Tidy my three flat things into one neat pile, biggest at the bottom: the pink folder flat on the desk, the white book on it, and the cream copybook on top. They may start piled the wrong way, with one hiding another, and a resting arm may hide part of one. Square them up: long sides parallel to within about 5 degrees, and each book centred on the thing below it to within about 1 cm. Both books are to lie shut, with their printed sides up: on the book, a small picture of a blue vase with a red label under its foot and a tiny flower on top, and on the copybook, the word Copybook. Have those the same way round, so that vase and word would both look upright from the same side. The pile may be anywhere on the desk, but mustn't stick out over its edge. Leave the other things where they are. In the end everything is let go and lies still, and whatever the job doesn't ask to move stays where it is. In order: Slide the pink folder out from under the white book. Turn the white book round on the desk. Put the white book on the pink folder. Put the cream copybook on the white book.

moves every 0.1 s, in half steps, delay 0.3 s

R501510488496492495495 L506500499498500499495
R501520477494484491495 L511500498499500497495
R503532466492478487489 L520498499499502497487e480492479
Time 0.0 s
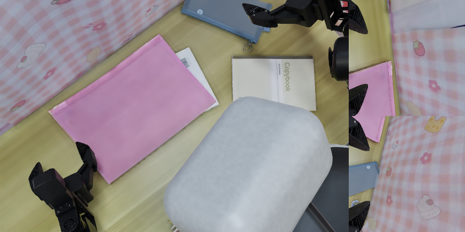C581 R539717360435559549560500580093e603706259 L430752276462560571588499548092e499700160

R502538461489474483491 L526500498498502496489e473488475
R501542460491472482485e565468536 L526500498498504496482
R498542460492470480489e561466538 L529502500498504496487
R499546461492468480485 L529504500496502495481
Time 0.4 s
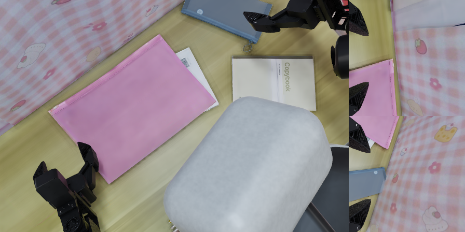C581 R539721355434565538549500587085e609704262 L432752275464561570588498548084e498699159

R495544461493468481489 L529504500497502493487e482494488
R492546461493468481484 L529502503499502494481e478492486
R489546462496468481489 L526504501498504496486
R486546464498468482484 L531506504499504494481
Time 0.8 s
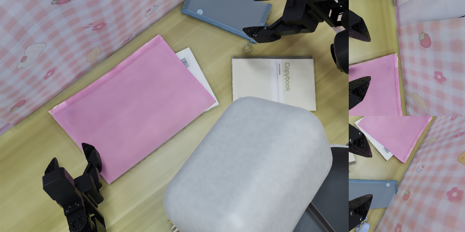C581 R539729347437575520529499596069e620698270 L438753275467564570588495546064e496698157

R481546463498466484488 L529508503497504493486
R478548464499464487483 L529510503497502493481
R476548465499464487488 L524508507498502496486e485498497
R471550464499464490483 L527510506499502494481e479498496
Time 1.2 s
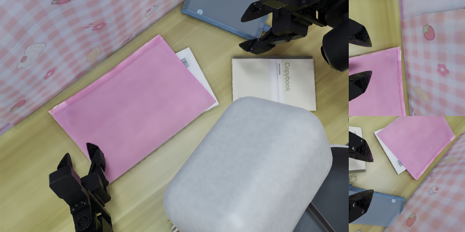C581 R536738340445583504506499600052e626692280 L443754275471566569589493545044e494698156

R469546467500466493488 L523512506498502496486
R483532479501480496492 L515508503498502496491
R482524483502484497487 L512506503499502497490
R479526484502482497489 L508506503499500497492
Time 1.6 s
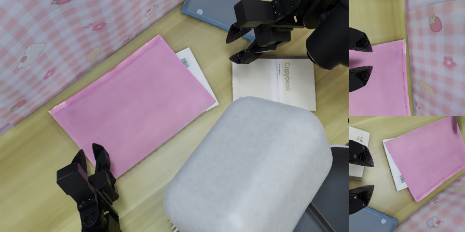C581 R531748332452587490480500598033e627689289 L448756276474568569589490544023e492698155

R479524484499482497492 L509506501498500499494
R484520487499486497500 L508504503e482498495
R490512493501490498500 L506504502e478496493
R493510493500492500494 L504504501500502500500
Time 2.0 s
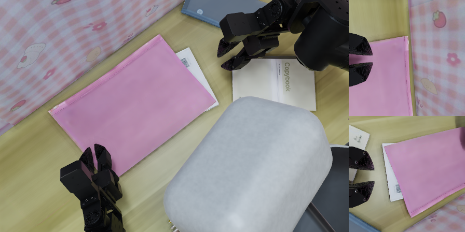C581 R527753328456588485467500594020e625689293 L450757277476569568589489543011e492698156

R492510494501492498494 L504504501
R493510493501494498500 L506504502499502497500
R493506496500494500500 L507504500
R495508497500494500500 L503502499
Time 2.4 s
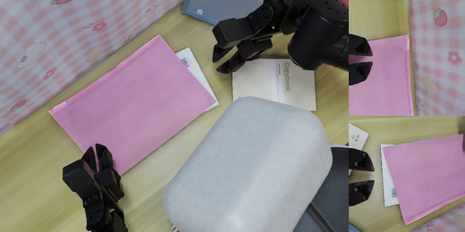C581 R524756326458589482460500592016e623689296 L451757277476569568589489543010e490698155

R495508497 L503504499
R494508494501496498500 L504504501
R495504497 L503504499e487498498
Le487498498
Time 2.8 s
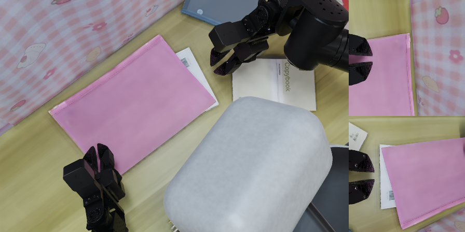C581 R523758325459589480456500590013e622690297 L452758277477569568590488543010e489698155

hold
hold
hold
L502506501
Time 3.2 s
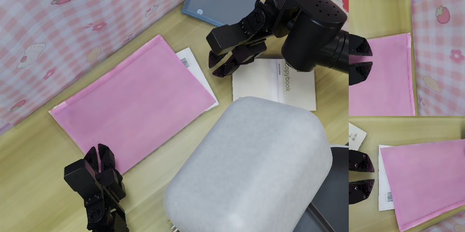C581 R522758324459589480455500589013e621690297 L453758277477570568590488543010e488698155

L500512500
L500514500
L500514500
L500514500
L500514500
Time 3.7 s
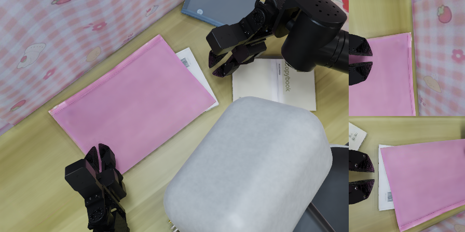C581 R522758325459589480455500589013e621690298 L453760277477569568590488543010e488698155

L500514500
L500514500
L501512498
L501514498
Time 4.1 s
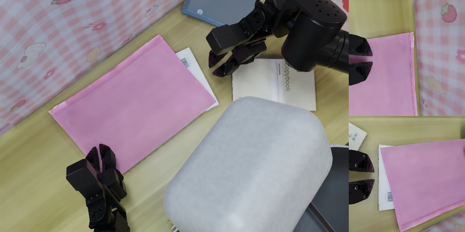C581 R522758325460589480455500589013e621690298 L453762277477569568590488543010e488698155

L500514500
L500514500
L500512500
L500514500
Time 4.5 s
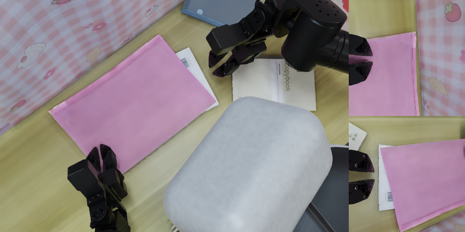C581 R522758325460589480455500589013e621690298 L453765277477569568590488543010e488698155

L501514498
L500514500
L500514500e488500499
L500512500e488500499
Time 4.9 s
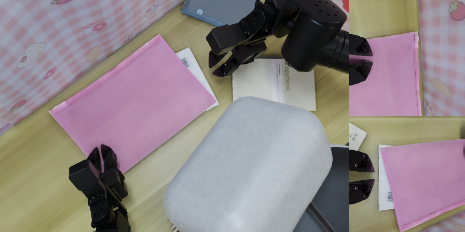C581 R522758325460589480455500589013e621690298 L453768277477569568590488543010e488698156

L501510498
L501512498
L501512498
L501516496
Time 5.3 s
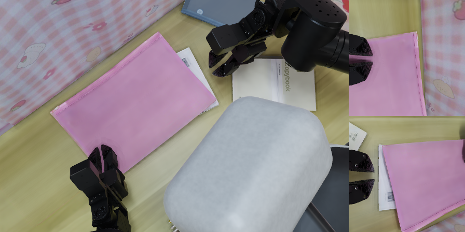C581 R522758325460589480455500589013e621690298 L453770277477569568590488543010e487698156

L500500500500500500500
L500500500
hold
hold
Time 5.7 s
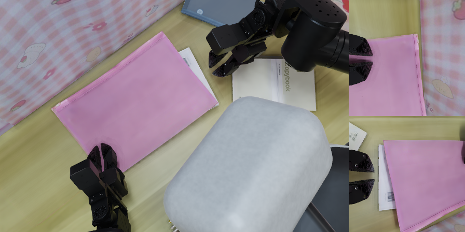C581 R522758325460589480455500589013e621690298 L452770278477568569590488543010e486698156

hold
hold
L494508484497496501500
L488514471493494503500
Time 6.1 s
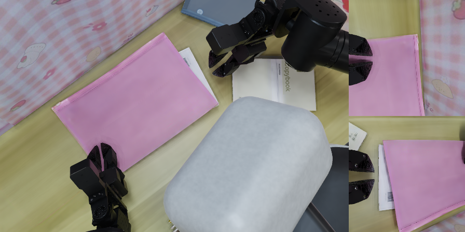C581 R522758325460589480455500589013e621690298 L452770279477568569590488543010e487698156

L479514460492490504500
L474512456491490506500
L483510467493494503500
L486508471493494503500
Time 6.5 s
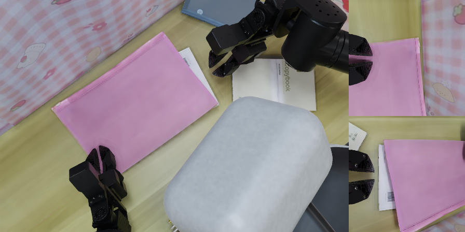C581 R522758325460589480455500589013e621690298 L450770276474569567588489545010e487698155

L484508470493492503500
L484508473493494503500
L488506478496496502500
L491504482496496502500
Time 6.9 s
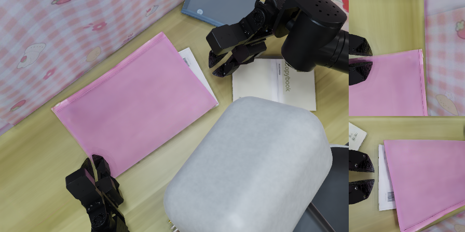C581 R522758325460589480455500589013e621690298 L446771270468571563586494551010e489696153

L491504482
L491502484496496502500
L490500486
L492500487499496502500e494494494
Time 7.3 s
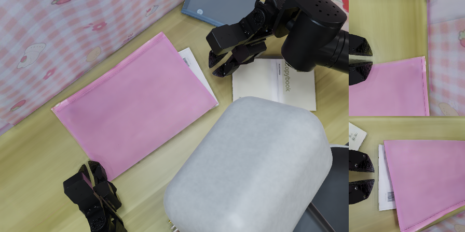C581 R522758325460589480455500589013e621690298 L444772267465572560584496553010e490696152

L494500491
hold
hold
hold
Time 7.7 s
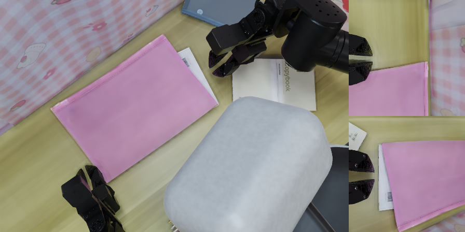C581 R522758325460589480455500589013e621690298 L442772264463572558583498556010e490695152

hold
R483506511501494496512 L497486501
R468512522504488491512 L494472501
R453514531508486491524 L489458502
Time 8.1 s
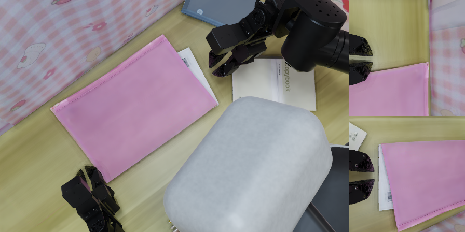C581 R522758325460589480455500589013e620690298 L442772264462572558583498556010e490695151

R451516527506486492518 L489458502
R465510517503490495512 L489470502
R473510516505492496514 L490472501
R476514511503492495512 L493472500
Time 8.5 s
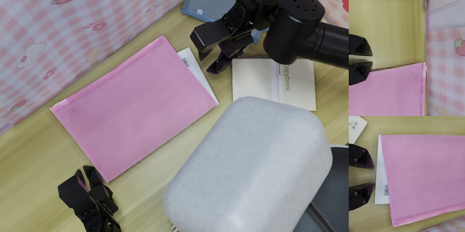C581 R516762329468593480447501585035e612692305 L442766264463573558583498556010e489694151

R477514509502492497508 L492472502
R481510507502494497500 L492478502
R488510504501496498508 L493482503
R487508501501498498508 L493484503
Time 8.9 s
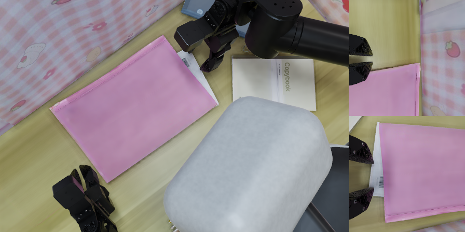C581 R512764332472594481443500582048e605693309 L441762264463573558583498556010e489694150

R491508503501498498506 L493486503
R487506501 L493486503
R491506503500498500500 L496486502
R489508502501496498500 L495486504
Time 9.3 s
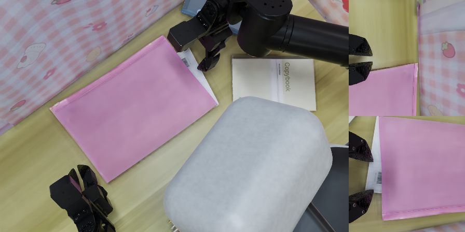C581 R510766334474595481441500581055e602694311 L440760264463573558583498556010e489694150

R492506502 L494488501
R494502498 L494492501
L496494502
R497500498 L499496502
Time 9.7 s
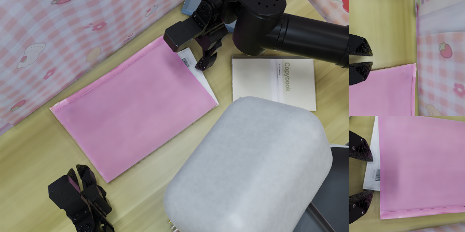C581 R508768335476595481440500580056e599694312 L440758264463573558583498556010e489694150

R497500498 L499496502
R497500498 L498496503
R498500499
hold
hold
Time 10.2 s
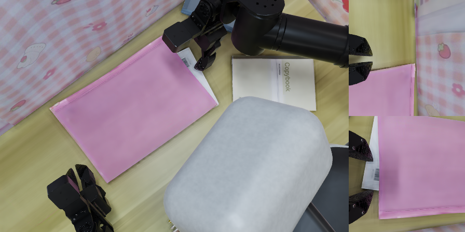C581 R508768334476595481440500580056e599694312 L440757264463572558583498556010e489694150

hold
R501502498
R501506496
R501508496
R502510494
R502510494
R503512492
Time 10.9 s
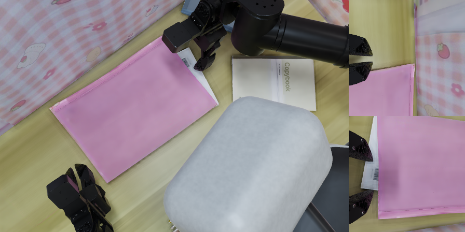C581 R507768334476595481440500580056e599694311 L439757264463572558583498556010e489694151

R503512495
R502510497
R500500500
hold
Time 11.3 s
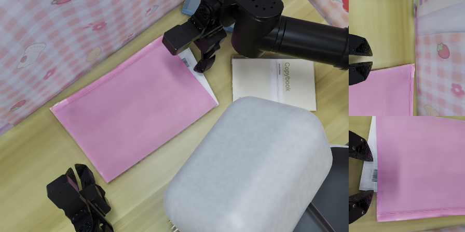C581 R508770334476595481439500580056e599695311 L439757264463572558583498556010e489694151

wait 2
R493502496500498500500
R488502492
R481502482498498503500
R477502477
R472502474498498503500
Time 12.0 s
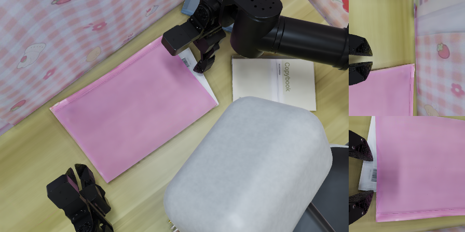C581 R507770333476595481439500579057e598695311 L439757264463572558583498556010e489694151

R470502473
R475504476498496503500
R483504482
R488504485
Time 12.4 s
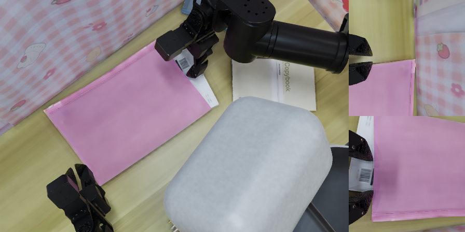C581 R502770330474594480438499579057e595696310 L439757264463572558583498556010e489694151

R488504485
R489504483
R493504486497498501500
R493504486
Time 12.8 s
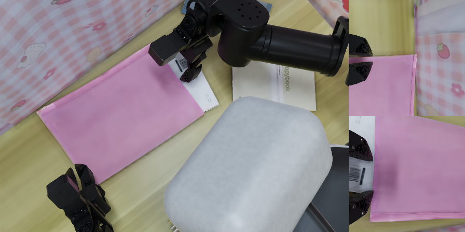C581 R498770327473594479437499578057e593698309 L439757264463572558583498556010e489694151

R492504487
R492504487
R495504489
R500504493
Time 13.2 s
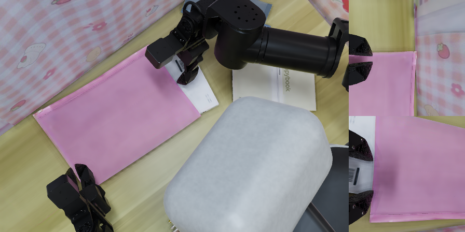C581 R496769325472594479437499577057e592698309 L439757264463572558583498556010e489694151

R502504494
R502504494
R502504494
R502504494
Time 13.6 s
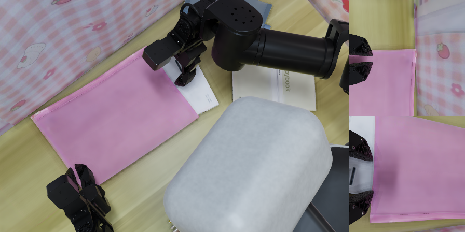C581 R495770325472594479437499577057e590698309 L439757264462572558583498556010e489694151

R502504494
R502504494
R503504495
R503502499503502495500
R504500505509504487500
R503500509512506482500
R501498510514506483500
R498500511514504483500
R496502507514500483500
R488502499509498489500
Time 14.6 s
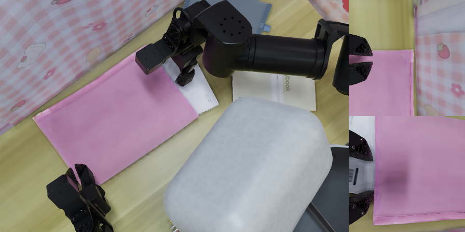C581 R496770326481597486440500580057e586698310 L439757264462572558583498556010e489694151

R483502493506498494500
R471502478502498497500
R458504465500494500500e460496502
R454504457500492500500e457496503
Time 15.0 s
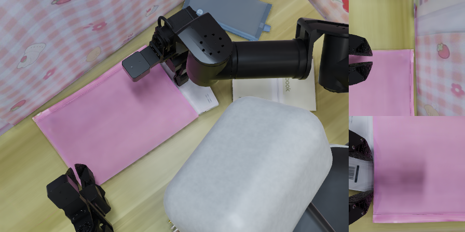C581 R495770327491599494441500580058e578698312 L439757264462572558583498556010e489694151

R456502458500492500500
R500500500500500500500
R500500500
R509502516
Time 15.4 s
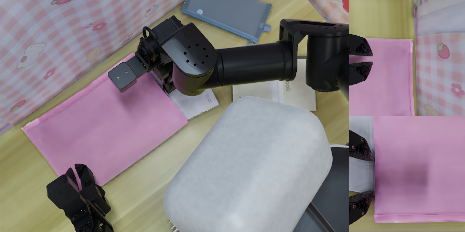C581 R488770322491599494439499579058e572697312 L439757264462572558583498556010e489694151

R496498499
hold
hold
R491496506496500502536
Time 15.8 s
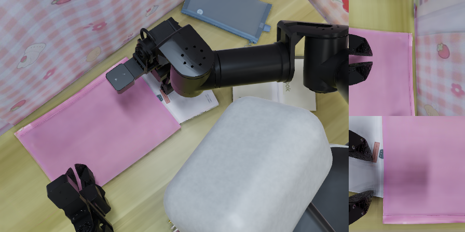C581 R487770321491599494439499579057e571698311 L439757264462572558583498556010e489694151

R483492511489502505536
R475496519485502504527
R473502523481502504511
R476510515482504502500
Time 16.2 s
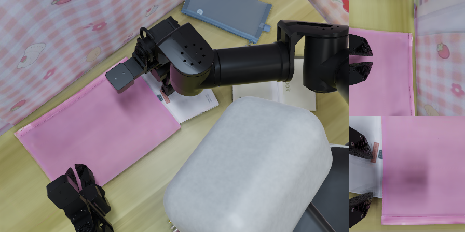C581 R486769321490599490438502579082e570697312 L439757264462572558583498556010e489694151

R479516506486504500500
R474512488490500501500e474490507
R469504484492500502500e474488507
R463500480496494502500
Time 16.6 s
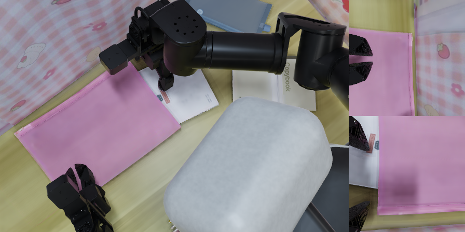C581 R482771323489597479439511578093e566696313 L439757264462572558583498556010e489694151

R458500472499492502500
R456500468499490502500
R455500470498488503500
R457500471499490502500
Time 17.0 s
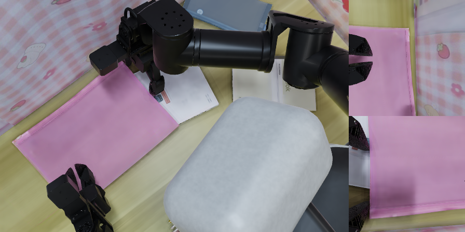C581 R476773319489596473437514577093e560695312 L439757264462572558583498556010e489694151

R456498468499490502500
R455498467499488502500e458480498
R455500470499490502500e458478501
R474486488504494508500
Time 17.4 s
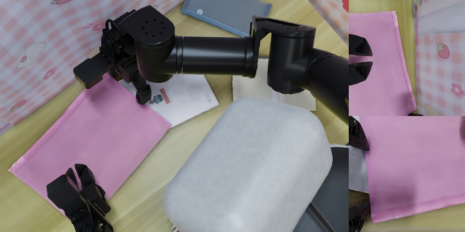C581 R467773312490595471431514571093e552694310 L439757264462572558583498556010e489694151

R494474498506498513500
R531484487506500516500
R553496471503502517500
R548504467499502512500
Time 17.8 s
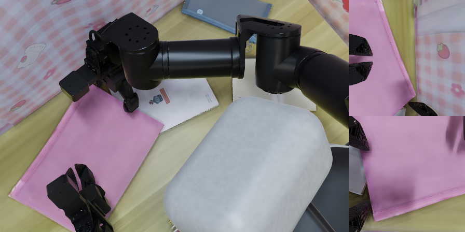C581 R460771307488595471427511567093e548692310 L439757264462572558583498556010e489694151

R545502472501502510500
R544498474501502510500e569512501
R546502471499502509500e564510497
R537502477500502507500
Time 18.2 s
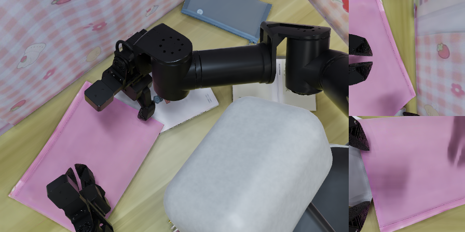C581 R468770303478594474427502568093e563697310 L439757264462572558583498556010e489694151

R522502486
R516500494501502503500
R516498494501502506500
R520500492
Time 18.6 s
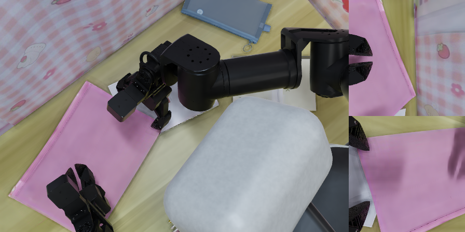C581 R476770298473593475428498569093e575699309 L439757264462572558583498556010e489694151

R517500492
R511498498501500503500
R511500498
R509500497501502503500
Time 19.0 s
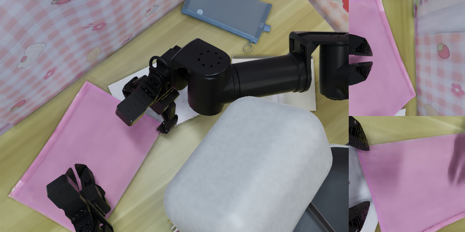C581 R479770296471592475428496569093e579700308 L439757264462572558583498556010e489694151

R509498497
R511500498501502503500
R507500500
R504500501
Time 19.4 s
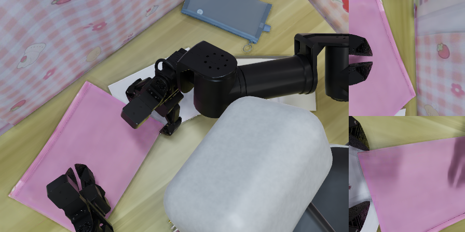C581 R481769294469592475428495569093e582700308 L439757264462572558583498556010e489694151

hold
R499500504
R499500504
hold
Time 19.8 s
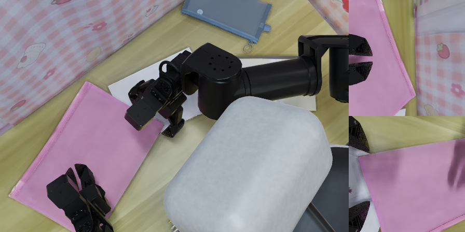C581 R482769294468592475429494570093e584700307 L439757264462572558583498556010e489694151

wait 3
R512500511506500494500
R524502521512502489500
R523500523514502486500
R519500525514502486500
R496500528514500486500
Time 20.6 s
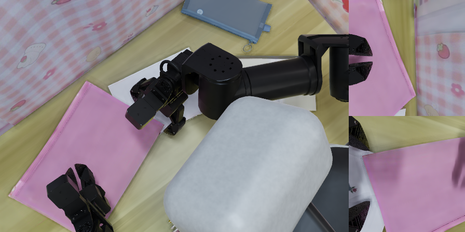C581 R484770297471594480430493571093e583700308 L439757264462572558583498556010e489694151

R478504529513500484500
R469502521511500488500
R473504511508500491500
R479504491505498496500
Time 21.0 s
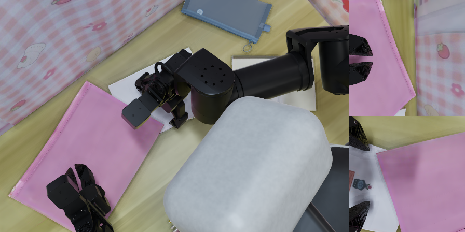C581 R486771302481598489430494571093e578698311 L439757264462572558583498556010e489694151

R486502478
R492500468
R496500466
R499500461497498501500
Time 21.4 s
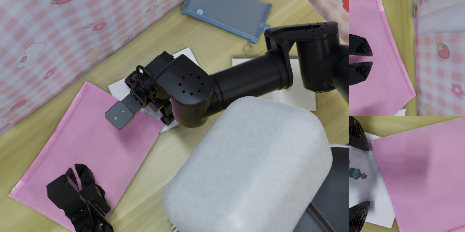C581 R482772304486599494430494571093e568697312 L439757264462572558583498556010e489694151

R501500460496498502500
R498500463495500504500
R497500464497500505500
R496502471497500508500
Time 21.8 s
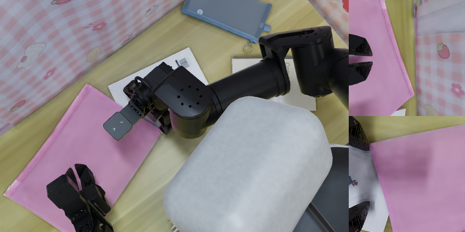C581 R481772298485599494430494571093e567699309 L439757264462572558583498556010e489694151

R493502474498498511500
R497504479497500512500
R498504482497500512500
R494504472492500512500
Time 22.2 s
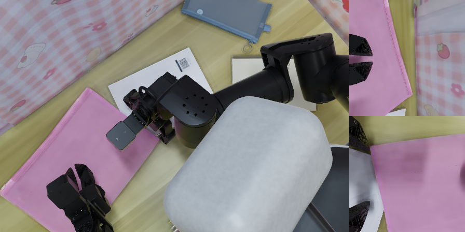C581 R480772292480598493430491571093e569701306 L439757264462572558583498556010e489694151

R489502462491500513500
R489500462492500512500
R492500466492498509500
R491500474493498507500
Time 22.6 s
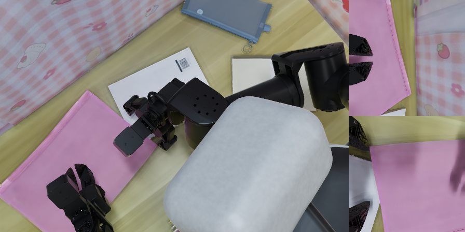C581 R479773288471595490431487571093e575703303 L439757264462572558583498556010e489694151

R496500485497500505500
R497500486497500505500
R496500485497500505500
R497500486495500504500
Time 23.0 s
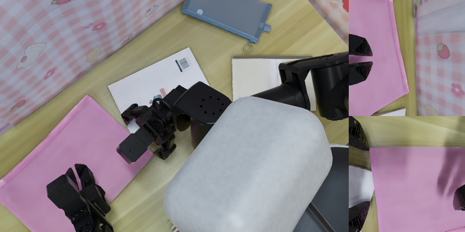C581 R477773282465593485431486571093e578705299 L439757264462572558583498556010e489694151

R496498485
R496500488498500503500
R494500487497498505500
R497498486
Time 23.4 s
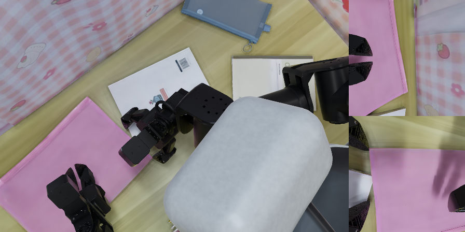C581 R476773280462591483432485572093e580706297 L439757264462572558583498556010e489694151

R498498496
R499498497
hold
hold
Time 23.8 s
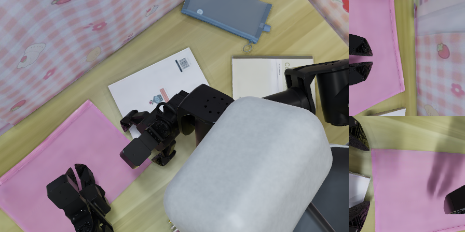C581 R475773278461590482431485571093e581706297 L439757264462572558583498556010e489694151

R500484500 L527500511502508494500
R502466504 L553500521501514488500
R503464521497504501500 L567498526503516485518
R504472534494508498500 L569494529506518484518
R506478538492508497500 L562498522502516487513
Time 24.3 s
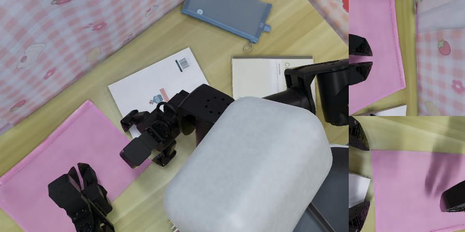C581 R476771278461590481432485572093e581706297 L443757265466573559585496553010e488694151

R503486543491510499500 L561498524502514487519
R504496548489512498500 L566496527503516485516
R508502549488514497500 L569496527504516483512
R508502549488514497500 L569498527504516483518
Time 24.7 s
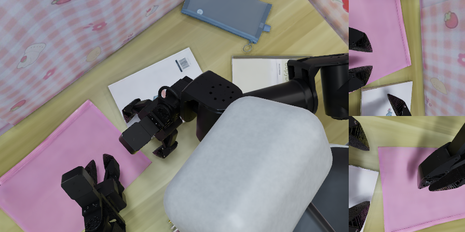C581 R477765285461589478436490576093e582704300 L457757271483575564589485542030e486696152

R508500549486514496500 L570502525501516484515
R508500549488514497500 L570502525501516484510
R507496550487514498500 L570500525504516483516
R509496547487514498500 L571504523502516482513
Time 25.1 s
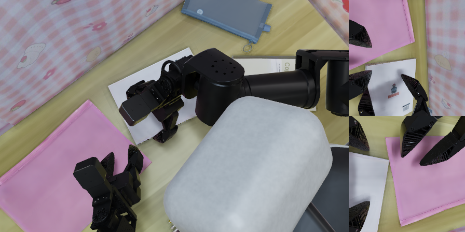C581 R478766293461588474442498582093e583704301 L470756276497575566591475533048e485698155

R507496550487514498500 L571506523502516482510
R508496546487514498500 L570504525502516482515
R506496549488514499500 L572506522502516482512
R505494547488514499500 L569506522502516482509
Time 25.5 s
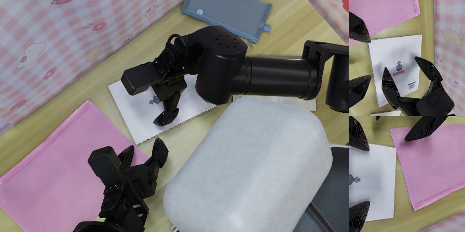C581 R479765302459586470450507587093e584703302 L484756281514573567590463522065e484701160

R505496547488514499500 L568508521502514482513
R502494540490512501500 L562508519501512484510
R499494533492510502500 L554508517500510486507
R498494525492508502500 L543506514501510488500
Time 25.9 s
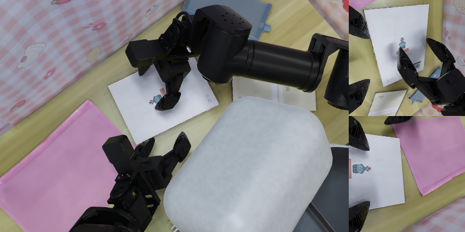C581 R481765311457584466459516590093e584702303 L498757285530569566587452511078e483704165

R499496516494504501500 L529504507501506491500
R497496512497502501500 L523504506502504494506
R498496511497502501500 L523502506502504494506
R498496511497504501500 L521504504499504494505
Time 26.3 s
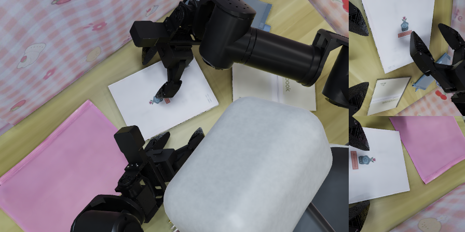C581 R482764317454581464465521591093e584702304 L508758288541565564583444505087e482706170

R497496508 L516502506499504497500
R497496505497502501500 L514502504501504496500e484502506
R498496506 L513502502e482500505
R497496508497502501500 L510506499498502499500
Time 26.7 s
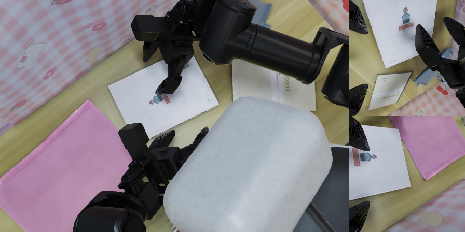C581 R482764319454581464467522592093e583702305 L512759290545563563581441502092e482706171

R497496508 L513504502499504497500
R497496505 L511504502
R496496502 L506502502
R497496501
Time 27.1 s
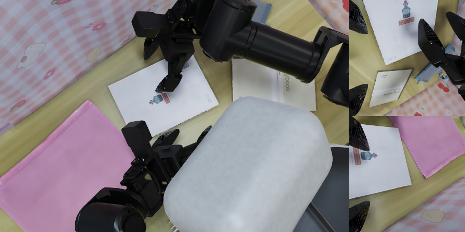C581 R482764320454581463469524592093e583702305 L514759290547562563579439500092e480707172

R497496501
R496496499
R496496499
R497496501
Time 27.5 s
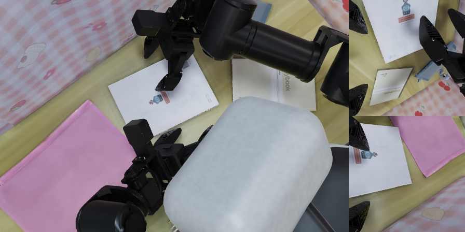C581 R482764321453580463469524592093e583702305 L515759291548562562579439500092e480707173

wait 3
R501518498 L500518500
R502536497 L500536500
R504538493 L501538498
R506530492 L500528500
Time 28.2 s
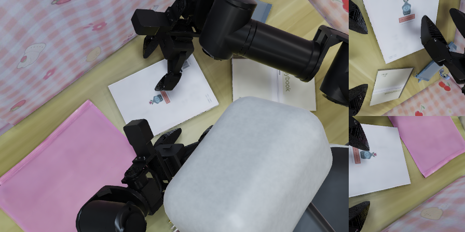C581 R482764321453580463468524592093e583702305 L515760291548562562579439500092e480707173

R506520492 L497516505
R508516488 L496510507
R506510487 L496504509
R506506487 L498502511
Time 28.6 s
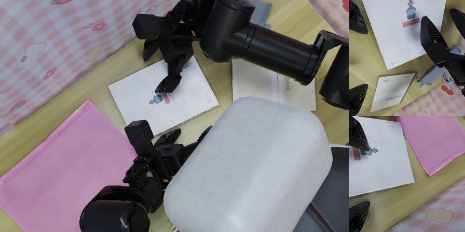C581 R482770321453580463468524592093e582702304 L515766291548562562579439500092e479707173

R508504484497500501500 L494498513
R509506482 L490494515503498499500
R508506488 L491492513
R508506481495500497500 L487492516
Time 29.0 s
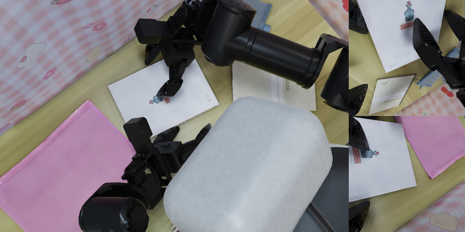C581 R483771318453580463468524592093e583703303 L514767293548562562579439500092e478707175

R508508477492498497500 L483490518506498502500e486500503
R508508474492496497500 L481488521505496503500e486498503
R507508471492498497500 L482488519505496503500
R507504471494498498500 L488486518506498502500
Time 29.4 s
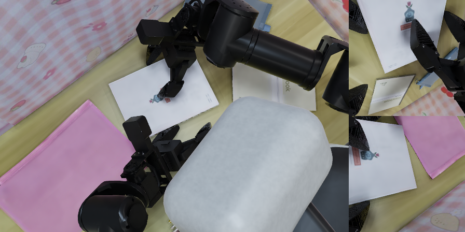C581 R483771318452580463469524592093e584703302 L514767293549562562579438500093e478708176

R509502472494496498500 L489482519506498502500
R511500473493496500500 L493480522506496502500
R512498474493496500500 L496476524506496502500
R510500471491496499500 L497480519
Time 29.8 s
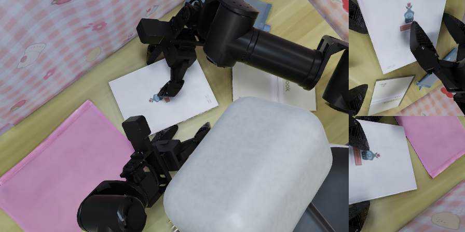C581 R483771319452580464470524592093e584703302 L513768294548562562579439500093e476707176

R507502468491496499500 L496482517
R505504467491496499500 L494484516
R505504467491496499500 L493484517
R505504467493496500500 L493484517
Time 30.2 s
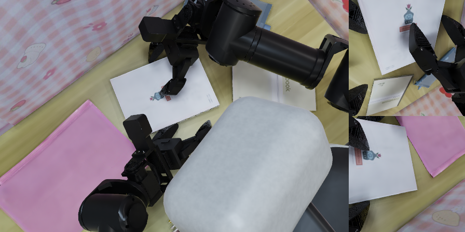C581 R485770320452580464470524592093e585703302 L513767295547562563580439500093e477708176

R502502468493496500500 L493484517
R503504466491496499500 L492484516
R503504466491496499500 L492484516
R502504468491496499500 L492484516
R502502468493494500500 L492484516
R502502468493494500500 L492484516
R502502468493496500500 L492484516
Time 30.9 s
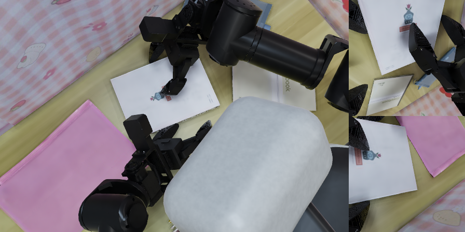C581 R485770320452580464470524592093e585703302 L514767295547562562580439500093e477708176

R502502468493496500500 L492484516
R502502468493496500500 L492484516
R503504466492496497500 L492484516
R503504466492496497500 L492484516
R502502468493494500500 L492484516
R501502467493494500500 L492484516
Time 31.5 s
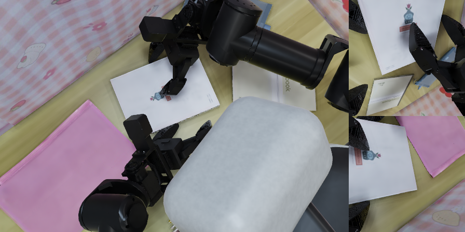C581 R485770320452580464470524592093e585703302 L514767295547562562579439500093e477708176

R502504468493494500500 L492486516
R502504468493496500500 L492486516
R502502468493496500500 L492486516
R504502469493496500500 L492486516
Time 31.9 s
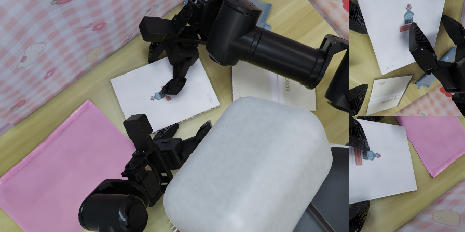C581 R485770320452580464470524592093e585703302 L514766295547562563579439500093e477708176

R505504467492496497500 L492486516
R505504467492496497500 L492486516
R502504468493494500500 L492486516
R502502468493494500500 L492486516
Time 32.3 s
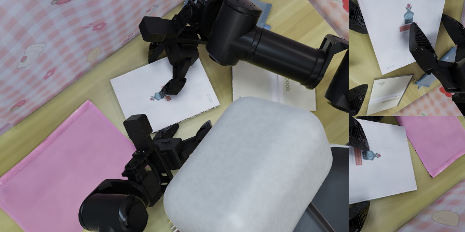C581 R485770320452580464470524592093e585703302 L514766295547562562579439500093e477708176

R504504469493496500500 L492486516
R504504469493496500500 L492486516
R503504481496496499500 L493490514503494499500
R504506493 L494496513500490500500
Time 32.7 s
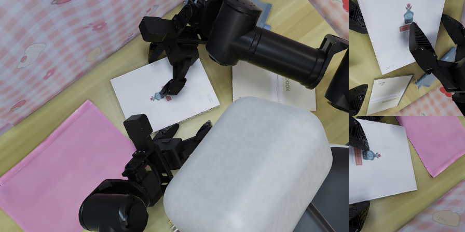C581 R485770320452580464470524592093e585703302 L514766295547562562579439500093e477708176

R506510502498498499500 L496498507499484502500
R506512509 L496502499498482503500
R504510505 L501504496497490501500
R506508502
R504506493 L493496507e483500501
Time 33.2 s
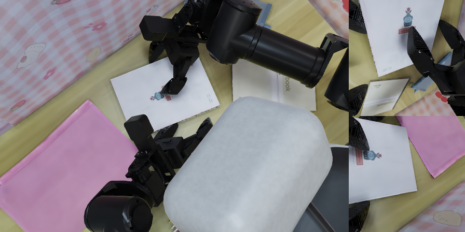C581 R485771320452579462469525592093e585703303 L513767296541563565580441507093e481708175

R507506486498500499500 L491494511502498501500e479500503
R509506479497498498500 L487492516505498503500
R509506475494498498500 L486488517506498502500
R507504476494498498500 L486484517506498502500
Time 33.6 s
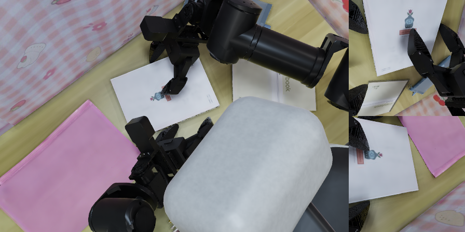C581 R485772320452580463469525592093e585703303 L513767296540564566580440510093e482708174

R507500476494496498500 L486482517504496501500
R512498479494498498500 L484480516505498503500
R517498482494500501500 L481478514505502503500
R526500483494506501500 L475482512507506504500e465498506
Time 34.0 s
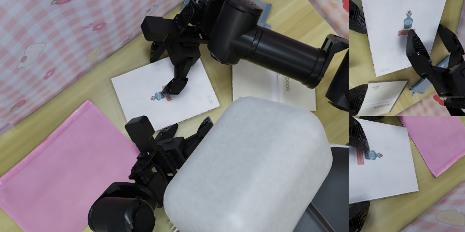C581 R486772320452580463469525592093e586703302 L513767296540564566580441509093e480707175

R535504487494508501500 L471484512507508504500e458496506
R542504484493510503500 L466488511507510504500
R547504488495512504500 L468490508507512504500
R553504497499516502500 L467498502504514505500
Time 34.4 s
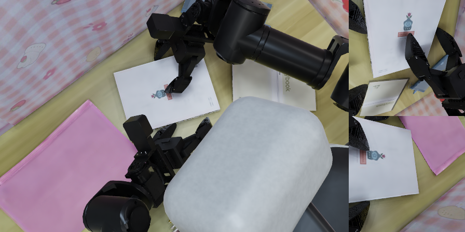C581 R489771321450579465473524593093e589703301 L511765296541564565581442505093e477707175

R556506499500516500500 L466498504504516505500
R554508491499516502500 L463500509504516505500
R552510487499516502500 L462500513504514505500
R549508477499514502500 L462498518504514505500
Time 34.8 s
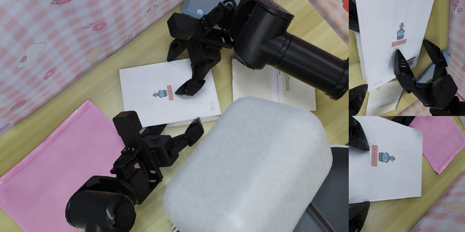C581 R496769320444576468480525595093e598703294 L506764297546562563582443495093e468706178

R546508471500514500500 L464496522504514505500
R542508463499514502500 L466498526506514506500
R537508460497514501500 L471498526505514503500
R534510456497514501500 L474500531505512503500
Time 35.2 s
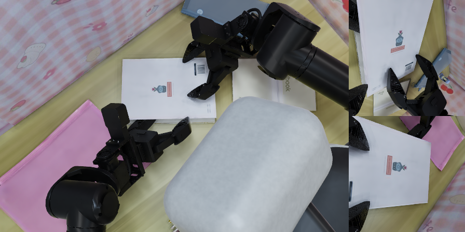C581 R505768319438575476491523597093e608703283 L499765299552563558583446484093e458704184

R532510452497512501500 L477500535505510503500
R527510448497512501500 L486498536505512503500
R522512445497512501500 L489498541505512503500
R517512442497510501500 L496498543506510502500
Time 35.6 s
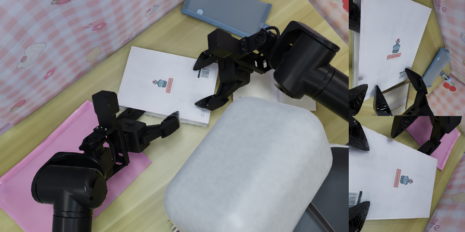C581 R510768313433573484499521598093e614701271 L494766304556563555582449475093e452703191

R515512438496510502500 L498498542506510502500
R507514435494508501500 L504500541505510503500
R506516434496508499500 L507502540505508503500
R499516432494506501500 L513502538504508501500
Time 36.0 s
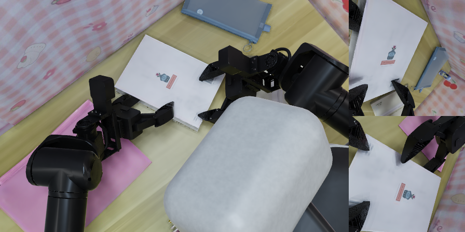C581 R511767306430571491507519598093e617699259 L492766311559562552581451467093e449702199

R500500500500500500500 L500500500500500500500
R500500500500500500500 L500500500
R502500504 L503496507
R503502488 L499496502
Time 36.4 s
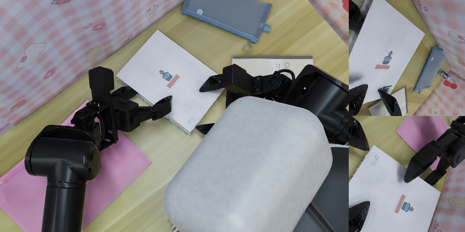C581 R510766300428569494510519598093e618696251 L490767312558563551582453466093e448701203

R502500497
hold
hold
R502502497
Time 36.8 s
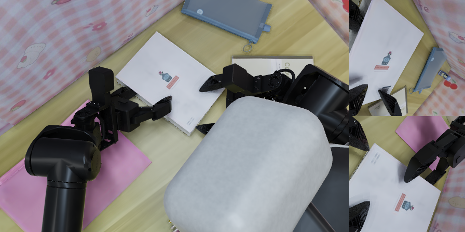C581 R510766301428569496511517598093e618696251 L491766313558563551581453466093e448701203

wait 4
R508496513 L492498490
R518492524 L484498480
R525488538494496498500 L482502473
R526488544489494498500e512506558 L483502472
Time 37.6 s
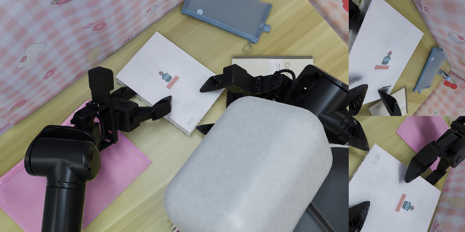C581 R511766301428569496511518598093e619696251 L490766313558563551581453466093e448701202

R522488550488492499500e507508569 L483502474500498500500
R518490541485490497500 L483502479500494500500
R516490542485492497500 L491502492497486501500
R512488539485490497500 L498506503497480501500
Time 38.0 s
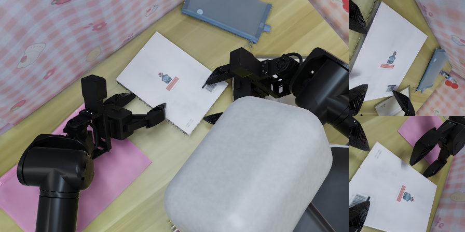C581 R515764306429569488508524597093e620697258 L487766308558563551581453466093e446700198

R515492539483490496500 L506504509497480498500
R513490542485490497500 L506506506497478498500
R513496538486492496500 L503502509497478498500
R511500534488492497500 L504504508495478497500
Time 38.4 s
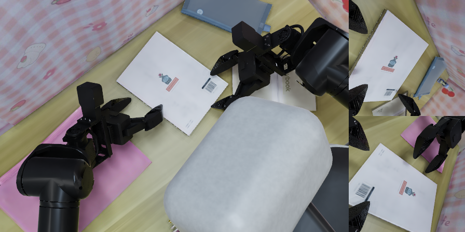C581 R519763312432568474502537593093e619698271 L484767307552564556585453476093e449701193

R505510518493494500500 L502502508497480498500
R499518509 L504504505498484499500
R498520499 L502504504498488499500
R497514501 L503502502498492499500
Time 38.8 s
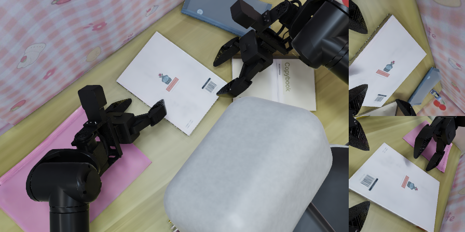C581 R521763318435567463497546589093e617698283 L484767309543566562587452491093e456705191

R498510503 L501502503498492499500
R496508502 L502502501498492499500
R496510502 L502502501498492499500
R497510501 L502502501498492499500
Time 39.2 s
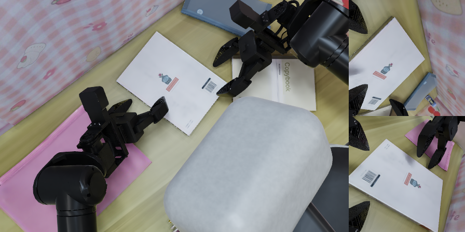C581 R522767318435566462496547588093e616699283 L484768310538566564587451498093e460706190

R499510502 L502502501498494499500
R498504503
hold
R498498503
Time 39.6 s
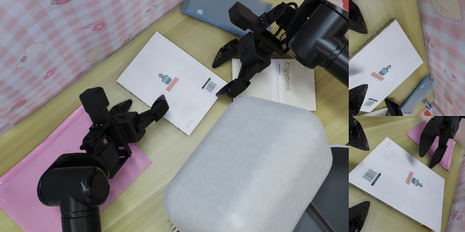C581 R522769317435566462496547588093e616699283 L484768311535567566587451503093e463707190

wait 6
R493500496 L503502509
R488500489 L508502517
R488500482498502499500 L504502519500498500500
R492500483498506499500 L501502517498496499500
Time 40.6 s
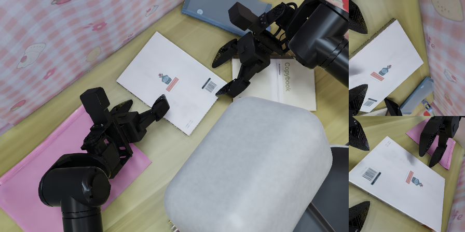C581 R521769318435566463496547588093e615699283 L484768311535567566587450504093e464708190

R498500477499510497500 L494502520498494496500
R502500472498516496500 L491498525497494493500
R499498461495520497500 L488496533497494493500
R498500456494522498500 L491494539498494492500
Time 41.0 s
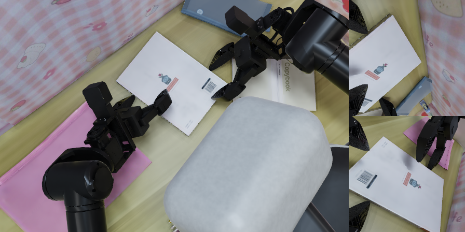C581 R519769316434567465500546589093e615700280 L486768314534567566586450506093e465708194

R497498450496522499500 L496494543498496492500
R495498446497522498500 L499496540498498492500e481492543
R492498444497518498500 L504496541499504494500e473488544
R486498445497516501500 L506500538499510497500
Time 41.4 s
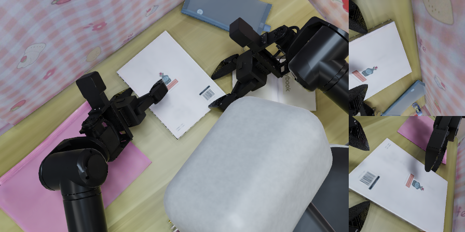C581 R518769310431568474514547587093e615701268 L484768321535566566583445511093e466709200

R484500444499514502500 L514500536500514500500
R481500442499512502500e509480446 L519500532501516503500
R477500444501508503500e514478461 L527500528502522504500
R476498443501504503500 L532502524502526504500e464472550
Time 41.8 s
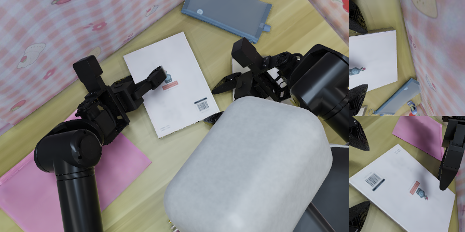C581 R516769299429569485528547584093e614700252 L484767329540566564582443507093e461706211

R470498444502504504500 L536504519504532505500e461468551
R468498450505502503500 L531508511504534508500
R482498466e523490508 L518508505503520507500
R483498472501496503500e529492524 L518506502503520507500
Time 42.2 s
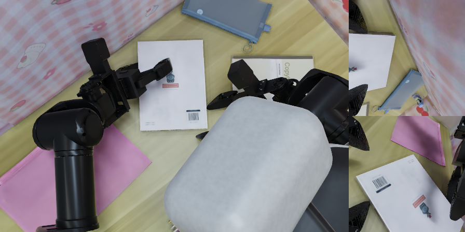C581 R512769291428568490532546583093e615697245 L489767334548565559583445494093e457703219

R486502478505494503500 L522506500506524506500
R481500475504496505500 L522504503506524506500
R492502483 L513506499502514504500
R493502486e514498522 L511504498502512504500
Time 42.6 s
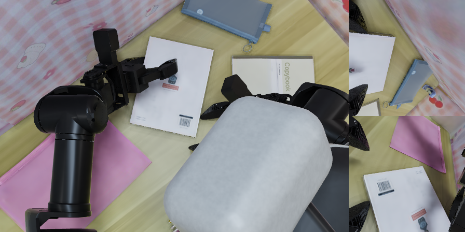C581 R508769286426567492531544584093e617695244 L494768336555566552583449477093e453699225

R492500487503498499500e518498527 L511504498502514504500e486484514
R491500489504494501500 L511502498502514504500e484482516
R489498488 L508504496502514504500
R491500492 L505506496503510502500
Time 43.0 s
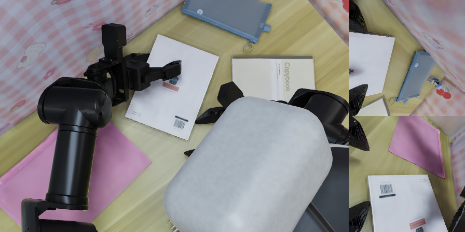C581 R505770283426566493530543585093e618695245 L497768336558566548581452467093e452696229

R493500493503498502500e511498517 L505506496503510502500
R490498493e513498521 L508504496503512502500
R493500493502496501500 L508504496502512504500
R494498494 L505504496502506501500
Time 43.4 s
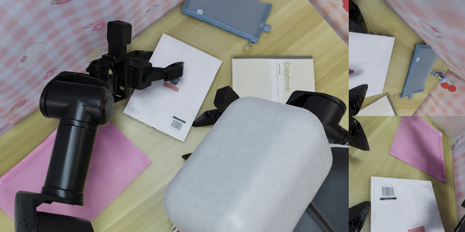C581 R503770281425566493528541587093e619695247 L499768336561566544579455458093e450694232

hold
L499504497
L499504497
hold
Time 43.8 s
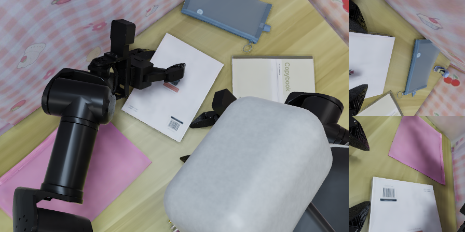C581 R502770280425566493527540587093e620695250 L500768335563566542577456454093e450693233

hold
hold
R508482496 L492490504
R516466491 L484478509
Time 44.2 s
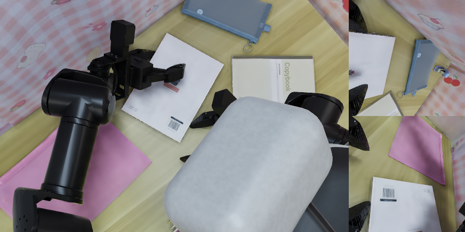C581 R502770280425566492526540588093e621694250 L500769335563565542577456454093e449693232

R519456503501492496500 L484452506499498502500
R519452518501484491500 L488430504500496500500
R512462547506476492490 L487446494500484500500
R513486557508470488490 L479474481496472502500
R514498565509466487485 L483492465492470497500
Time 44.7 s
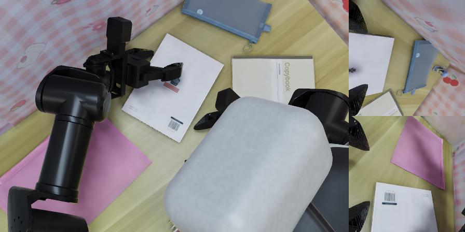C581 R505763279427567488523541588093e623693253 L498764335563566541577455455093e448692231

R512496561507466486490 L482490469495470497500
R514500562508466484488 L479492469494470498500
R512498561509466487492 L482492469492470497500
R512500561511466488488 L482492469493468496500
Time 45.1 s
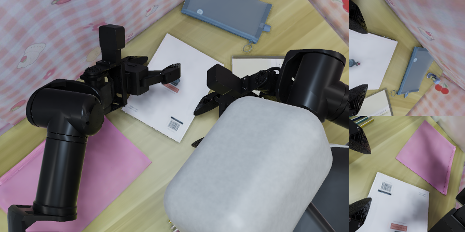C581 R510760289440575473503536593078e620696277 L494759329552569550585454475093e448697221

R513502559512466486491 L484492470496468495500
R511502563513464487487 L488494468494470494500
R510502564512464489491 L489494466493470496500
R511502567511466491487 L491494467493470496500e538518446
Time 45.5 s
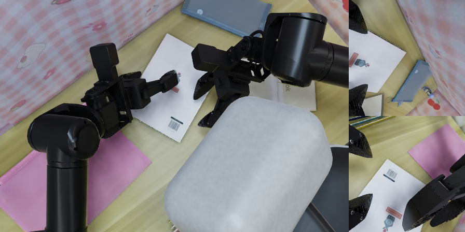C581 R512760299453581465485532594068e616693299 L491758324543571556588452494093e453703211

R509502566513466492490 L493496467494470494500e535514444
R508504568513464494486 L492498466496468495500
R506504567512464496490 L496498463494468494500
R508506570512466496485 L504496462494470494500
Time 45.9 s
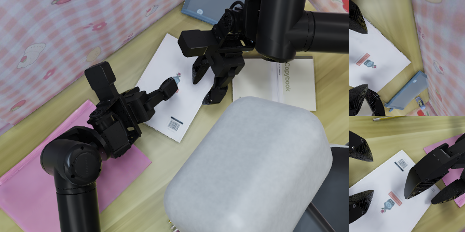C581 R514760311469587461462526589054e610684317 L489758317532573561585449515093e462708200

R504504570511466498489 L503496463496470495500
R503504572510466499485 L506496463496470492500e539498442
R500504565509468501489 L503498463496470492500e529494445
R498504542506482502493 L505500474498484496500
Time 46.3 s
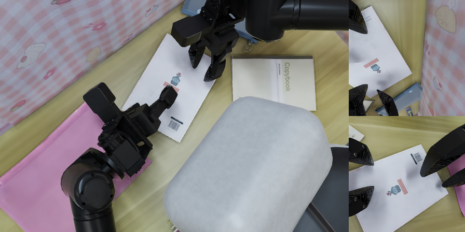C581 R515760324481590462440520577038e604678325 L488758309521574564577448536093e472710189

R499502533503486502490 L506500477498488496500
R499502531503482502491 L496498481498484499500
R498502535504484501494 L498498482498486499500
R498502525503486502500 L500498486499488497500e497494479
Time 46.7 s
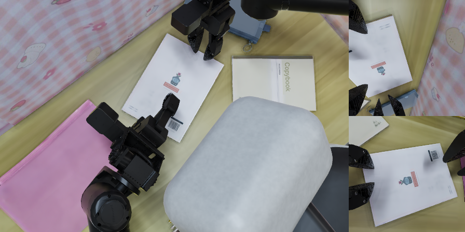C581 R516761335487592463425515565025e600676329 L489757303513575565568445549093e479709180

R498502518502492501500 L496498492498490499500e487494484
R500502514502494501495 L502500489498496499500
R497502512502494501495 L502498494501496498500
R498502513502494501500 L500498493500494500500
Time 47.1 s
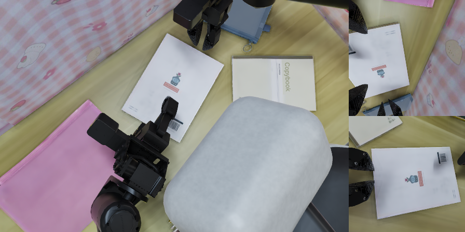C581 R516761341490593464418513555018e597675330 L489758300508576565561445557093e482708175

R498500511500494500500 L497498493
R499502512500494500500 L499496494498496499500e493496493
R498502511502494501500 L496498495498494499500e491496492
R500502507 L497498498
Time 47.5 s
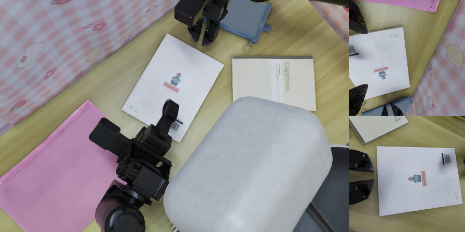C581 R516761343491593465415511552014e596675331 L489757299507576565560445558093e482707173

hold
hold
hold
hold
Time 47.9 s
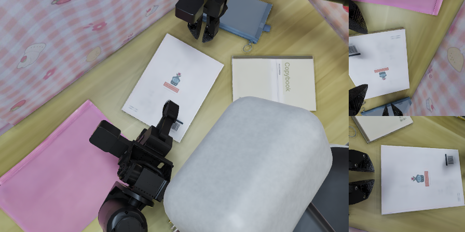C581 R516761345492593465414511549013e594675331 L489757298506576565558445560093e481707172

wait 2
R496516502 L497516501
R495532504 L497534501
R496544499 L503550499
R498548496 L504552501
R500538493 L506540502
R502526494 L502526504
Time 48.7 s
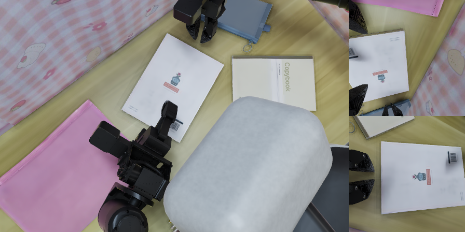C581 R514765346492594466413510549013e592676331 L488761298505576565558445560093e481707172

R501516496 L503512507
R500510493 L503508507e488500504
R495506489 L505504511e488502507
R493504486 L509504511
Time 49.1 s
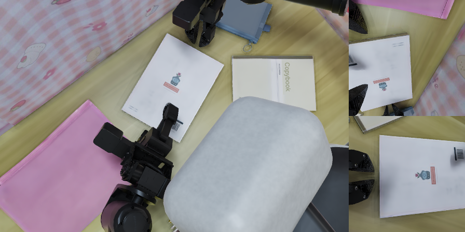C581 R514771345492594465414511549013e590679330 L489768298505576565558445560093e481707173

R492504480 L510500514501500498500
R490504479497498501500 L512500515
R489502476495496504500 L510496514504500498500
R485502468492496504500 L515492517506502494500e488500507
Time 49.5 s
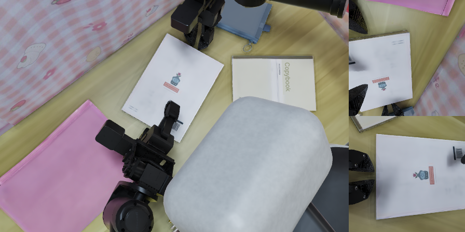C581 R513772343492594466414511549013e589679329 L490769300505576565558445560093e480707175

R487498469493498503500 L516486516506502494500e484500506
R487496469495498504500 L517484514505504496500
R485488468495496504500 L518476512505504496500
R486480471495496504500 L518468512505504496500
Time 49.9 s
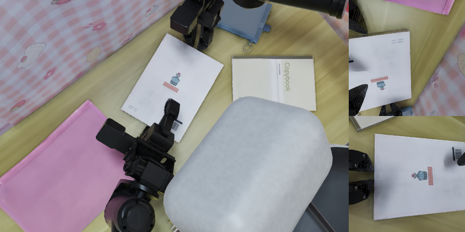C581 R513772343492593465414511549013e589680329 L490769301504576565557445561093e480708175

R486468474495496504500 L519452515506502494500
R485460476494496506500 L519442515506502494500
R484452477494496506500 L518436517506502494500
R485450476495496504500 L519434515506504494500
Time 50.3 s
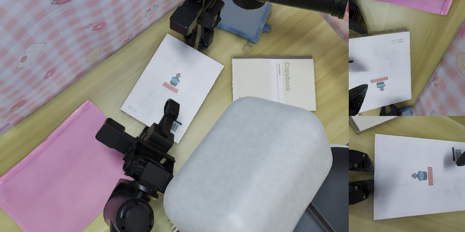C581 R513770342493594466414511549013e591679330 L490767301504577564557446561093e478708175

R484466477495496504500 L518450517508504496500
R484484477494496506500 L515470517508502496500
R485494476494496506500 L516480516506502494500
R486494474495496504500 L517480514506502494500
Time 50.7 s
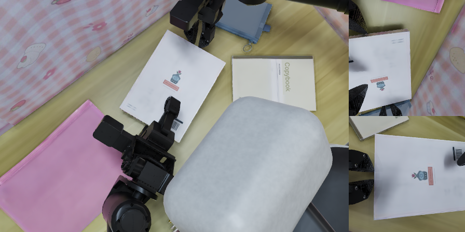C581 R513763342493594465414511549013e593677330 L490760300504577564557446561093e478707175

R488496475495496504500 L519480515506502494500
R488496475495496504500 L519480515508504496500
R488496475495496504500 L519480515508504496500
R488496475495496504500 L519480515506502494500
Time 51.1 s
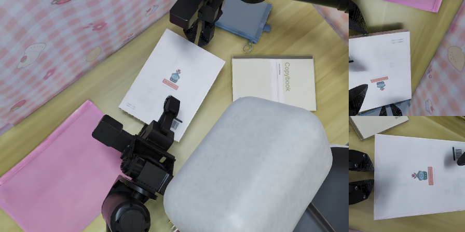C581 R513762342492593465414511549013e593677331 L490759301504577564557446561093e478707175

R488496475495496504500 L519480515506502494500
R488496475495496504500 L519480515506502494500
R488496475495496504500 L519480515506504494500
R488496475495496504500 L519480515506504494500
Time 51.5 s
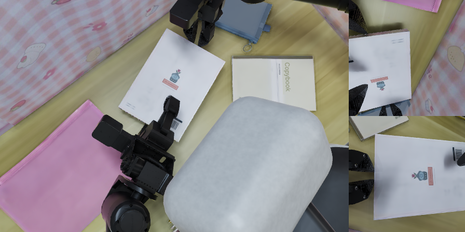C581 R513762342492593465414511549013e593676331 L490759301504577564557446561093e478707175

R488496475493496503500 L519480515508502496500
R486496474493496503500 L517482514508502496500
R486496474495496504500 L517482514506502494500
R485496476495496504500 L517482514506504494500
R485496476495496504500 L517482514506504494500
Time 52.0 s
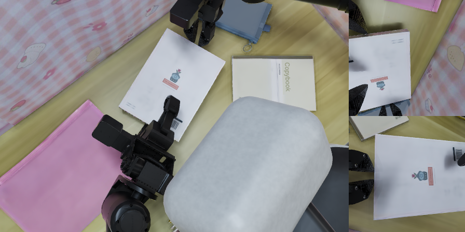C581 R513762343492593465414511549013e593676331 L490759301504576565557445561093e478707175

R486496474495496504500 L517482514506502494500
R486496474495496504500 L517482514506502494500
R485496476495496504500 L517482514506502494500
R468494457492498504500 L498482499507502500500
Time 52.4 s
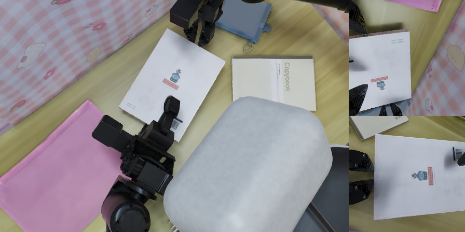C581 R513762342492593465414511549013e593677330 L490759301505576564557445561093e477707174

R453494440490502508500 L477482484507500504500
R440492424487502508500 L460484471507500507500
R440492421487502508500 L458484469509500508500
R438488423487500508500 L458486469506498509500
R441488422488502507500 L462486470507498507500
R438488423489502509500 L458484469509500508500
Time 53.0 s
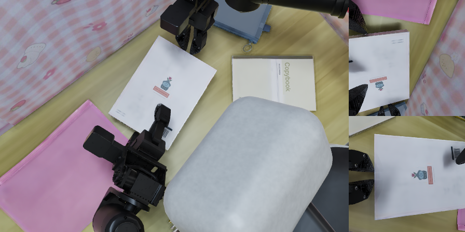C581 R506762336489592463416511552013e590679329 L482758295499575566560448561093e474704168

R441490422489500509500 L461486469507500507500
R441490422487502508500 L461486469507500507500e496472459
R440488421487502508500 L459486468506500509500e499470458
R441486422487502508500 L461488469506498509500
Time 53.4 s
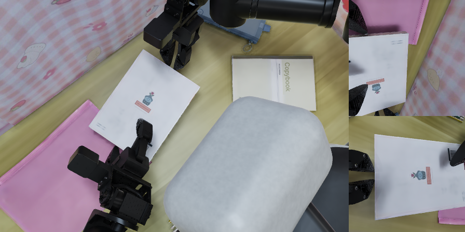C581 R496761325484590459418511556013e585683327 L468758285490574567563453562093e470697158

R443486423489502509500 L460488471507498507500
R441486422489502509500 L462488467507500507500
R442486421490502508500 L459488468506500509500
R443486423490502508500 L461490469506500509500
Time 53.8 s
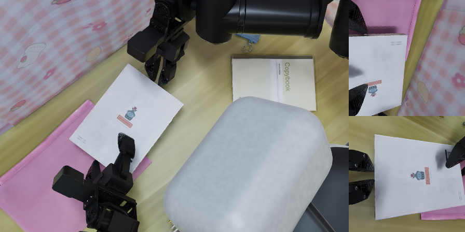C581 R486760315479587456420511559013e580687324 L457758277481571568565457563093e469691150

R443486423489500509500 L458490469506500509500
R444488422489500509500e466530465 L461494469504500508500
R444486422488502507500e465530462 L461494469506500509500
R442486421487504508500 L459494468506498509500e514474476
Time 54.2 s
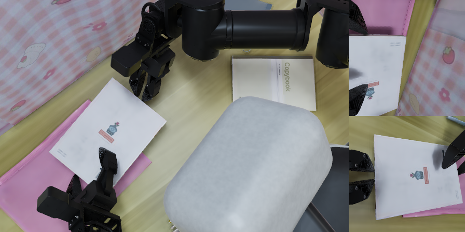C581 R476759304474585453422511562013e574691320 L444757269473568569567462564093e467683143

R443484423489502509500 L462494467504498508500e516478479
R448484427490502508500 L464494471506500506500
R452484432492500509500 L469494477506500506500
R457486438492500509500 L476496482506500506500
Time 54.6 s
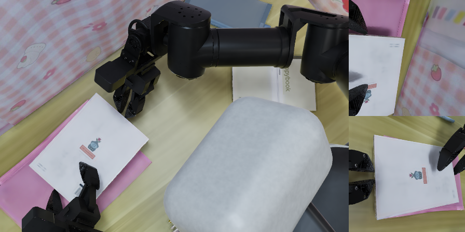C581 R467759295470582451425511565013e569695315 L434757261466564568568467565093e468678139

R466488446491500506500 L486496488505502503500
R473488453492498504500 L496496495
R476486460494498506500 L498494499504504501500
R478486461494498506500 L499494502504504501500
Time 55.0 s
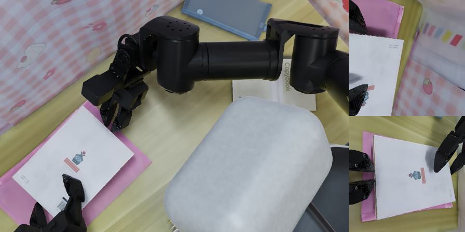C581 R459758287466579450427511567013e564697311 L425756254459561568568471567093e469675137

R481488461495498504500 L502496501504502501500
R483488465495498504500e491496503 L504494505
R484488466495498504500e491494506 L508496506504504498500
R486486471497496505500 L511494509506504499500
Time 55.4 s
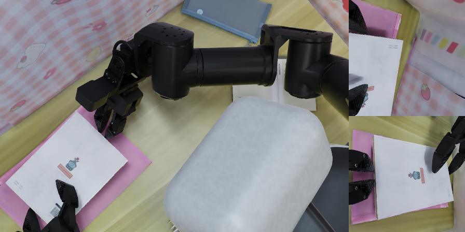C581 R456758284464578449427511568013e562698309 L421756251457559568569472567093e469673136

R484486470497496505500 L509494508506504499500
R483484467494496506500 L508496506504504498500
R484484470494498506500 L511496509504504498500
R489484473497498505500 L514496512504504498500
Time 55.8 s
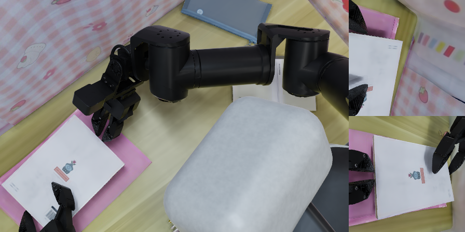C581 R454758282464578449428511569013e561697309 L419756250456558568569473568093e470673135

R491486474495496504500e496496502 L516496513504504498500
R491486474495496504500e495496504 L517496514505504496500
R493486478497496505500 L519496515505506496500
R493486478497496505500 L519496515503506495500
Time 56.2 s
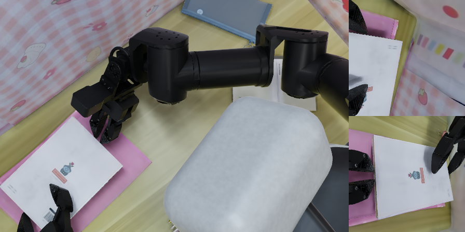C581 R454758281463578449428511569013e560697309 L418756249455558568569474568093e470673135

R493486478497496505500 L519494515502504497500
R491486477497496505500 L519494515504504498500
R493486478497496505500 L519494515505504496500
R493486478495496504500 L519496515505506496500
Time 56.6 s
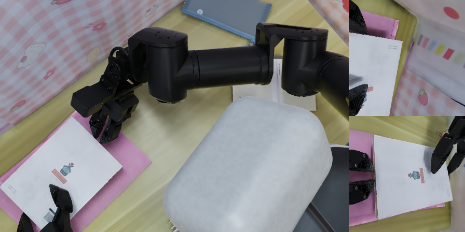C581 R453758281463577449428511569013e560697310 L418756249455558568569473568093e470673135

R494486477496496502500 L519496515505506496500
R494486477498496503500 L519494515504504498500
R491484477497496505500 L517494514
R491486477497496505500 L519494515503504495500
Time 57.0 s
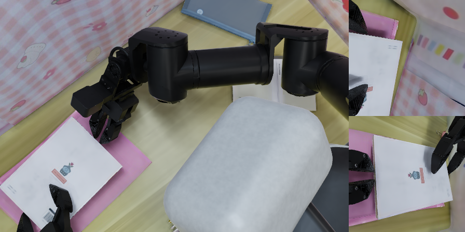C581 R454758281463578449428511569013e560697310 L418756249456558568569473567093e470673135

R492486480497496505500 L519494515503506495500e525512502
R492486480497496505500 L518494517504506498500e553526504
R492488480495496504500 L516488520507504497500e565534510
R492488480495496504500 L516486520507502497500e565534514
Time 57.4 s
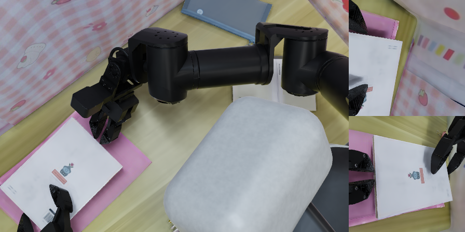C581 R454758281463578449428511569013e560697310 L418757249456559568569473568093e472674135

R492486480497496505500 L513486521507502497500e564534519
R491484477497496505500 L513488521507504497500e564534523
R491484477497496505500 L513486521507504497500e562532527
R492486480 L514488519507502497500e561532531
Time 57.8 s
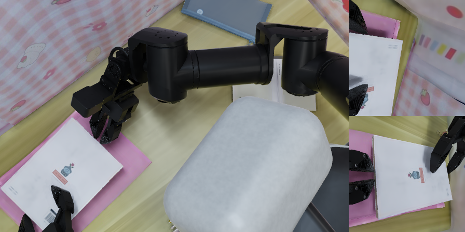C581 R454758281463577449428511569013e560697310 L418757248456559568569474568093e483679137

R492486480 L513488521507502497500
R492486480 L514488522508502496500
R492486480 L514490522505504496500
R492486480 L516492520505504496500
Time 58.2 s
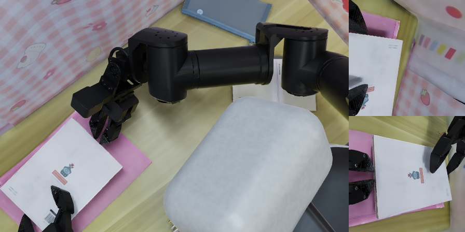C581 R453758280463577448428511568013e560697310 L418757248455559568569474568093e495685141

R492486480 L516490520505504496500
R492486480 L517490518507504497500
R492486480 L517492518507504497500
R492486480 L518494519505504496500
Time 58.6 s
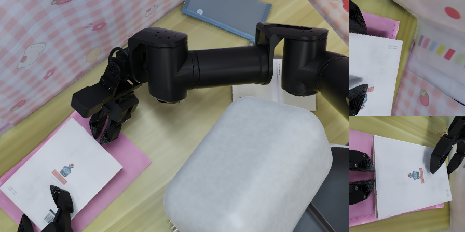C581 R453758280463577448428511568013e560697310 L418757248455559567569474568093e496685142

R492486480 L519496518503504495500
R492486480 L519496518505504496500
R492486480 L517494518505504496500
R492486480 L518496519505504496500
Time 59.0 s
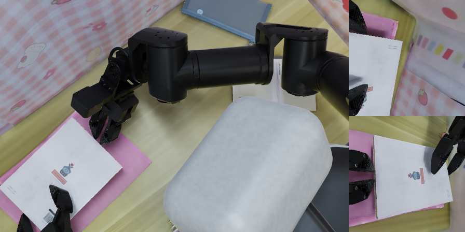C581 R453758280463577448428511568013e560697310 L418756249455558568569474568093e496685142

R492486480 L519498518506506494500
R492486480 L519496518506504494500
R492486480 L517496518505504496500
R492486480 L517494518505504496500
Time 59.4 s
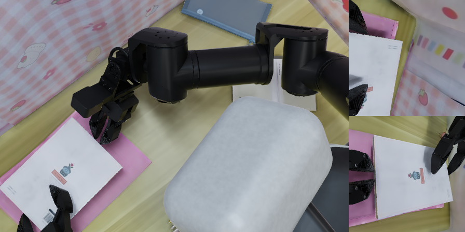C581 R453758280463577448428511568013e560697310 L418756249455558568569474568093e496685142

R492486480 L518494519505504496500
R493510481498498503500 L519518522506506494500
R492532483495500504500 L518542527506506494500
R496542481 L519552525504506493500
R496538478 L521548523503506495500
R491524477 L517536521505504496500e483510508
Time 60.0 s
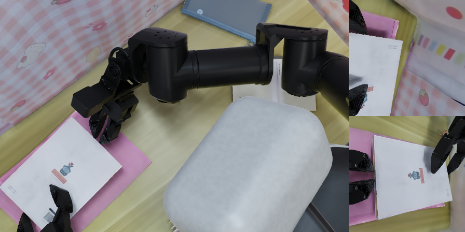C581 R453760281462577449428510569013e560697309 L417759249456558569569473567093e495686143

R492516476 L519526518505504496500e483506503
R492506476 L519518518503504495500
R492502476e497496505 L519514518503504495500
R495500482498500503500e499494509 L514506514
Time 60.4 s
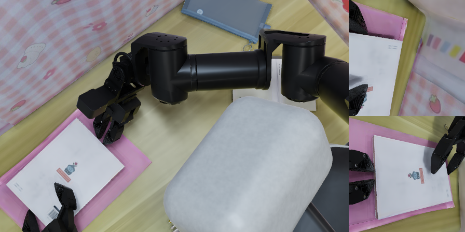C581 R453770281462577449429511569013e560698307 L417768250456558569570473567093e493689146

R499500490500498500500 L517504511502504497500
R502502497 L512502508
R504504501500500500500 L508502503501502498500
R506504502 L504502501
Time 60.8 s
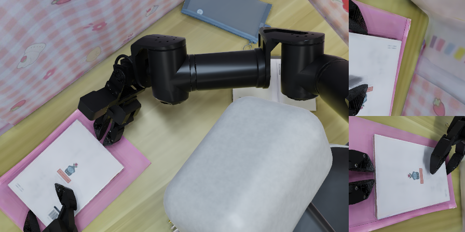C581 R453771281461577449429511570013e560698308 L417770250456558569569473567093e492690146

R506506502501502498500 L503504499e489494495
R506504502 L498502496e487494494
R506504502 L497502491
R506502502e503492514 L493502488
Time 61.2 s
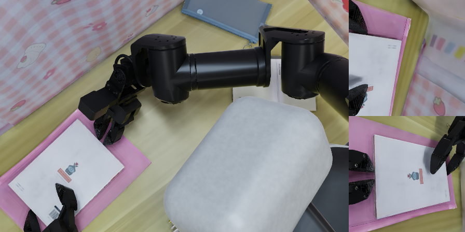C581 R453771281462577449429510569013e560697309 L417770250457558569570473566093e492690146

R505502503e503492514 L494502491
R504502505 L496502495
R502502504
R502502504
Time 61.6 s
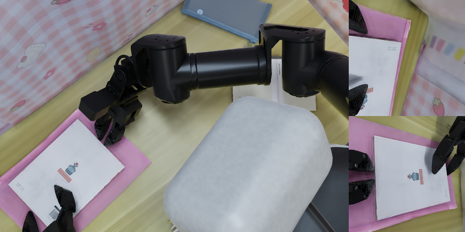C581 R454771281462577449429511570013e560697310 L416770249457558569570472566093e490689145

R502502504
R502502504
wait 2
R508470506 L502468501
R514438512 L503436502
R530438513500506500500 L516440516497506498500
R549460516501514498500 L534464525494512494500
R560480511499514497500 L537474527496512492500
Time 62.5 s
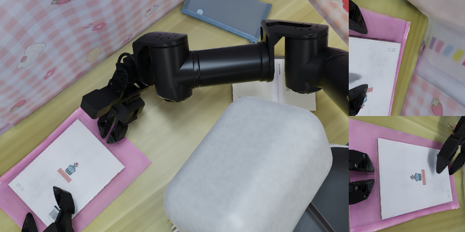C581 R456768283463578450430512570013e563696311 L417767248458559569569472566093e490687143

R560486507497514498500 L540482529493514493500
R564490512498516496500 L544488532493514493500
R569496512499518494500 L547488538494516491500
R538494504499510497500 L529494524496510495500
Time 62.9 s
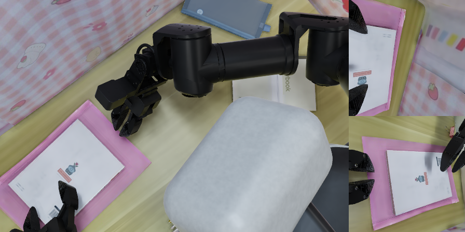C581 R466761286460579454437512576013e573696314 L423760252466564569572471562093e486684141

R539496502498510499500 L526492527497510498494
R555494508499516497500 L542496531493512493494
R573498513499518494500 L550488540492516490494
R541494503498510499500 L529490529496510495500
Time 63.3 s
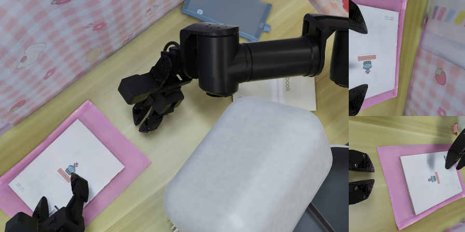C581 R478761289458581458445514583013e585696313 L431759257475568569576470557093e481685142

R542496506498512496500e542504477 L526490529497510498500
R557496509498516496500 L544496532492514494500
R570498511498518496500 L552490542491518492500
R543498504498512496500 L529490529495510497500
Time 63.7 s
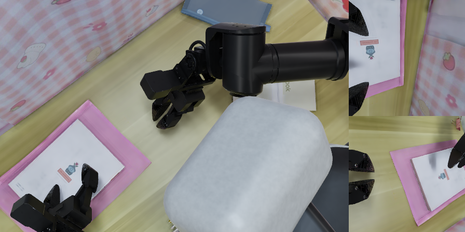C581 R489760292457582463455516588013e596696311 L439759262485573567579468553086e476688145

R542496506498512496500 L526492529497510498500
R555494511498516496500 L547496534490514493500
R572498512496520495500 L553492543490518493500
R543498504497512498500 L529490532497510498500
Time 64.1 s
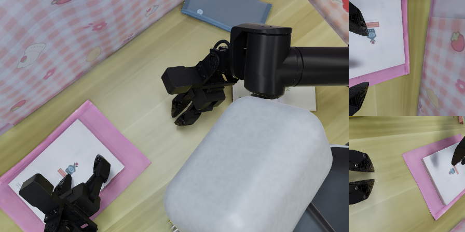C581 R500760294456583467465518592013e606695306 L447758268494577563582467547086e471693152

R543498507498512496500 L531494530495510497494
R557496512498518496500 L549498535488516492494
R572498514497520493500 L554492548488518492495
R546500507498512496500 L531494533495510497500
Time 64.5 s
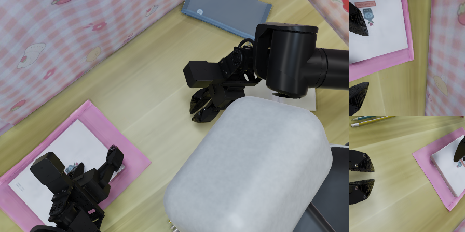C581 R511760296455584471475520595013e616692300 L455757274503581558585467542086e467698161

R542498509499512497500 L536494533495512497500e463502540
R557496512498518496500 L550498536489516498500e451502559
R572498514497520493500 L558496543488520497500
R572500514497518493500 L563498542491520496494
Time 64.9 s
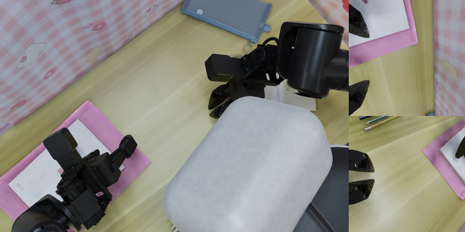C581 R523760299455586475488522597013e626688293 L466756281513585551587465536081e462704176

R568500514499516494500 L562498544494518498494
R568500514499514494500 L566498542494518498495e477498564
R540498505499508497500 L542498528498512499500e471492536
R540500508499506497500 L536502522500512500500
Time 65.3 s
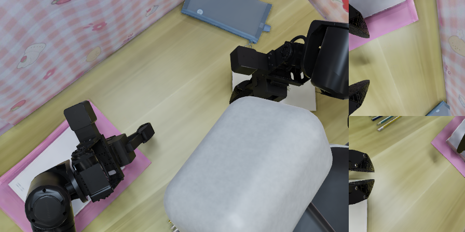C581 R535760302456587480500523597013e633683286 L476756288520588543590466528078e457704187

R550500514502506497500 L552504527500514500500
R565504517503508492500 L567500537502516501500
R540502508501506496500 L539500524502510501500
R538500508502502497500 L540500522503510499493e493496524
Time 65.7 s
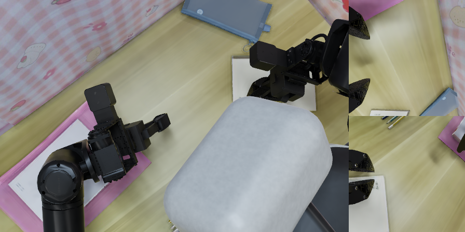C581 R545759305457589482506522597013e639678280 L486756293525588540591465520075e454704196

R550502514505500496500 L553504528507512500493e496496528
R565504517506502492500 L565504532507516500495
R543504507502502494500 L544502517504510501500
R539502509503500495500 L542502521507508500500
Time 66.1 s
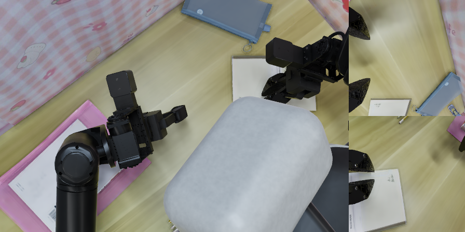C581 R556760308460591486509519598013e644671275 L497756300529587540593464511070e456705204

R550504514506496494500 L557504526512512501500e505500518
R564506516507496493500 L575504528514514497500e507500522
R542504509503498495500 L542502516507510500500
R542504509504498493500 L543502514510510499492
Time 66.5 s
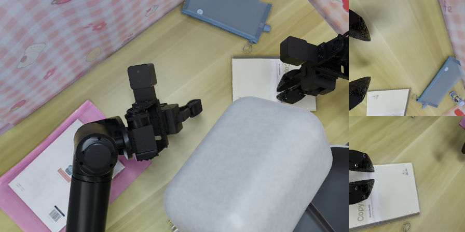C581 R566761311464593490509515599013e647666272 L508757305533585542593463502069e458706208

R550504514509496494500 L554506527516512498492
R564506516510494492500 L574506526517514497494
R542504506503498495500 L546502514510508499500
R540504508503498495500 L543504512510510499495
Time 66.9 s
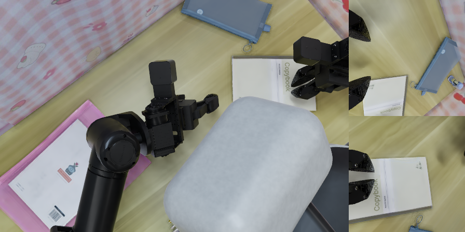C581 R574762314468594493507510599013e649661270 L516758309536581546592462493065e459706210

R543504512508496496500 L548504522513510499500e498496518
R548506511507496493500 L553506518511510498500
R539504509506498494500 L540506515510510499500
R526502508 L528504509507506500500
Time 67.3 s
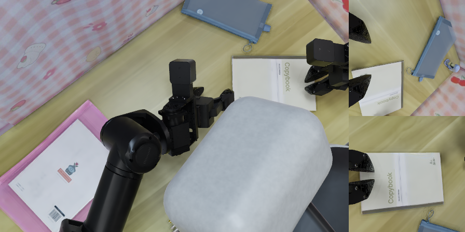C581 R583762316471596497504505600013e650656267 L527759313541576550591462483060e461706212

R524502504502498497500 L522502510504504501500
R521500504 L521504509504506501500
R519500503503498499500 L518502509506504499500
R517500504 L514502507504502501500
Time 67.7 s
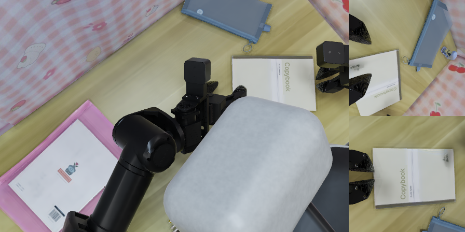C581 R589763318474597500502501600013e651653264 L534760316545572553589462476057e462706215

R515500503501500498500 L513502506503504499500e491494513
R512500503 L514500504e488492514
R511500502501500498500 L507502504503502502500
R511500502 L509502504
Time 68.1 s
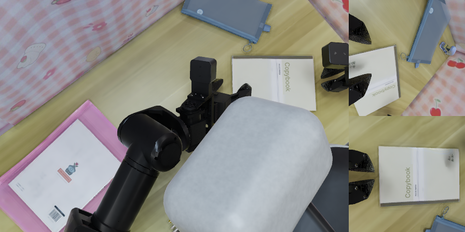C581 R592764319475597501500499600013e651651263 L538761317547570553588462473057e462706216

R509500501501500498500 L509502504503502499500
R507500500 L507500504
R504498501
hold
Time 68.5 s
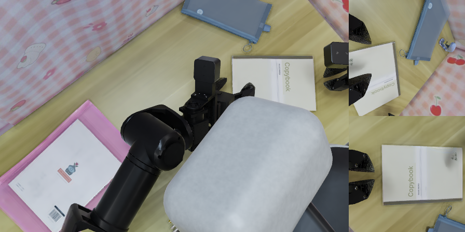C581 R594764320476597502500498600013e651651263 L540761318548569554588462471057e461705217

hold
hold
hold
hold
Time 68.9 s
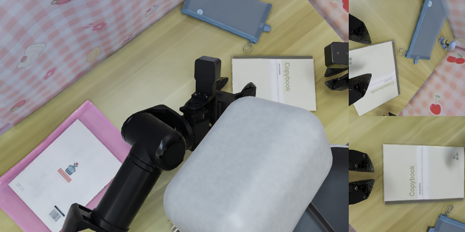C581 R595764320476597502500498600013e651651263 L540761318548569554588462471057e462705218

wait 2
R498516499 L502514501
R497532498 L503530499
R494534498 L505536496
R491530499 L506534494
R492524502 L508528496
R493520503 L505524496
R493514503 L505516496
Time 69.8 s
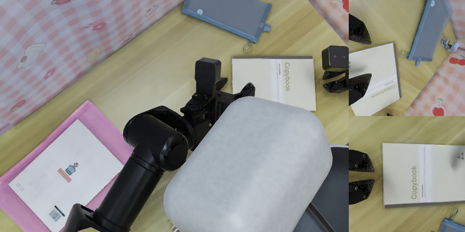C581 R594770319476597502500498600013e651653265 L541767319548569555588462471057e463705218

R492508502 L505510496e496496507
R489504502 L512504496e496496509
R486502503 L511504498
R480502501 L517502497
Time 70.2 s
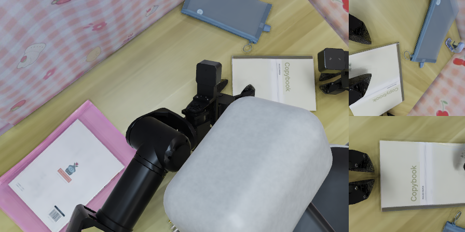C581 R594772319476597502500498600013e650655266 L542770319548569554588462471057e463706218

R477502499501498503500 L519498496499502497500
R476500496 L522498493
R473498497501498506500 L524496489499504494500
R473496497500496507500 L525492488499504494500
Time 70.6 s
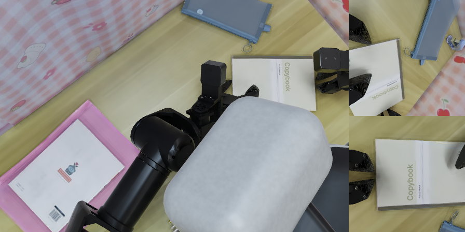C581 R591773320476597502500498600013e650656267 L544770319548569554588462470057e464705219

R500500500500500500500 L500500500500500500500
R500500500 L500500500
R496510499
R497510501
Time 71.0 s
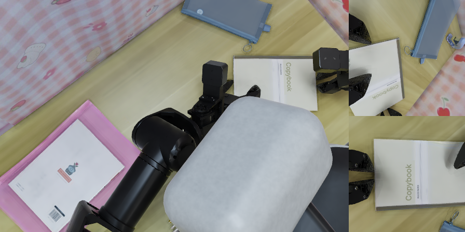C581 R592772320478597502500498600013e650656267 L545770318549568554587462470058e464705219

R499510502
R500506500
R498518499
R500530500
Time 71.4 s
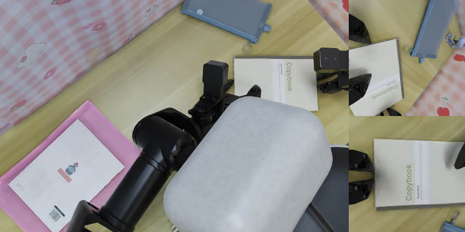C581 R592772320477597502500498600013e650656267 L545770319549568554587462470058e464705219

R502518497
R502520497
R501510496
R502534494
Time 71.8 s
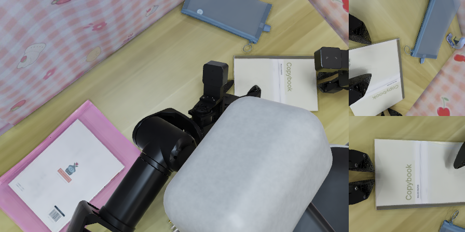C581 R592772320477597502500498600014e650656267 L545770318548569554587462470057e464706219

R499522497e497508512
R501532496e497512515
R499524494e498510511
R499524494e498510511
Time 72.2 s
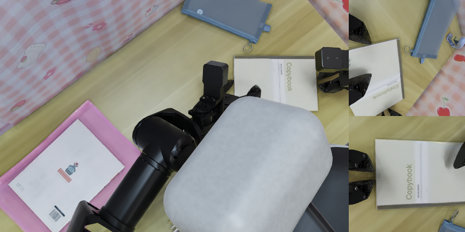C581 R593772320477597503500497600014e650656266 L545770318548569554587462470057e464706219

R498524492e498510511
R499542490e495518518
R497520493
R495536489e496518517
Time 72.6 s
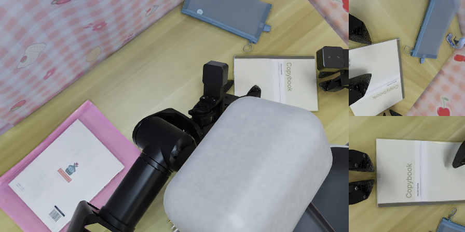C581 R593771321477597503500497600014e650655266 L545770318548569554587462470057e464706219

R494524491e497512512
R496520492
R493538488e495520518
R493524493e497512512
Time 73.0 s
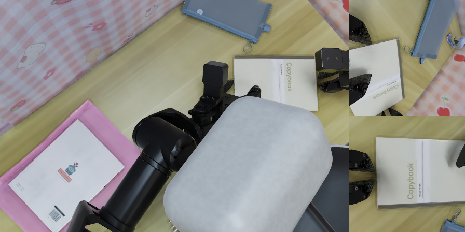C581 R593772321477597504500496600014e650656267 L545770318548569554587462470057e464706219

R491540489e495520518
R491524492e497512512
R489540488e495520518
R489524491e497514512
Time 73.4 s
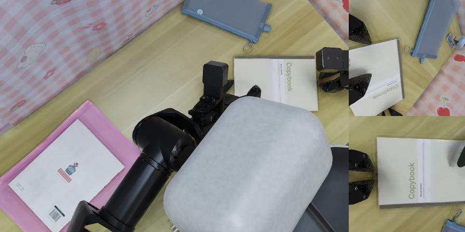C581 R594771321478597503500496600014e650656266 L545770318548569554587462470057e464706219

R487540487e495522518
R488524489e497514512
R484542487e495522518
R489520491
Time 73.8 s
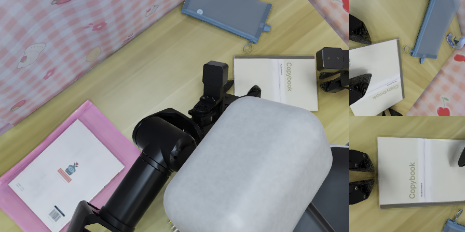C581 R594771321478597503500497600014e650656266 L545770318548569554587462470057e464706219

R484536487e495520518
R486524488e497514512
R489524488e497514512
R482542483e494522520
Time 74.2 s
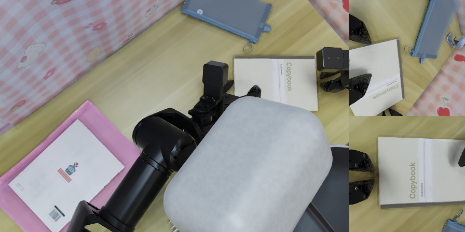C581 R594772321478597503500497600014e650656266 L545770318548569554587462470057e464706219

R488520489
R482538483e495522518
R484524487e496514514
R489520491
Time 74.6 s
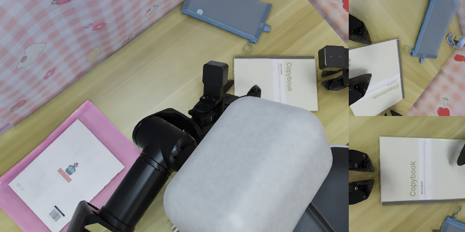C581 R595772321478598504500496600014e650655266 L545770318548569554587462470057e464706219

R484538484e493520517
R486524488e497514512
R489520491
R486538486e493520517
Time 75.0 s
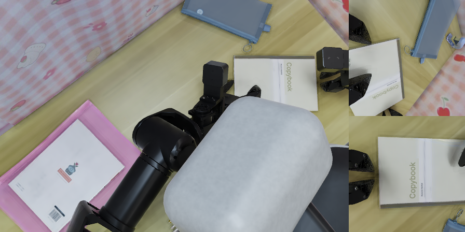C581 R594773321478597504501496600014e650656266 L545770318548569554587462470057e464706219

R488524489e497514512
R491520492
R487538487e494520516
R488524489e497514512
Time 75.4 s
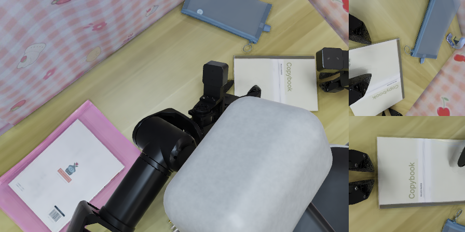C581 R594771321478597504500496600014e650656266 L545770318548569554587462470057e464706219

R484540487e495522518
R488524489e497514512
R483540486e495522518
R486524488e497514512
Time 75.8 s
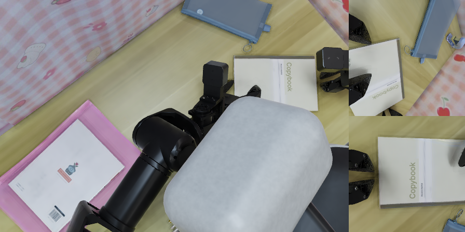C581 R595770321478598504500496600014e650656266 L545770318548569554587462470057e464706219

R483542486e495522518
R486524488e497514512
R480542487e494524520
R487520491
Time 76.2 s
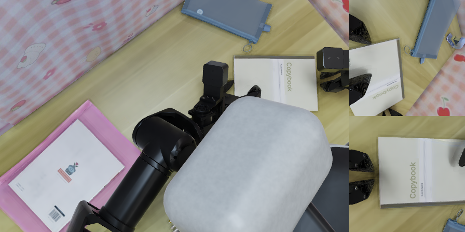C581 R595770321478598504500496600014e650656266 L545770318548569554587462470057e464706219

R481538485e493522517
R483524489e497514512
R488520489
R483538486e495520518
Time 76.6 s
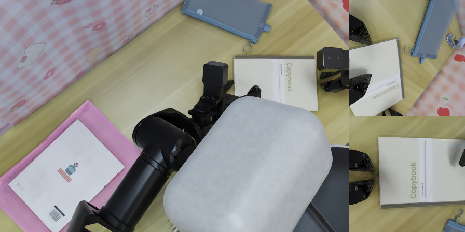C581 R594773321478597504501496600014e650656266 L545770318548569554587462470057e464706219

R485524490e497514512
R489520491
R486538486e494522516
R488524489e497514512
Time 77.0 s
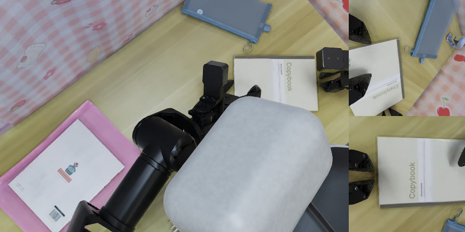C581 R594772321478597504500496600014e650656266 L545770318548569554587462470057e464706219

R483540486e495522518
R486524488e497514512
R481540485e495522518
R486524488e497514512
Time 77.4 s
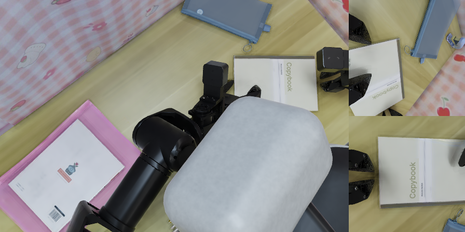C581 R595771321478598504500496600014e650656266 L545770318548569554587462470057e464706219

R481542485e495524518
R487520491
R481538485e493522517
R483524489e497514512
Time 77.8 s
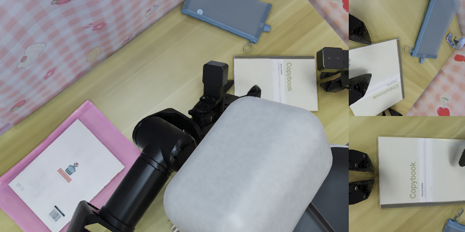C581 R595772321478598504500496600014e650656266 L545770318548569554587462470057e464706219

R487524487e497514512
R481544482e494524520
R485520490
R481538482e495522518
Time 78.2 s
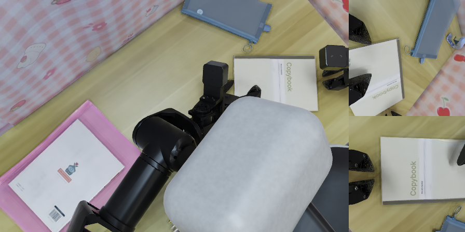C581 R595771321478598504500496600014e650655266 L545770318548569554587462470057e464706219

R484524487e497514512
R488520489
R481540482493500503500e495522518
R483524489e497514512
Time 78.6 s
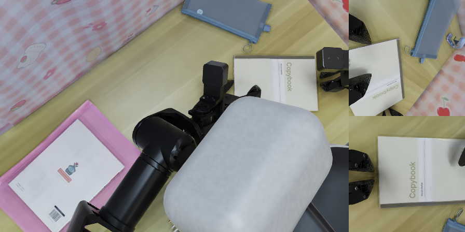C581 R595771321478598504500496600014e650656266 L545770318548569554587462470057e464706219

R478540483e494524520
R483524489e497514512
R478540483e494524520
R482524488e497514512
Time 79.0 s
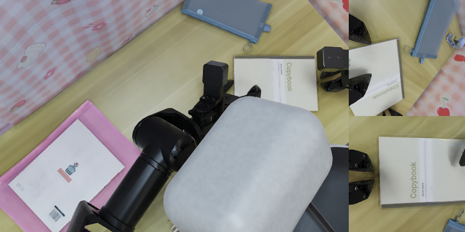C581 R595771321479598504501496600014e650656266 L545770318548569554587462470057e464706219

R477542484e494524520
R482524488e497514512
R477542484e495524518
R485520490
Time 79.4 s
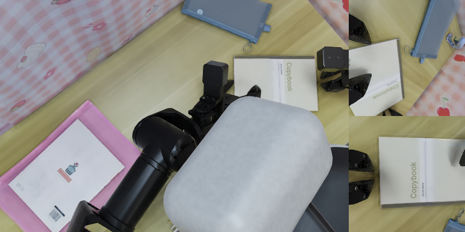C581 R595771321479598503501497600014e650656266 L545770318548569554587462470057e464706219

R477538484e493522517
R482524488e497514512
R488520489
R478538483e495522518
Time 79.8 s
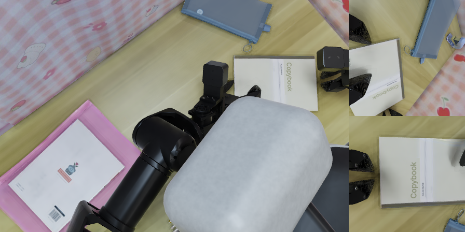C581 R595773321478598503501497600014e650656266 L545770318548569554587462470057e464706219

R482524488e497514512
R486522488
R481538485e494520516
R485524490e497512512
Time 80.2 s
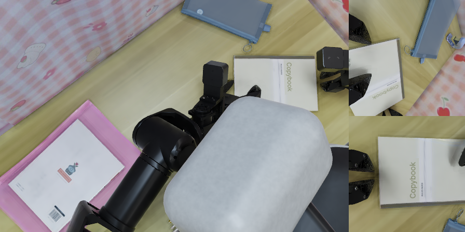C581 R595772321478598503501497600014e650656266 L545770318548569554587462470057e464706219

R479540484e495522518
R483524489e497512512
R479540484e495522518
R483524489e496514509
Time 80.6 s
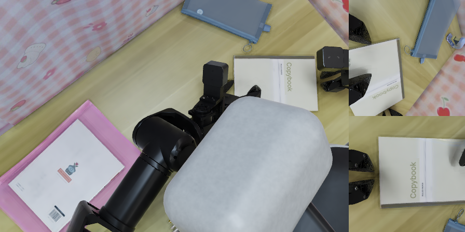C581 R595771321479598503501497600014e650656267 L545770318548569554587462470057e464706219

R478542486e493522517
R483524489e497512512
R478542486e495522518
R485520490
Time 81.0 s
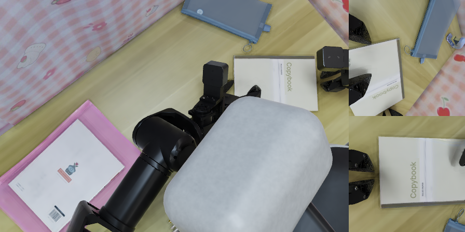C581 R595771321479598503501497600014e650656267 L545770318548569554587462470057e464706219

R482528483e496516509 L497494501
R489506488e500502500 L493486500
R500500500500500500500 L500500500
R500500500 L500500500
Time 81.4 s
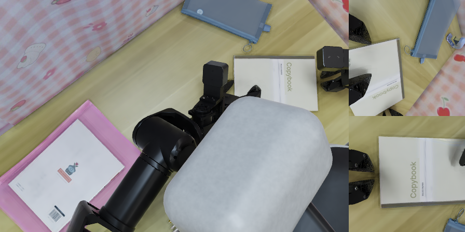C581 R595772321478598503501497600014e650656266 L545770318549569554587462470057e464706219

hold
R501496503
hold
hold
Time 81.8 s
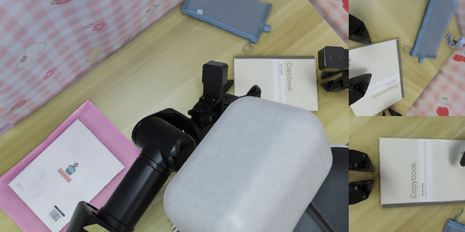C581 R595772321478598503501497600013e650655266 L545769318548568554587462470057e464705219

R495498497 L498500499
R492496494 L497498501
R491494492 L496496502
R492496490 L495496504
R496498495 L495498504
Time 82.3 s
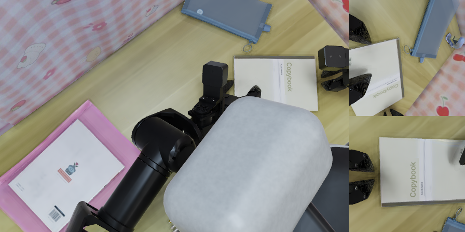C581 R595771321478598503501497600013e650655266 L545769318549569554587462470057e463705219

L498498503
hold
hold
hold
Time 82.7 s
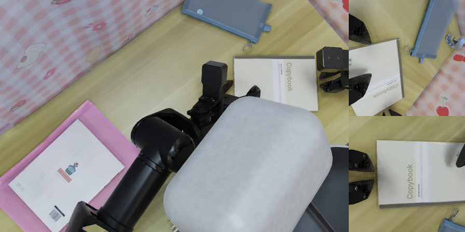C581 R593770320478597503501497600013e650655265 L544769318548569554587462470057e463705219

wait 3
R498504499500500507500 L498502499
R498508499499498516500 L496504499497500501500
R507508500499500512500 L497504501
R511506502 L498506503
R499506502 L500508500
R496506502 L501508498
R495504504 L504508498
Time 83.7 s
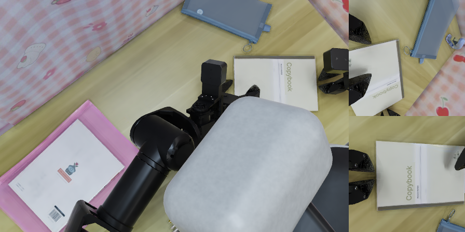C581 R593771319471596503500497600013e650655263 L544769318548569554587462470057e463705219

R497500505 L504506498e493496507
R498500503 L502504497e493496507
L496506499
L497506498
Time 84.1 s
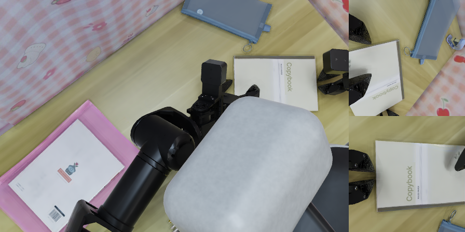C581 R593772319471596503500497600013e650655263 L544769318548569554587461471057e463705220

L498504499
hold
hold
hold
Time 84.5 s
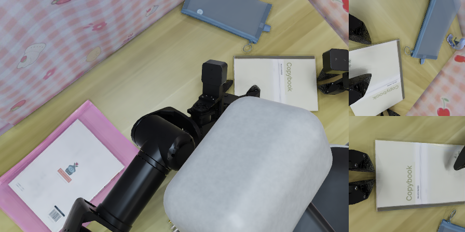C581 R593772319471596503500497600013e650655263 L544770318548569554588462471057e463705220

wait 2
R496498499 L504500501
R493498500 L508500498
R487496501 L514498497
R486496500501498503500 L515496496499502497500
R481494499 L521494494
R477492499 L524492492499504494500
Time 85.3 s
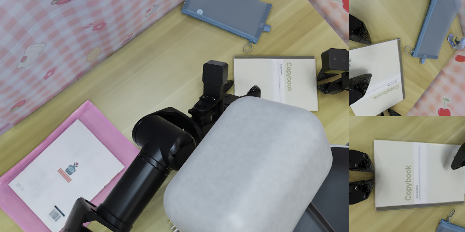C581 R592772320471596503500497600013e650656263 L545770318548569554588462471057e463705220

R477490499 L524488492499504494500
R477488499500496507500 L523486491499504494500
R478480500500496507500 L523478491499504494500
R479476498 L526472491499504494500e491494511
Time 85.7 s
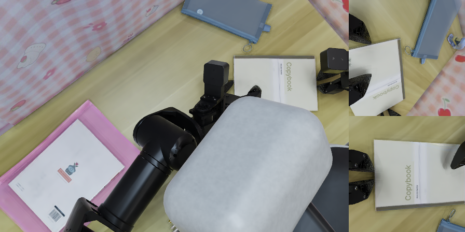C581 R592772320471596503501497600013e650656264 L545770318548569554588462471058e463705221

R481464497 L526456493500504493500e488492511
R482452495 L526446493500504493500
R483446496 L527440492500504493500
R482444498 L526436493502504494500
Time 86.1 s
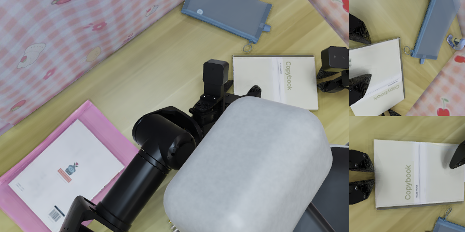C581 R591770320471596503500497600013e650655263 L544768318547570553588462471059e462704221

R482464498 L526454493502504494500
R482484498 L526474493500506493500
R483492493 L526486491497506493500
R482492495 L526486491499504494500
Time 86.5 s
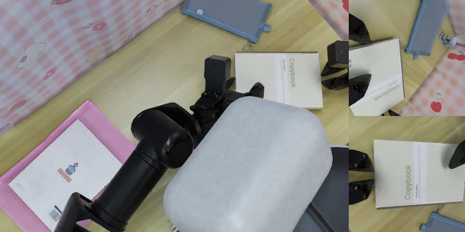C581 R591761320470595503500497600013e651651260 L545760318547570554588462471059e460703222

R482492495 L526486491499504494500
R483492496 L526486491500504493500
R483492496 L527486492500504493500
R483492496 L527486492500504493500
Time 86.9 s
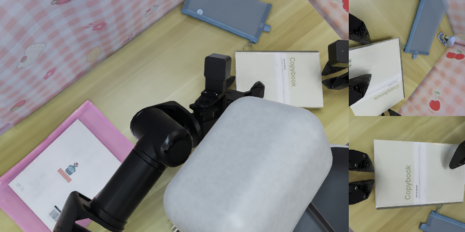C581 R591760320470595503500497600013e651650259 L544759318548570553588462471059e460703222

R457492488501496506500 L502486482501500496500
R434490480500496507500 L479486474502496497500
R415488477499492512500 L460488471504492498500
R412488477499492512500 L455488467507490497500
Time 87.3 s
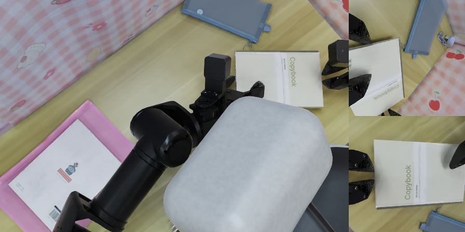C581 R591760320470595503500497600013e651651260 L544759318547570554588462471059e459703221

R421490478499494512500 L464488471505494496500
R421490478499494512500 L462490470504494498500
R416488478501494510500 L458486472504492498500
R421488478501494510500 L464490471504492498500
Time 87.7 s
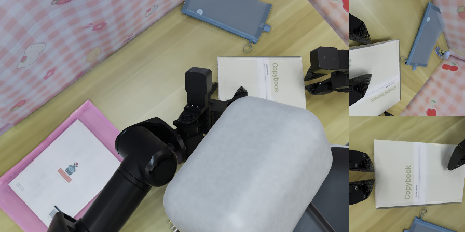C581 R579760316467594502498497600013e650654263 L532758314542568560591465477059e453703212

R419488477499492512500 L463490473504492498500
R417488476499492512500 L458490469504492498500
R421486478499494512500e486538517 L463490473504494498500
R428486478501494510500e483538515 L469492474504494498500e493492452
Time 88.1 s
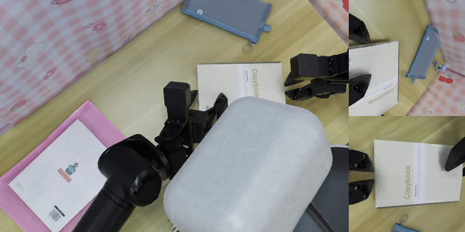C581 R566759312463593501496497600013e649659267 L520758310536567565593467483059e447700202

R431488481501496510500 L471490478504494498500e497492455
R437488482499496509500 L477492480502494497500
R447488486499496509500 L487490484502496497500
R461488491500496507500 L499492487
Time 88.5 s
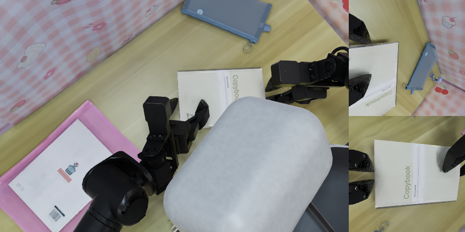C581 R554759309459591500494497600013e647666271 L508758305529566569595470489059e443698192

R465488491501496506500 L505492489502500497500
R467488492501496506500 L505490489
R468488491500496507500 L508492488
R471490493500498507500 L510490492501502496500
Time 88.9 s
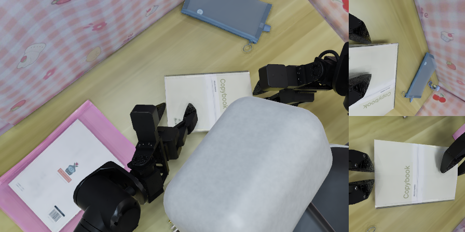C581 R548759307457590499493497600013e644670274 L501758303525566571596471493059e441695187

R474490492 L513490492
R476490493 L514490493502500494500
R476490493 L514492493
R476490493501496506500 L513492492
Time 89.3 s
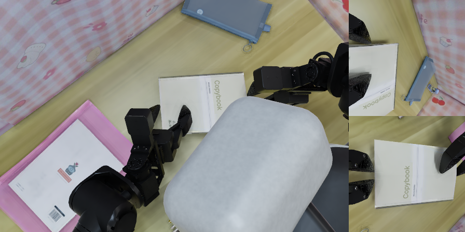C581 R544758306456590499492497600013e643672275 L498758302523565572596472494059e440694185

R477488494501496506500 L516492494
R482490498 L519490496
R485490497 L524492497
R488490497 L524492497
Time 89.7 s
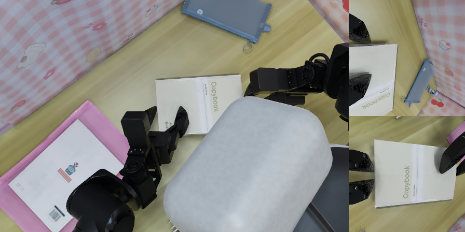C581 R542758305455589498491497600013e642673276 L496758301522565573596472495059e440693183

R488490497 L524492497
R488490497 L526492498
R488490497 L526492498
R488490497 L524492497
R488490497 L524492497
R488490497 L526492498e529518486
R488490497 L526492498e551530474
R488490497 L526490498502500494500e563534470
R488490497 L526488498502500494500e567532472
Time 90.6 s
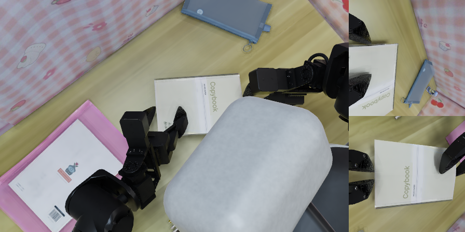C581 R542758305455589498491497600013e642674277 L495758301522565573596473495059e441694183

R488492497 L526488498500502493500e569530476
R488492497 L526488498501502491500e571528480
R488490497 L524488499501502491500e572526483
R488490497 L526490498500502493500e574522487
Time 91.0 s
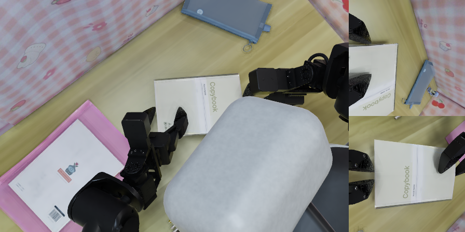C581 R542758305455589498491497600013e642674277 L495758301521565573596474495059e452700177

R488490497 L524488499500502493500e574520489
R488492497 L524488499501502491500e568516492
R488492497 L524488499503502492500
R488492497 L526490498502502494500
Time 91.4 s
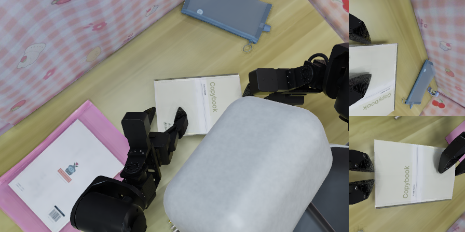C581 R542758305455589499491497600013e642674276 L495758301521566572596474495059e465704174

R488490499 L526492501500504493500
R488490499 L526492501500504493500
R488490499 L524492499502504494500
R488492497 L526492498502504494500
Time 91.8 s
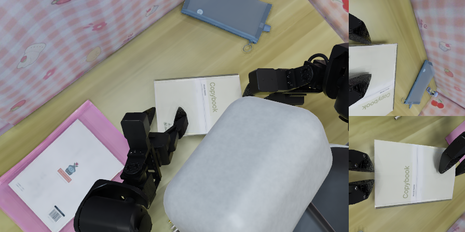C581 R542758305455589498491497600013e642674276 L495757301521565573596473496059e472706173

R488492497 L526494498500504493500
R488490497 L526494498500504493500
R488490497 L526494498500504493500
R463492490499494504500 L502494482502496494500
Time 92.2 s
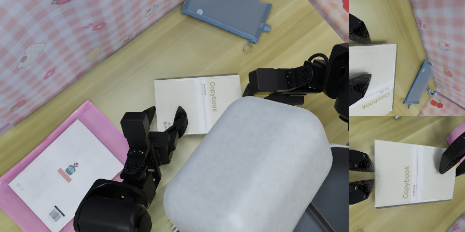C581 R542758305455589499491497600013e642674277 L495757301521565573596473496059e472706173

R439492483499488504500 L481494468502490494500
R424490481500482507500 L467498456502488494500
R420490480500482507500 L462496456502486494500
R428492478500484507500 L469498460501488496500
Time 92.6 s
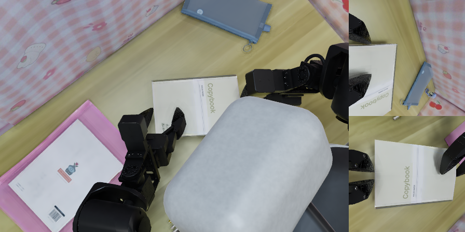C581 R539759304455589497489498599013e640676279 L493757299519564574596473499059e472705171

R425490479500484507500 L466496461501486496500
R425490476498482506500 L464496460502486494500
R423490478500484507500 L463496461501486496500
R423490478500484507500 L465496462502486497500
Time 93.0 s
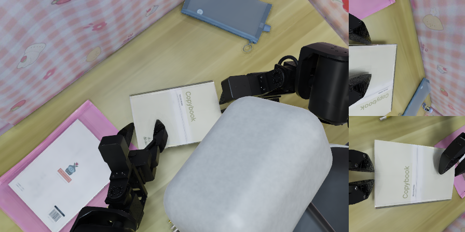C581 R526759301454589492479497598013e632684289 L481757291510564576596474509059e473700161

R420492473498482506500 L461496462502486497500
R423490475498484506500 L463498461501488496500
R423490475498484506500 L464496464503486495500
R420490473498482506500 L461496462503484495500
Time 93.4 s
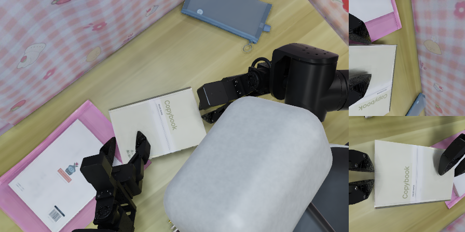C581 R514759297454588487468497595013e621690297 L469758283500563577594474521059e475694152

R424490473498484506500 L464500464502486497500
R422490472497484508500 L463498466502486497500
R420492468497482505500 L462500463502486497500
R423490471498482506500 L464500467502488497500
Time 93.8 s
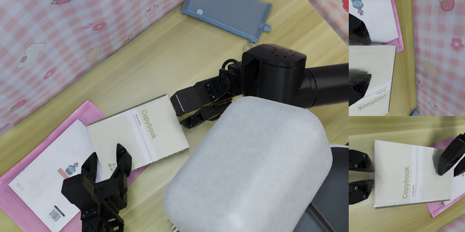C581 R500759294454587482459497591013e608696303 L457757275490562577591475532059e478689146

R423488471498484506500e433514506 L464500467502486497500
R421490467498482506500 L462498467503484495500
R426490467496484507500 L463500468502486497500
R426490467496484507500 L464498471502488497500
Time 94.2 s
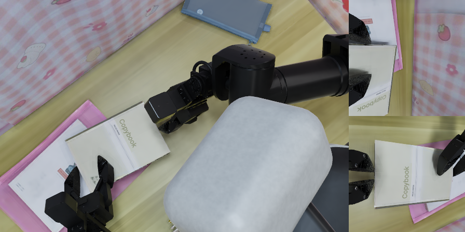C581 R487760290455586477450497587013e595698307 L446758268481562576588476542059e481686142

R422490465497482505500 L462498470503486495500
R431490466497484505500 L467498473504488498500
R432492465497484505500 L469502474504488498500
R429496462497482505500 L467504473502488497500
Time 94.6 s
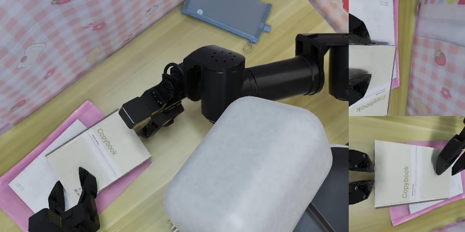C581 R474760287456585472442498581013e582700308 L435758260471562573582477552059e485683140

R431498463497484505500 L468506476502488497500
R440500465495486504500 L473508482504490498500
R447502465495486504500 L478512486504490498500
R450500467496488502500 L481510489505492496500
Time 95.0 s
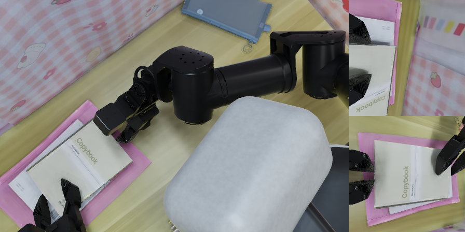C581 R461761283458585467435497576013e569699309 L425759253463561570577477560059e487683139

R467496471496492502500 L493502500505496496500
R482498476498494503500 L504506508
R490506479498496503500 L511514512
R493508478496496502500 L513514513
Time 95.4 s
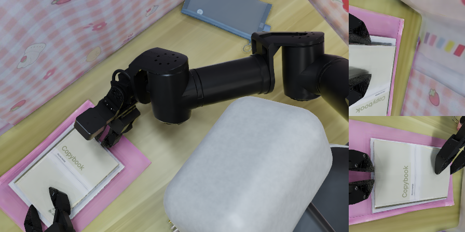C581 R453763280460584464430498571013e560698308 L419762248458561567572478566059e489683140

R493504478496496502500 L514510514
R497502483e498496506 L512504511
R497500486499498502500e499494509 L510502507501502498500
R500498493 L507500504
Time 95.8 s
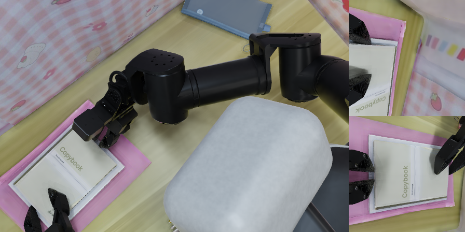C581 R452766280460584463429497571013e559698307 L418764247457560567571477566059e489685141

R501498498500500500500 L503500502
R502498501 L502500501500500500500
R502496501 L497498498
R505496503 L493496496
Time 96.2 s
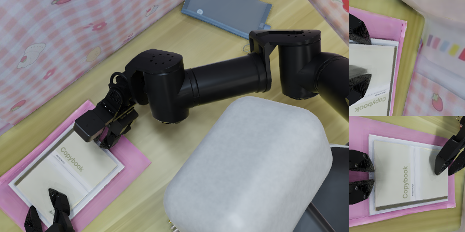C581 R452767280460584464429497571013e559697308 L418765247458560568572477565059e489685141

R507496507 L490496493
R504496505 L494496494
Re501494510 L498498496
R499496497e499494509
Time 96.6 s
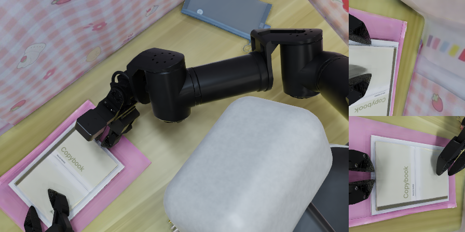C581 R453767281460584464429497571013e560697309 L418765247457560567572477566057e489685141

hold
hold
hold
hold
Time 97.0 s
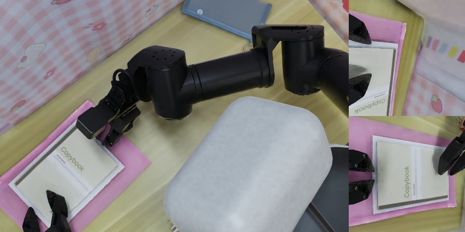C581 R453766281460584463429497571013e560696311 L417765246457560567572477566057e489684141

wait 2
R503472502 L500470500
R505442503 L500438500
R502422508501500503527 L508420510
R503422509501500503527 L521422519
R503438509501500503535 L524436521
R502452508501500503522 L519448518
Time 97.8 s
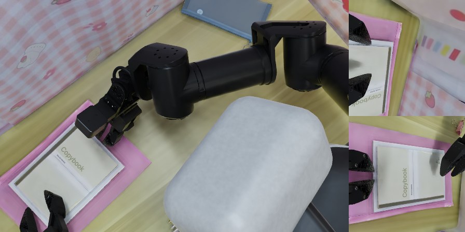C581 R455757281461584463429498571020e561695313 L418755247458561567571477566057e489681138

R502476504500500500513 L512472508
R499490502500500500505 L503490502
hold
hold
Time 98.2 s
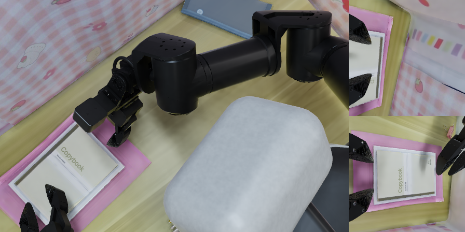C581 R456748283460584463429497571052e561693316 L422745250458560567572477566057e490679137

hold
hold
hold
hold
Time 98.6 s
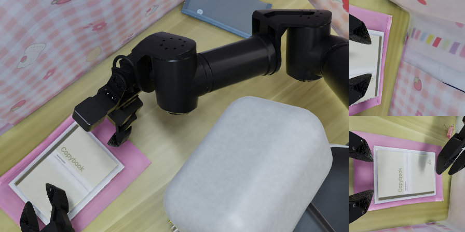C581 R456748283460584464430497571055e561692316 L422745250458560568572477566057e490678136

hold
hold
hold
hold
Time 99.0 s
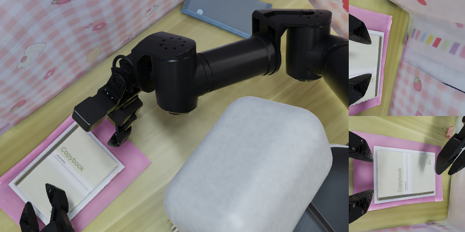C581 R456748283460584463429497571055e561692316 L422745250458560567572477566057e491678136

hold
hold
hold
hold
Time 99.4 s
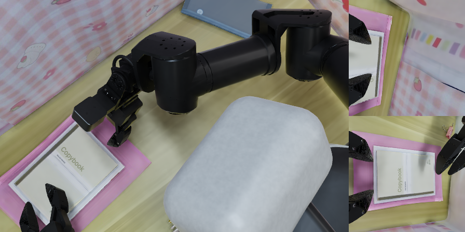C581 R455748283460584463430497571055e561692316 L422745250457560567572477566057e491678136

done
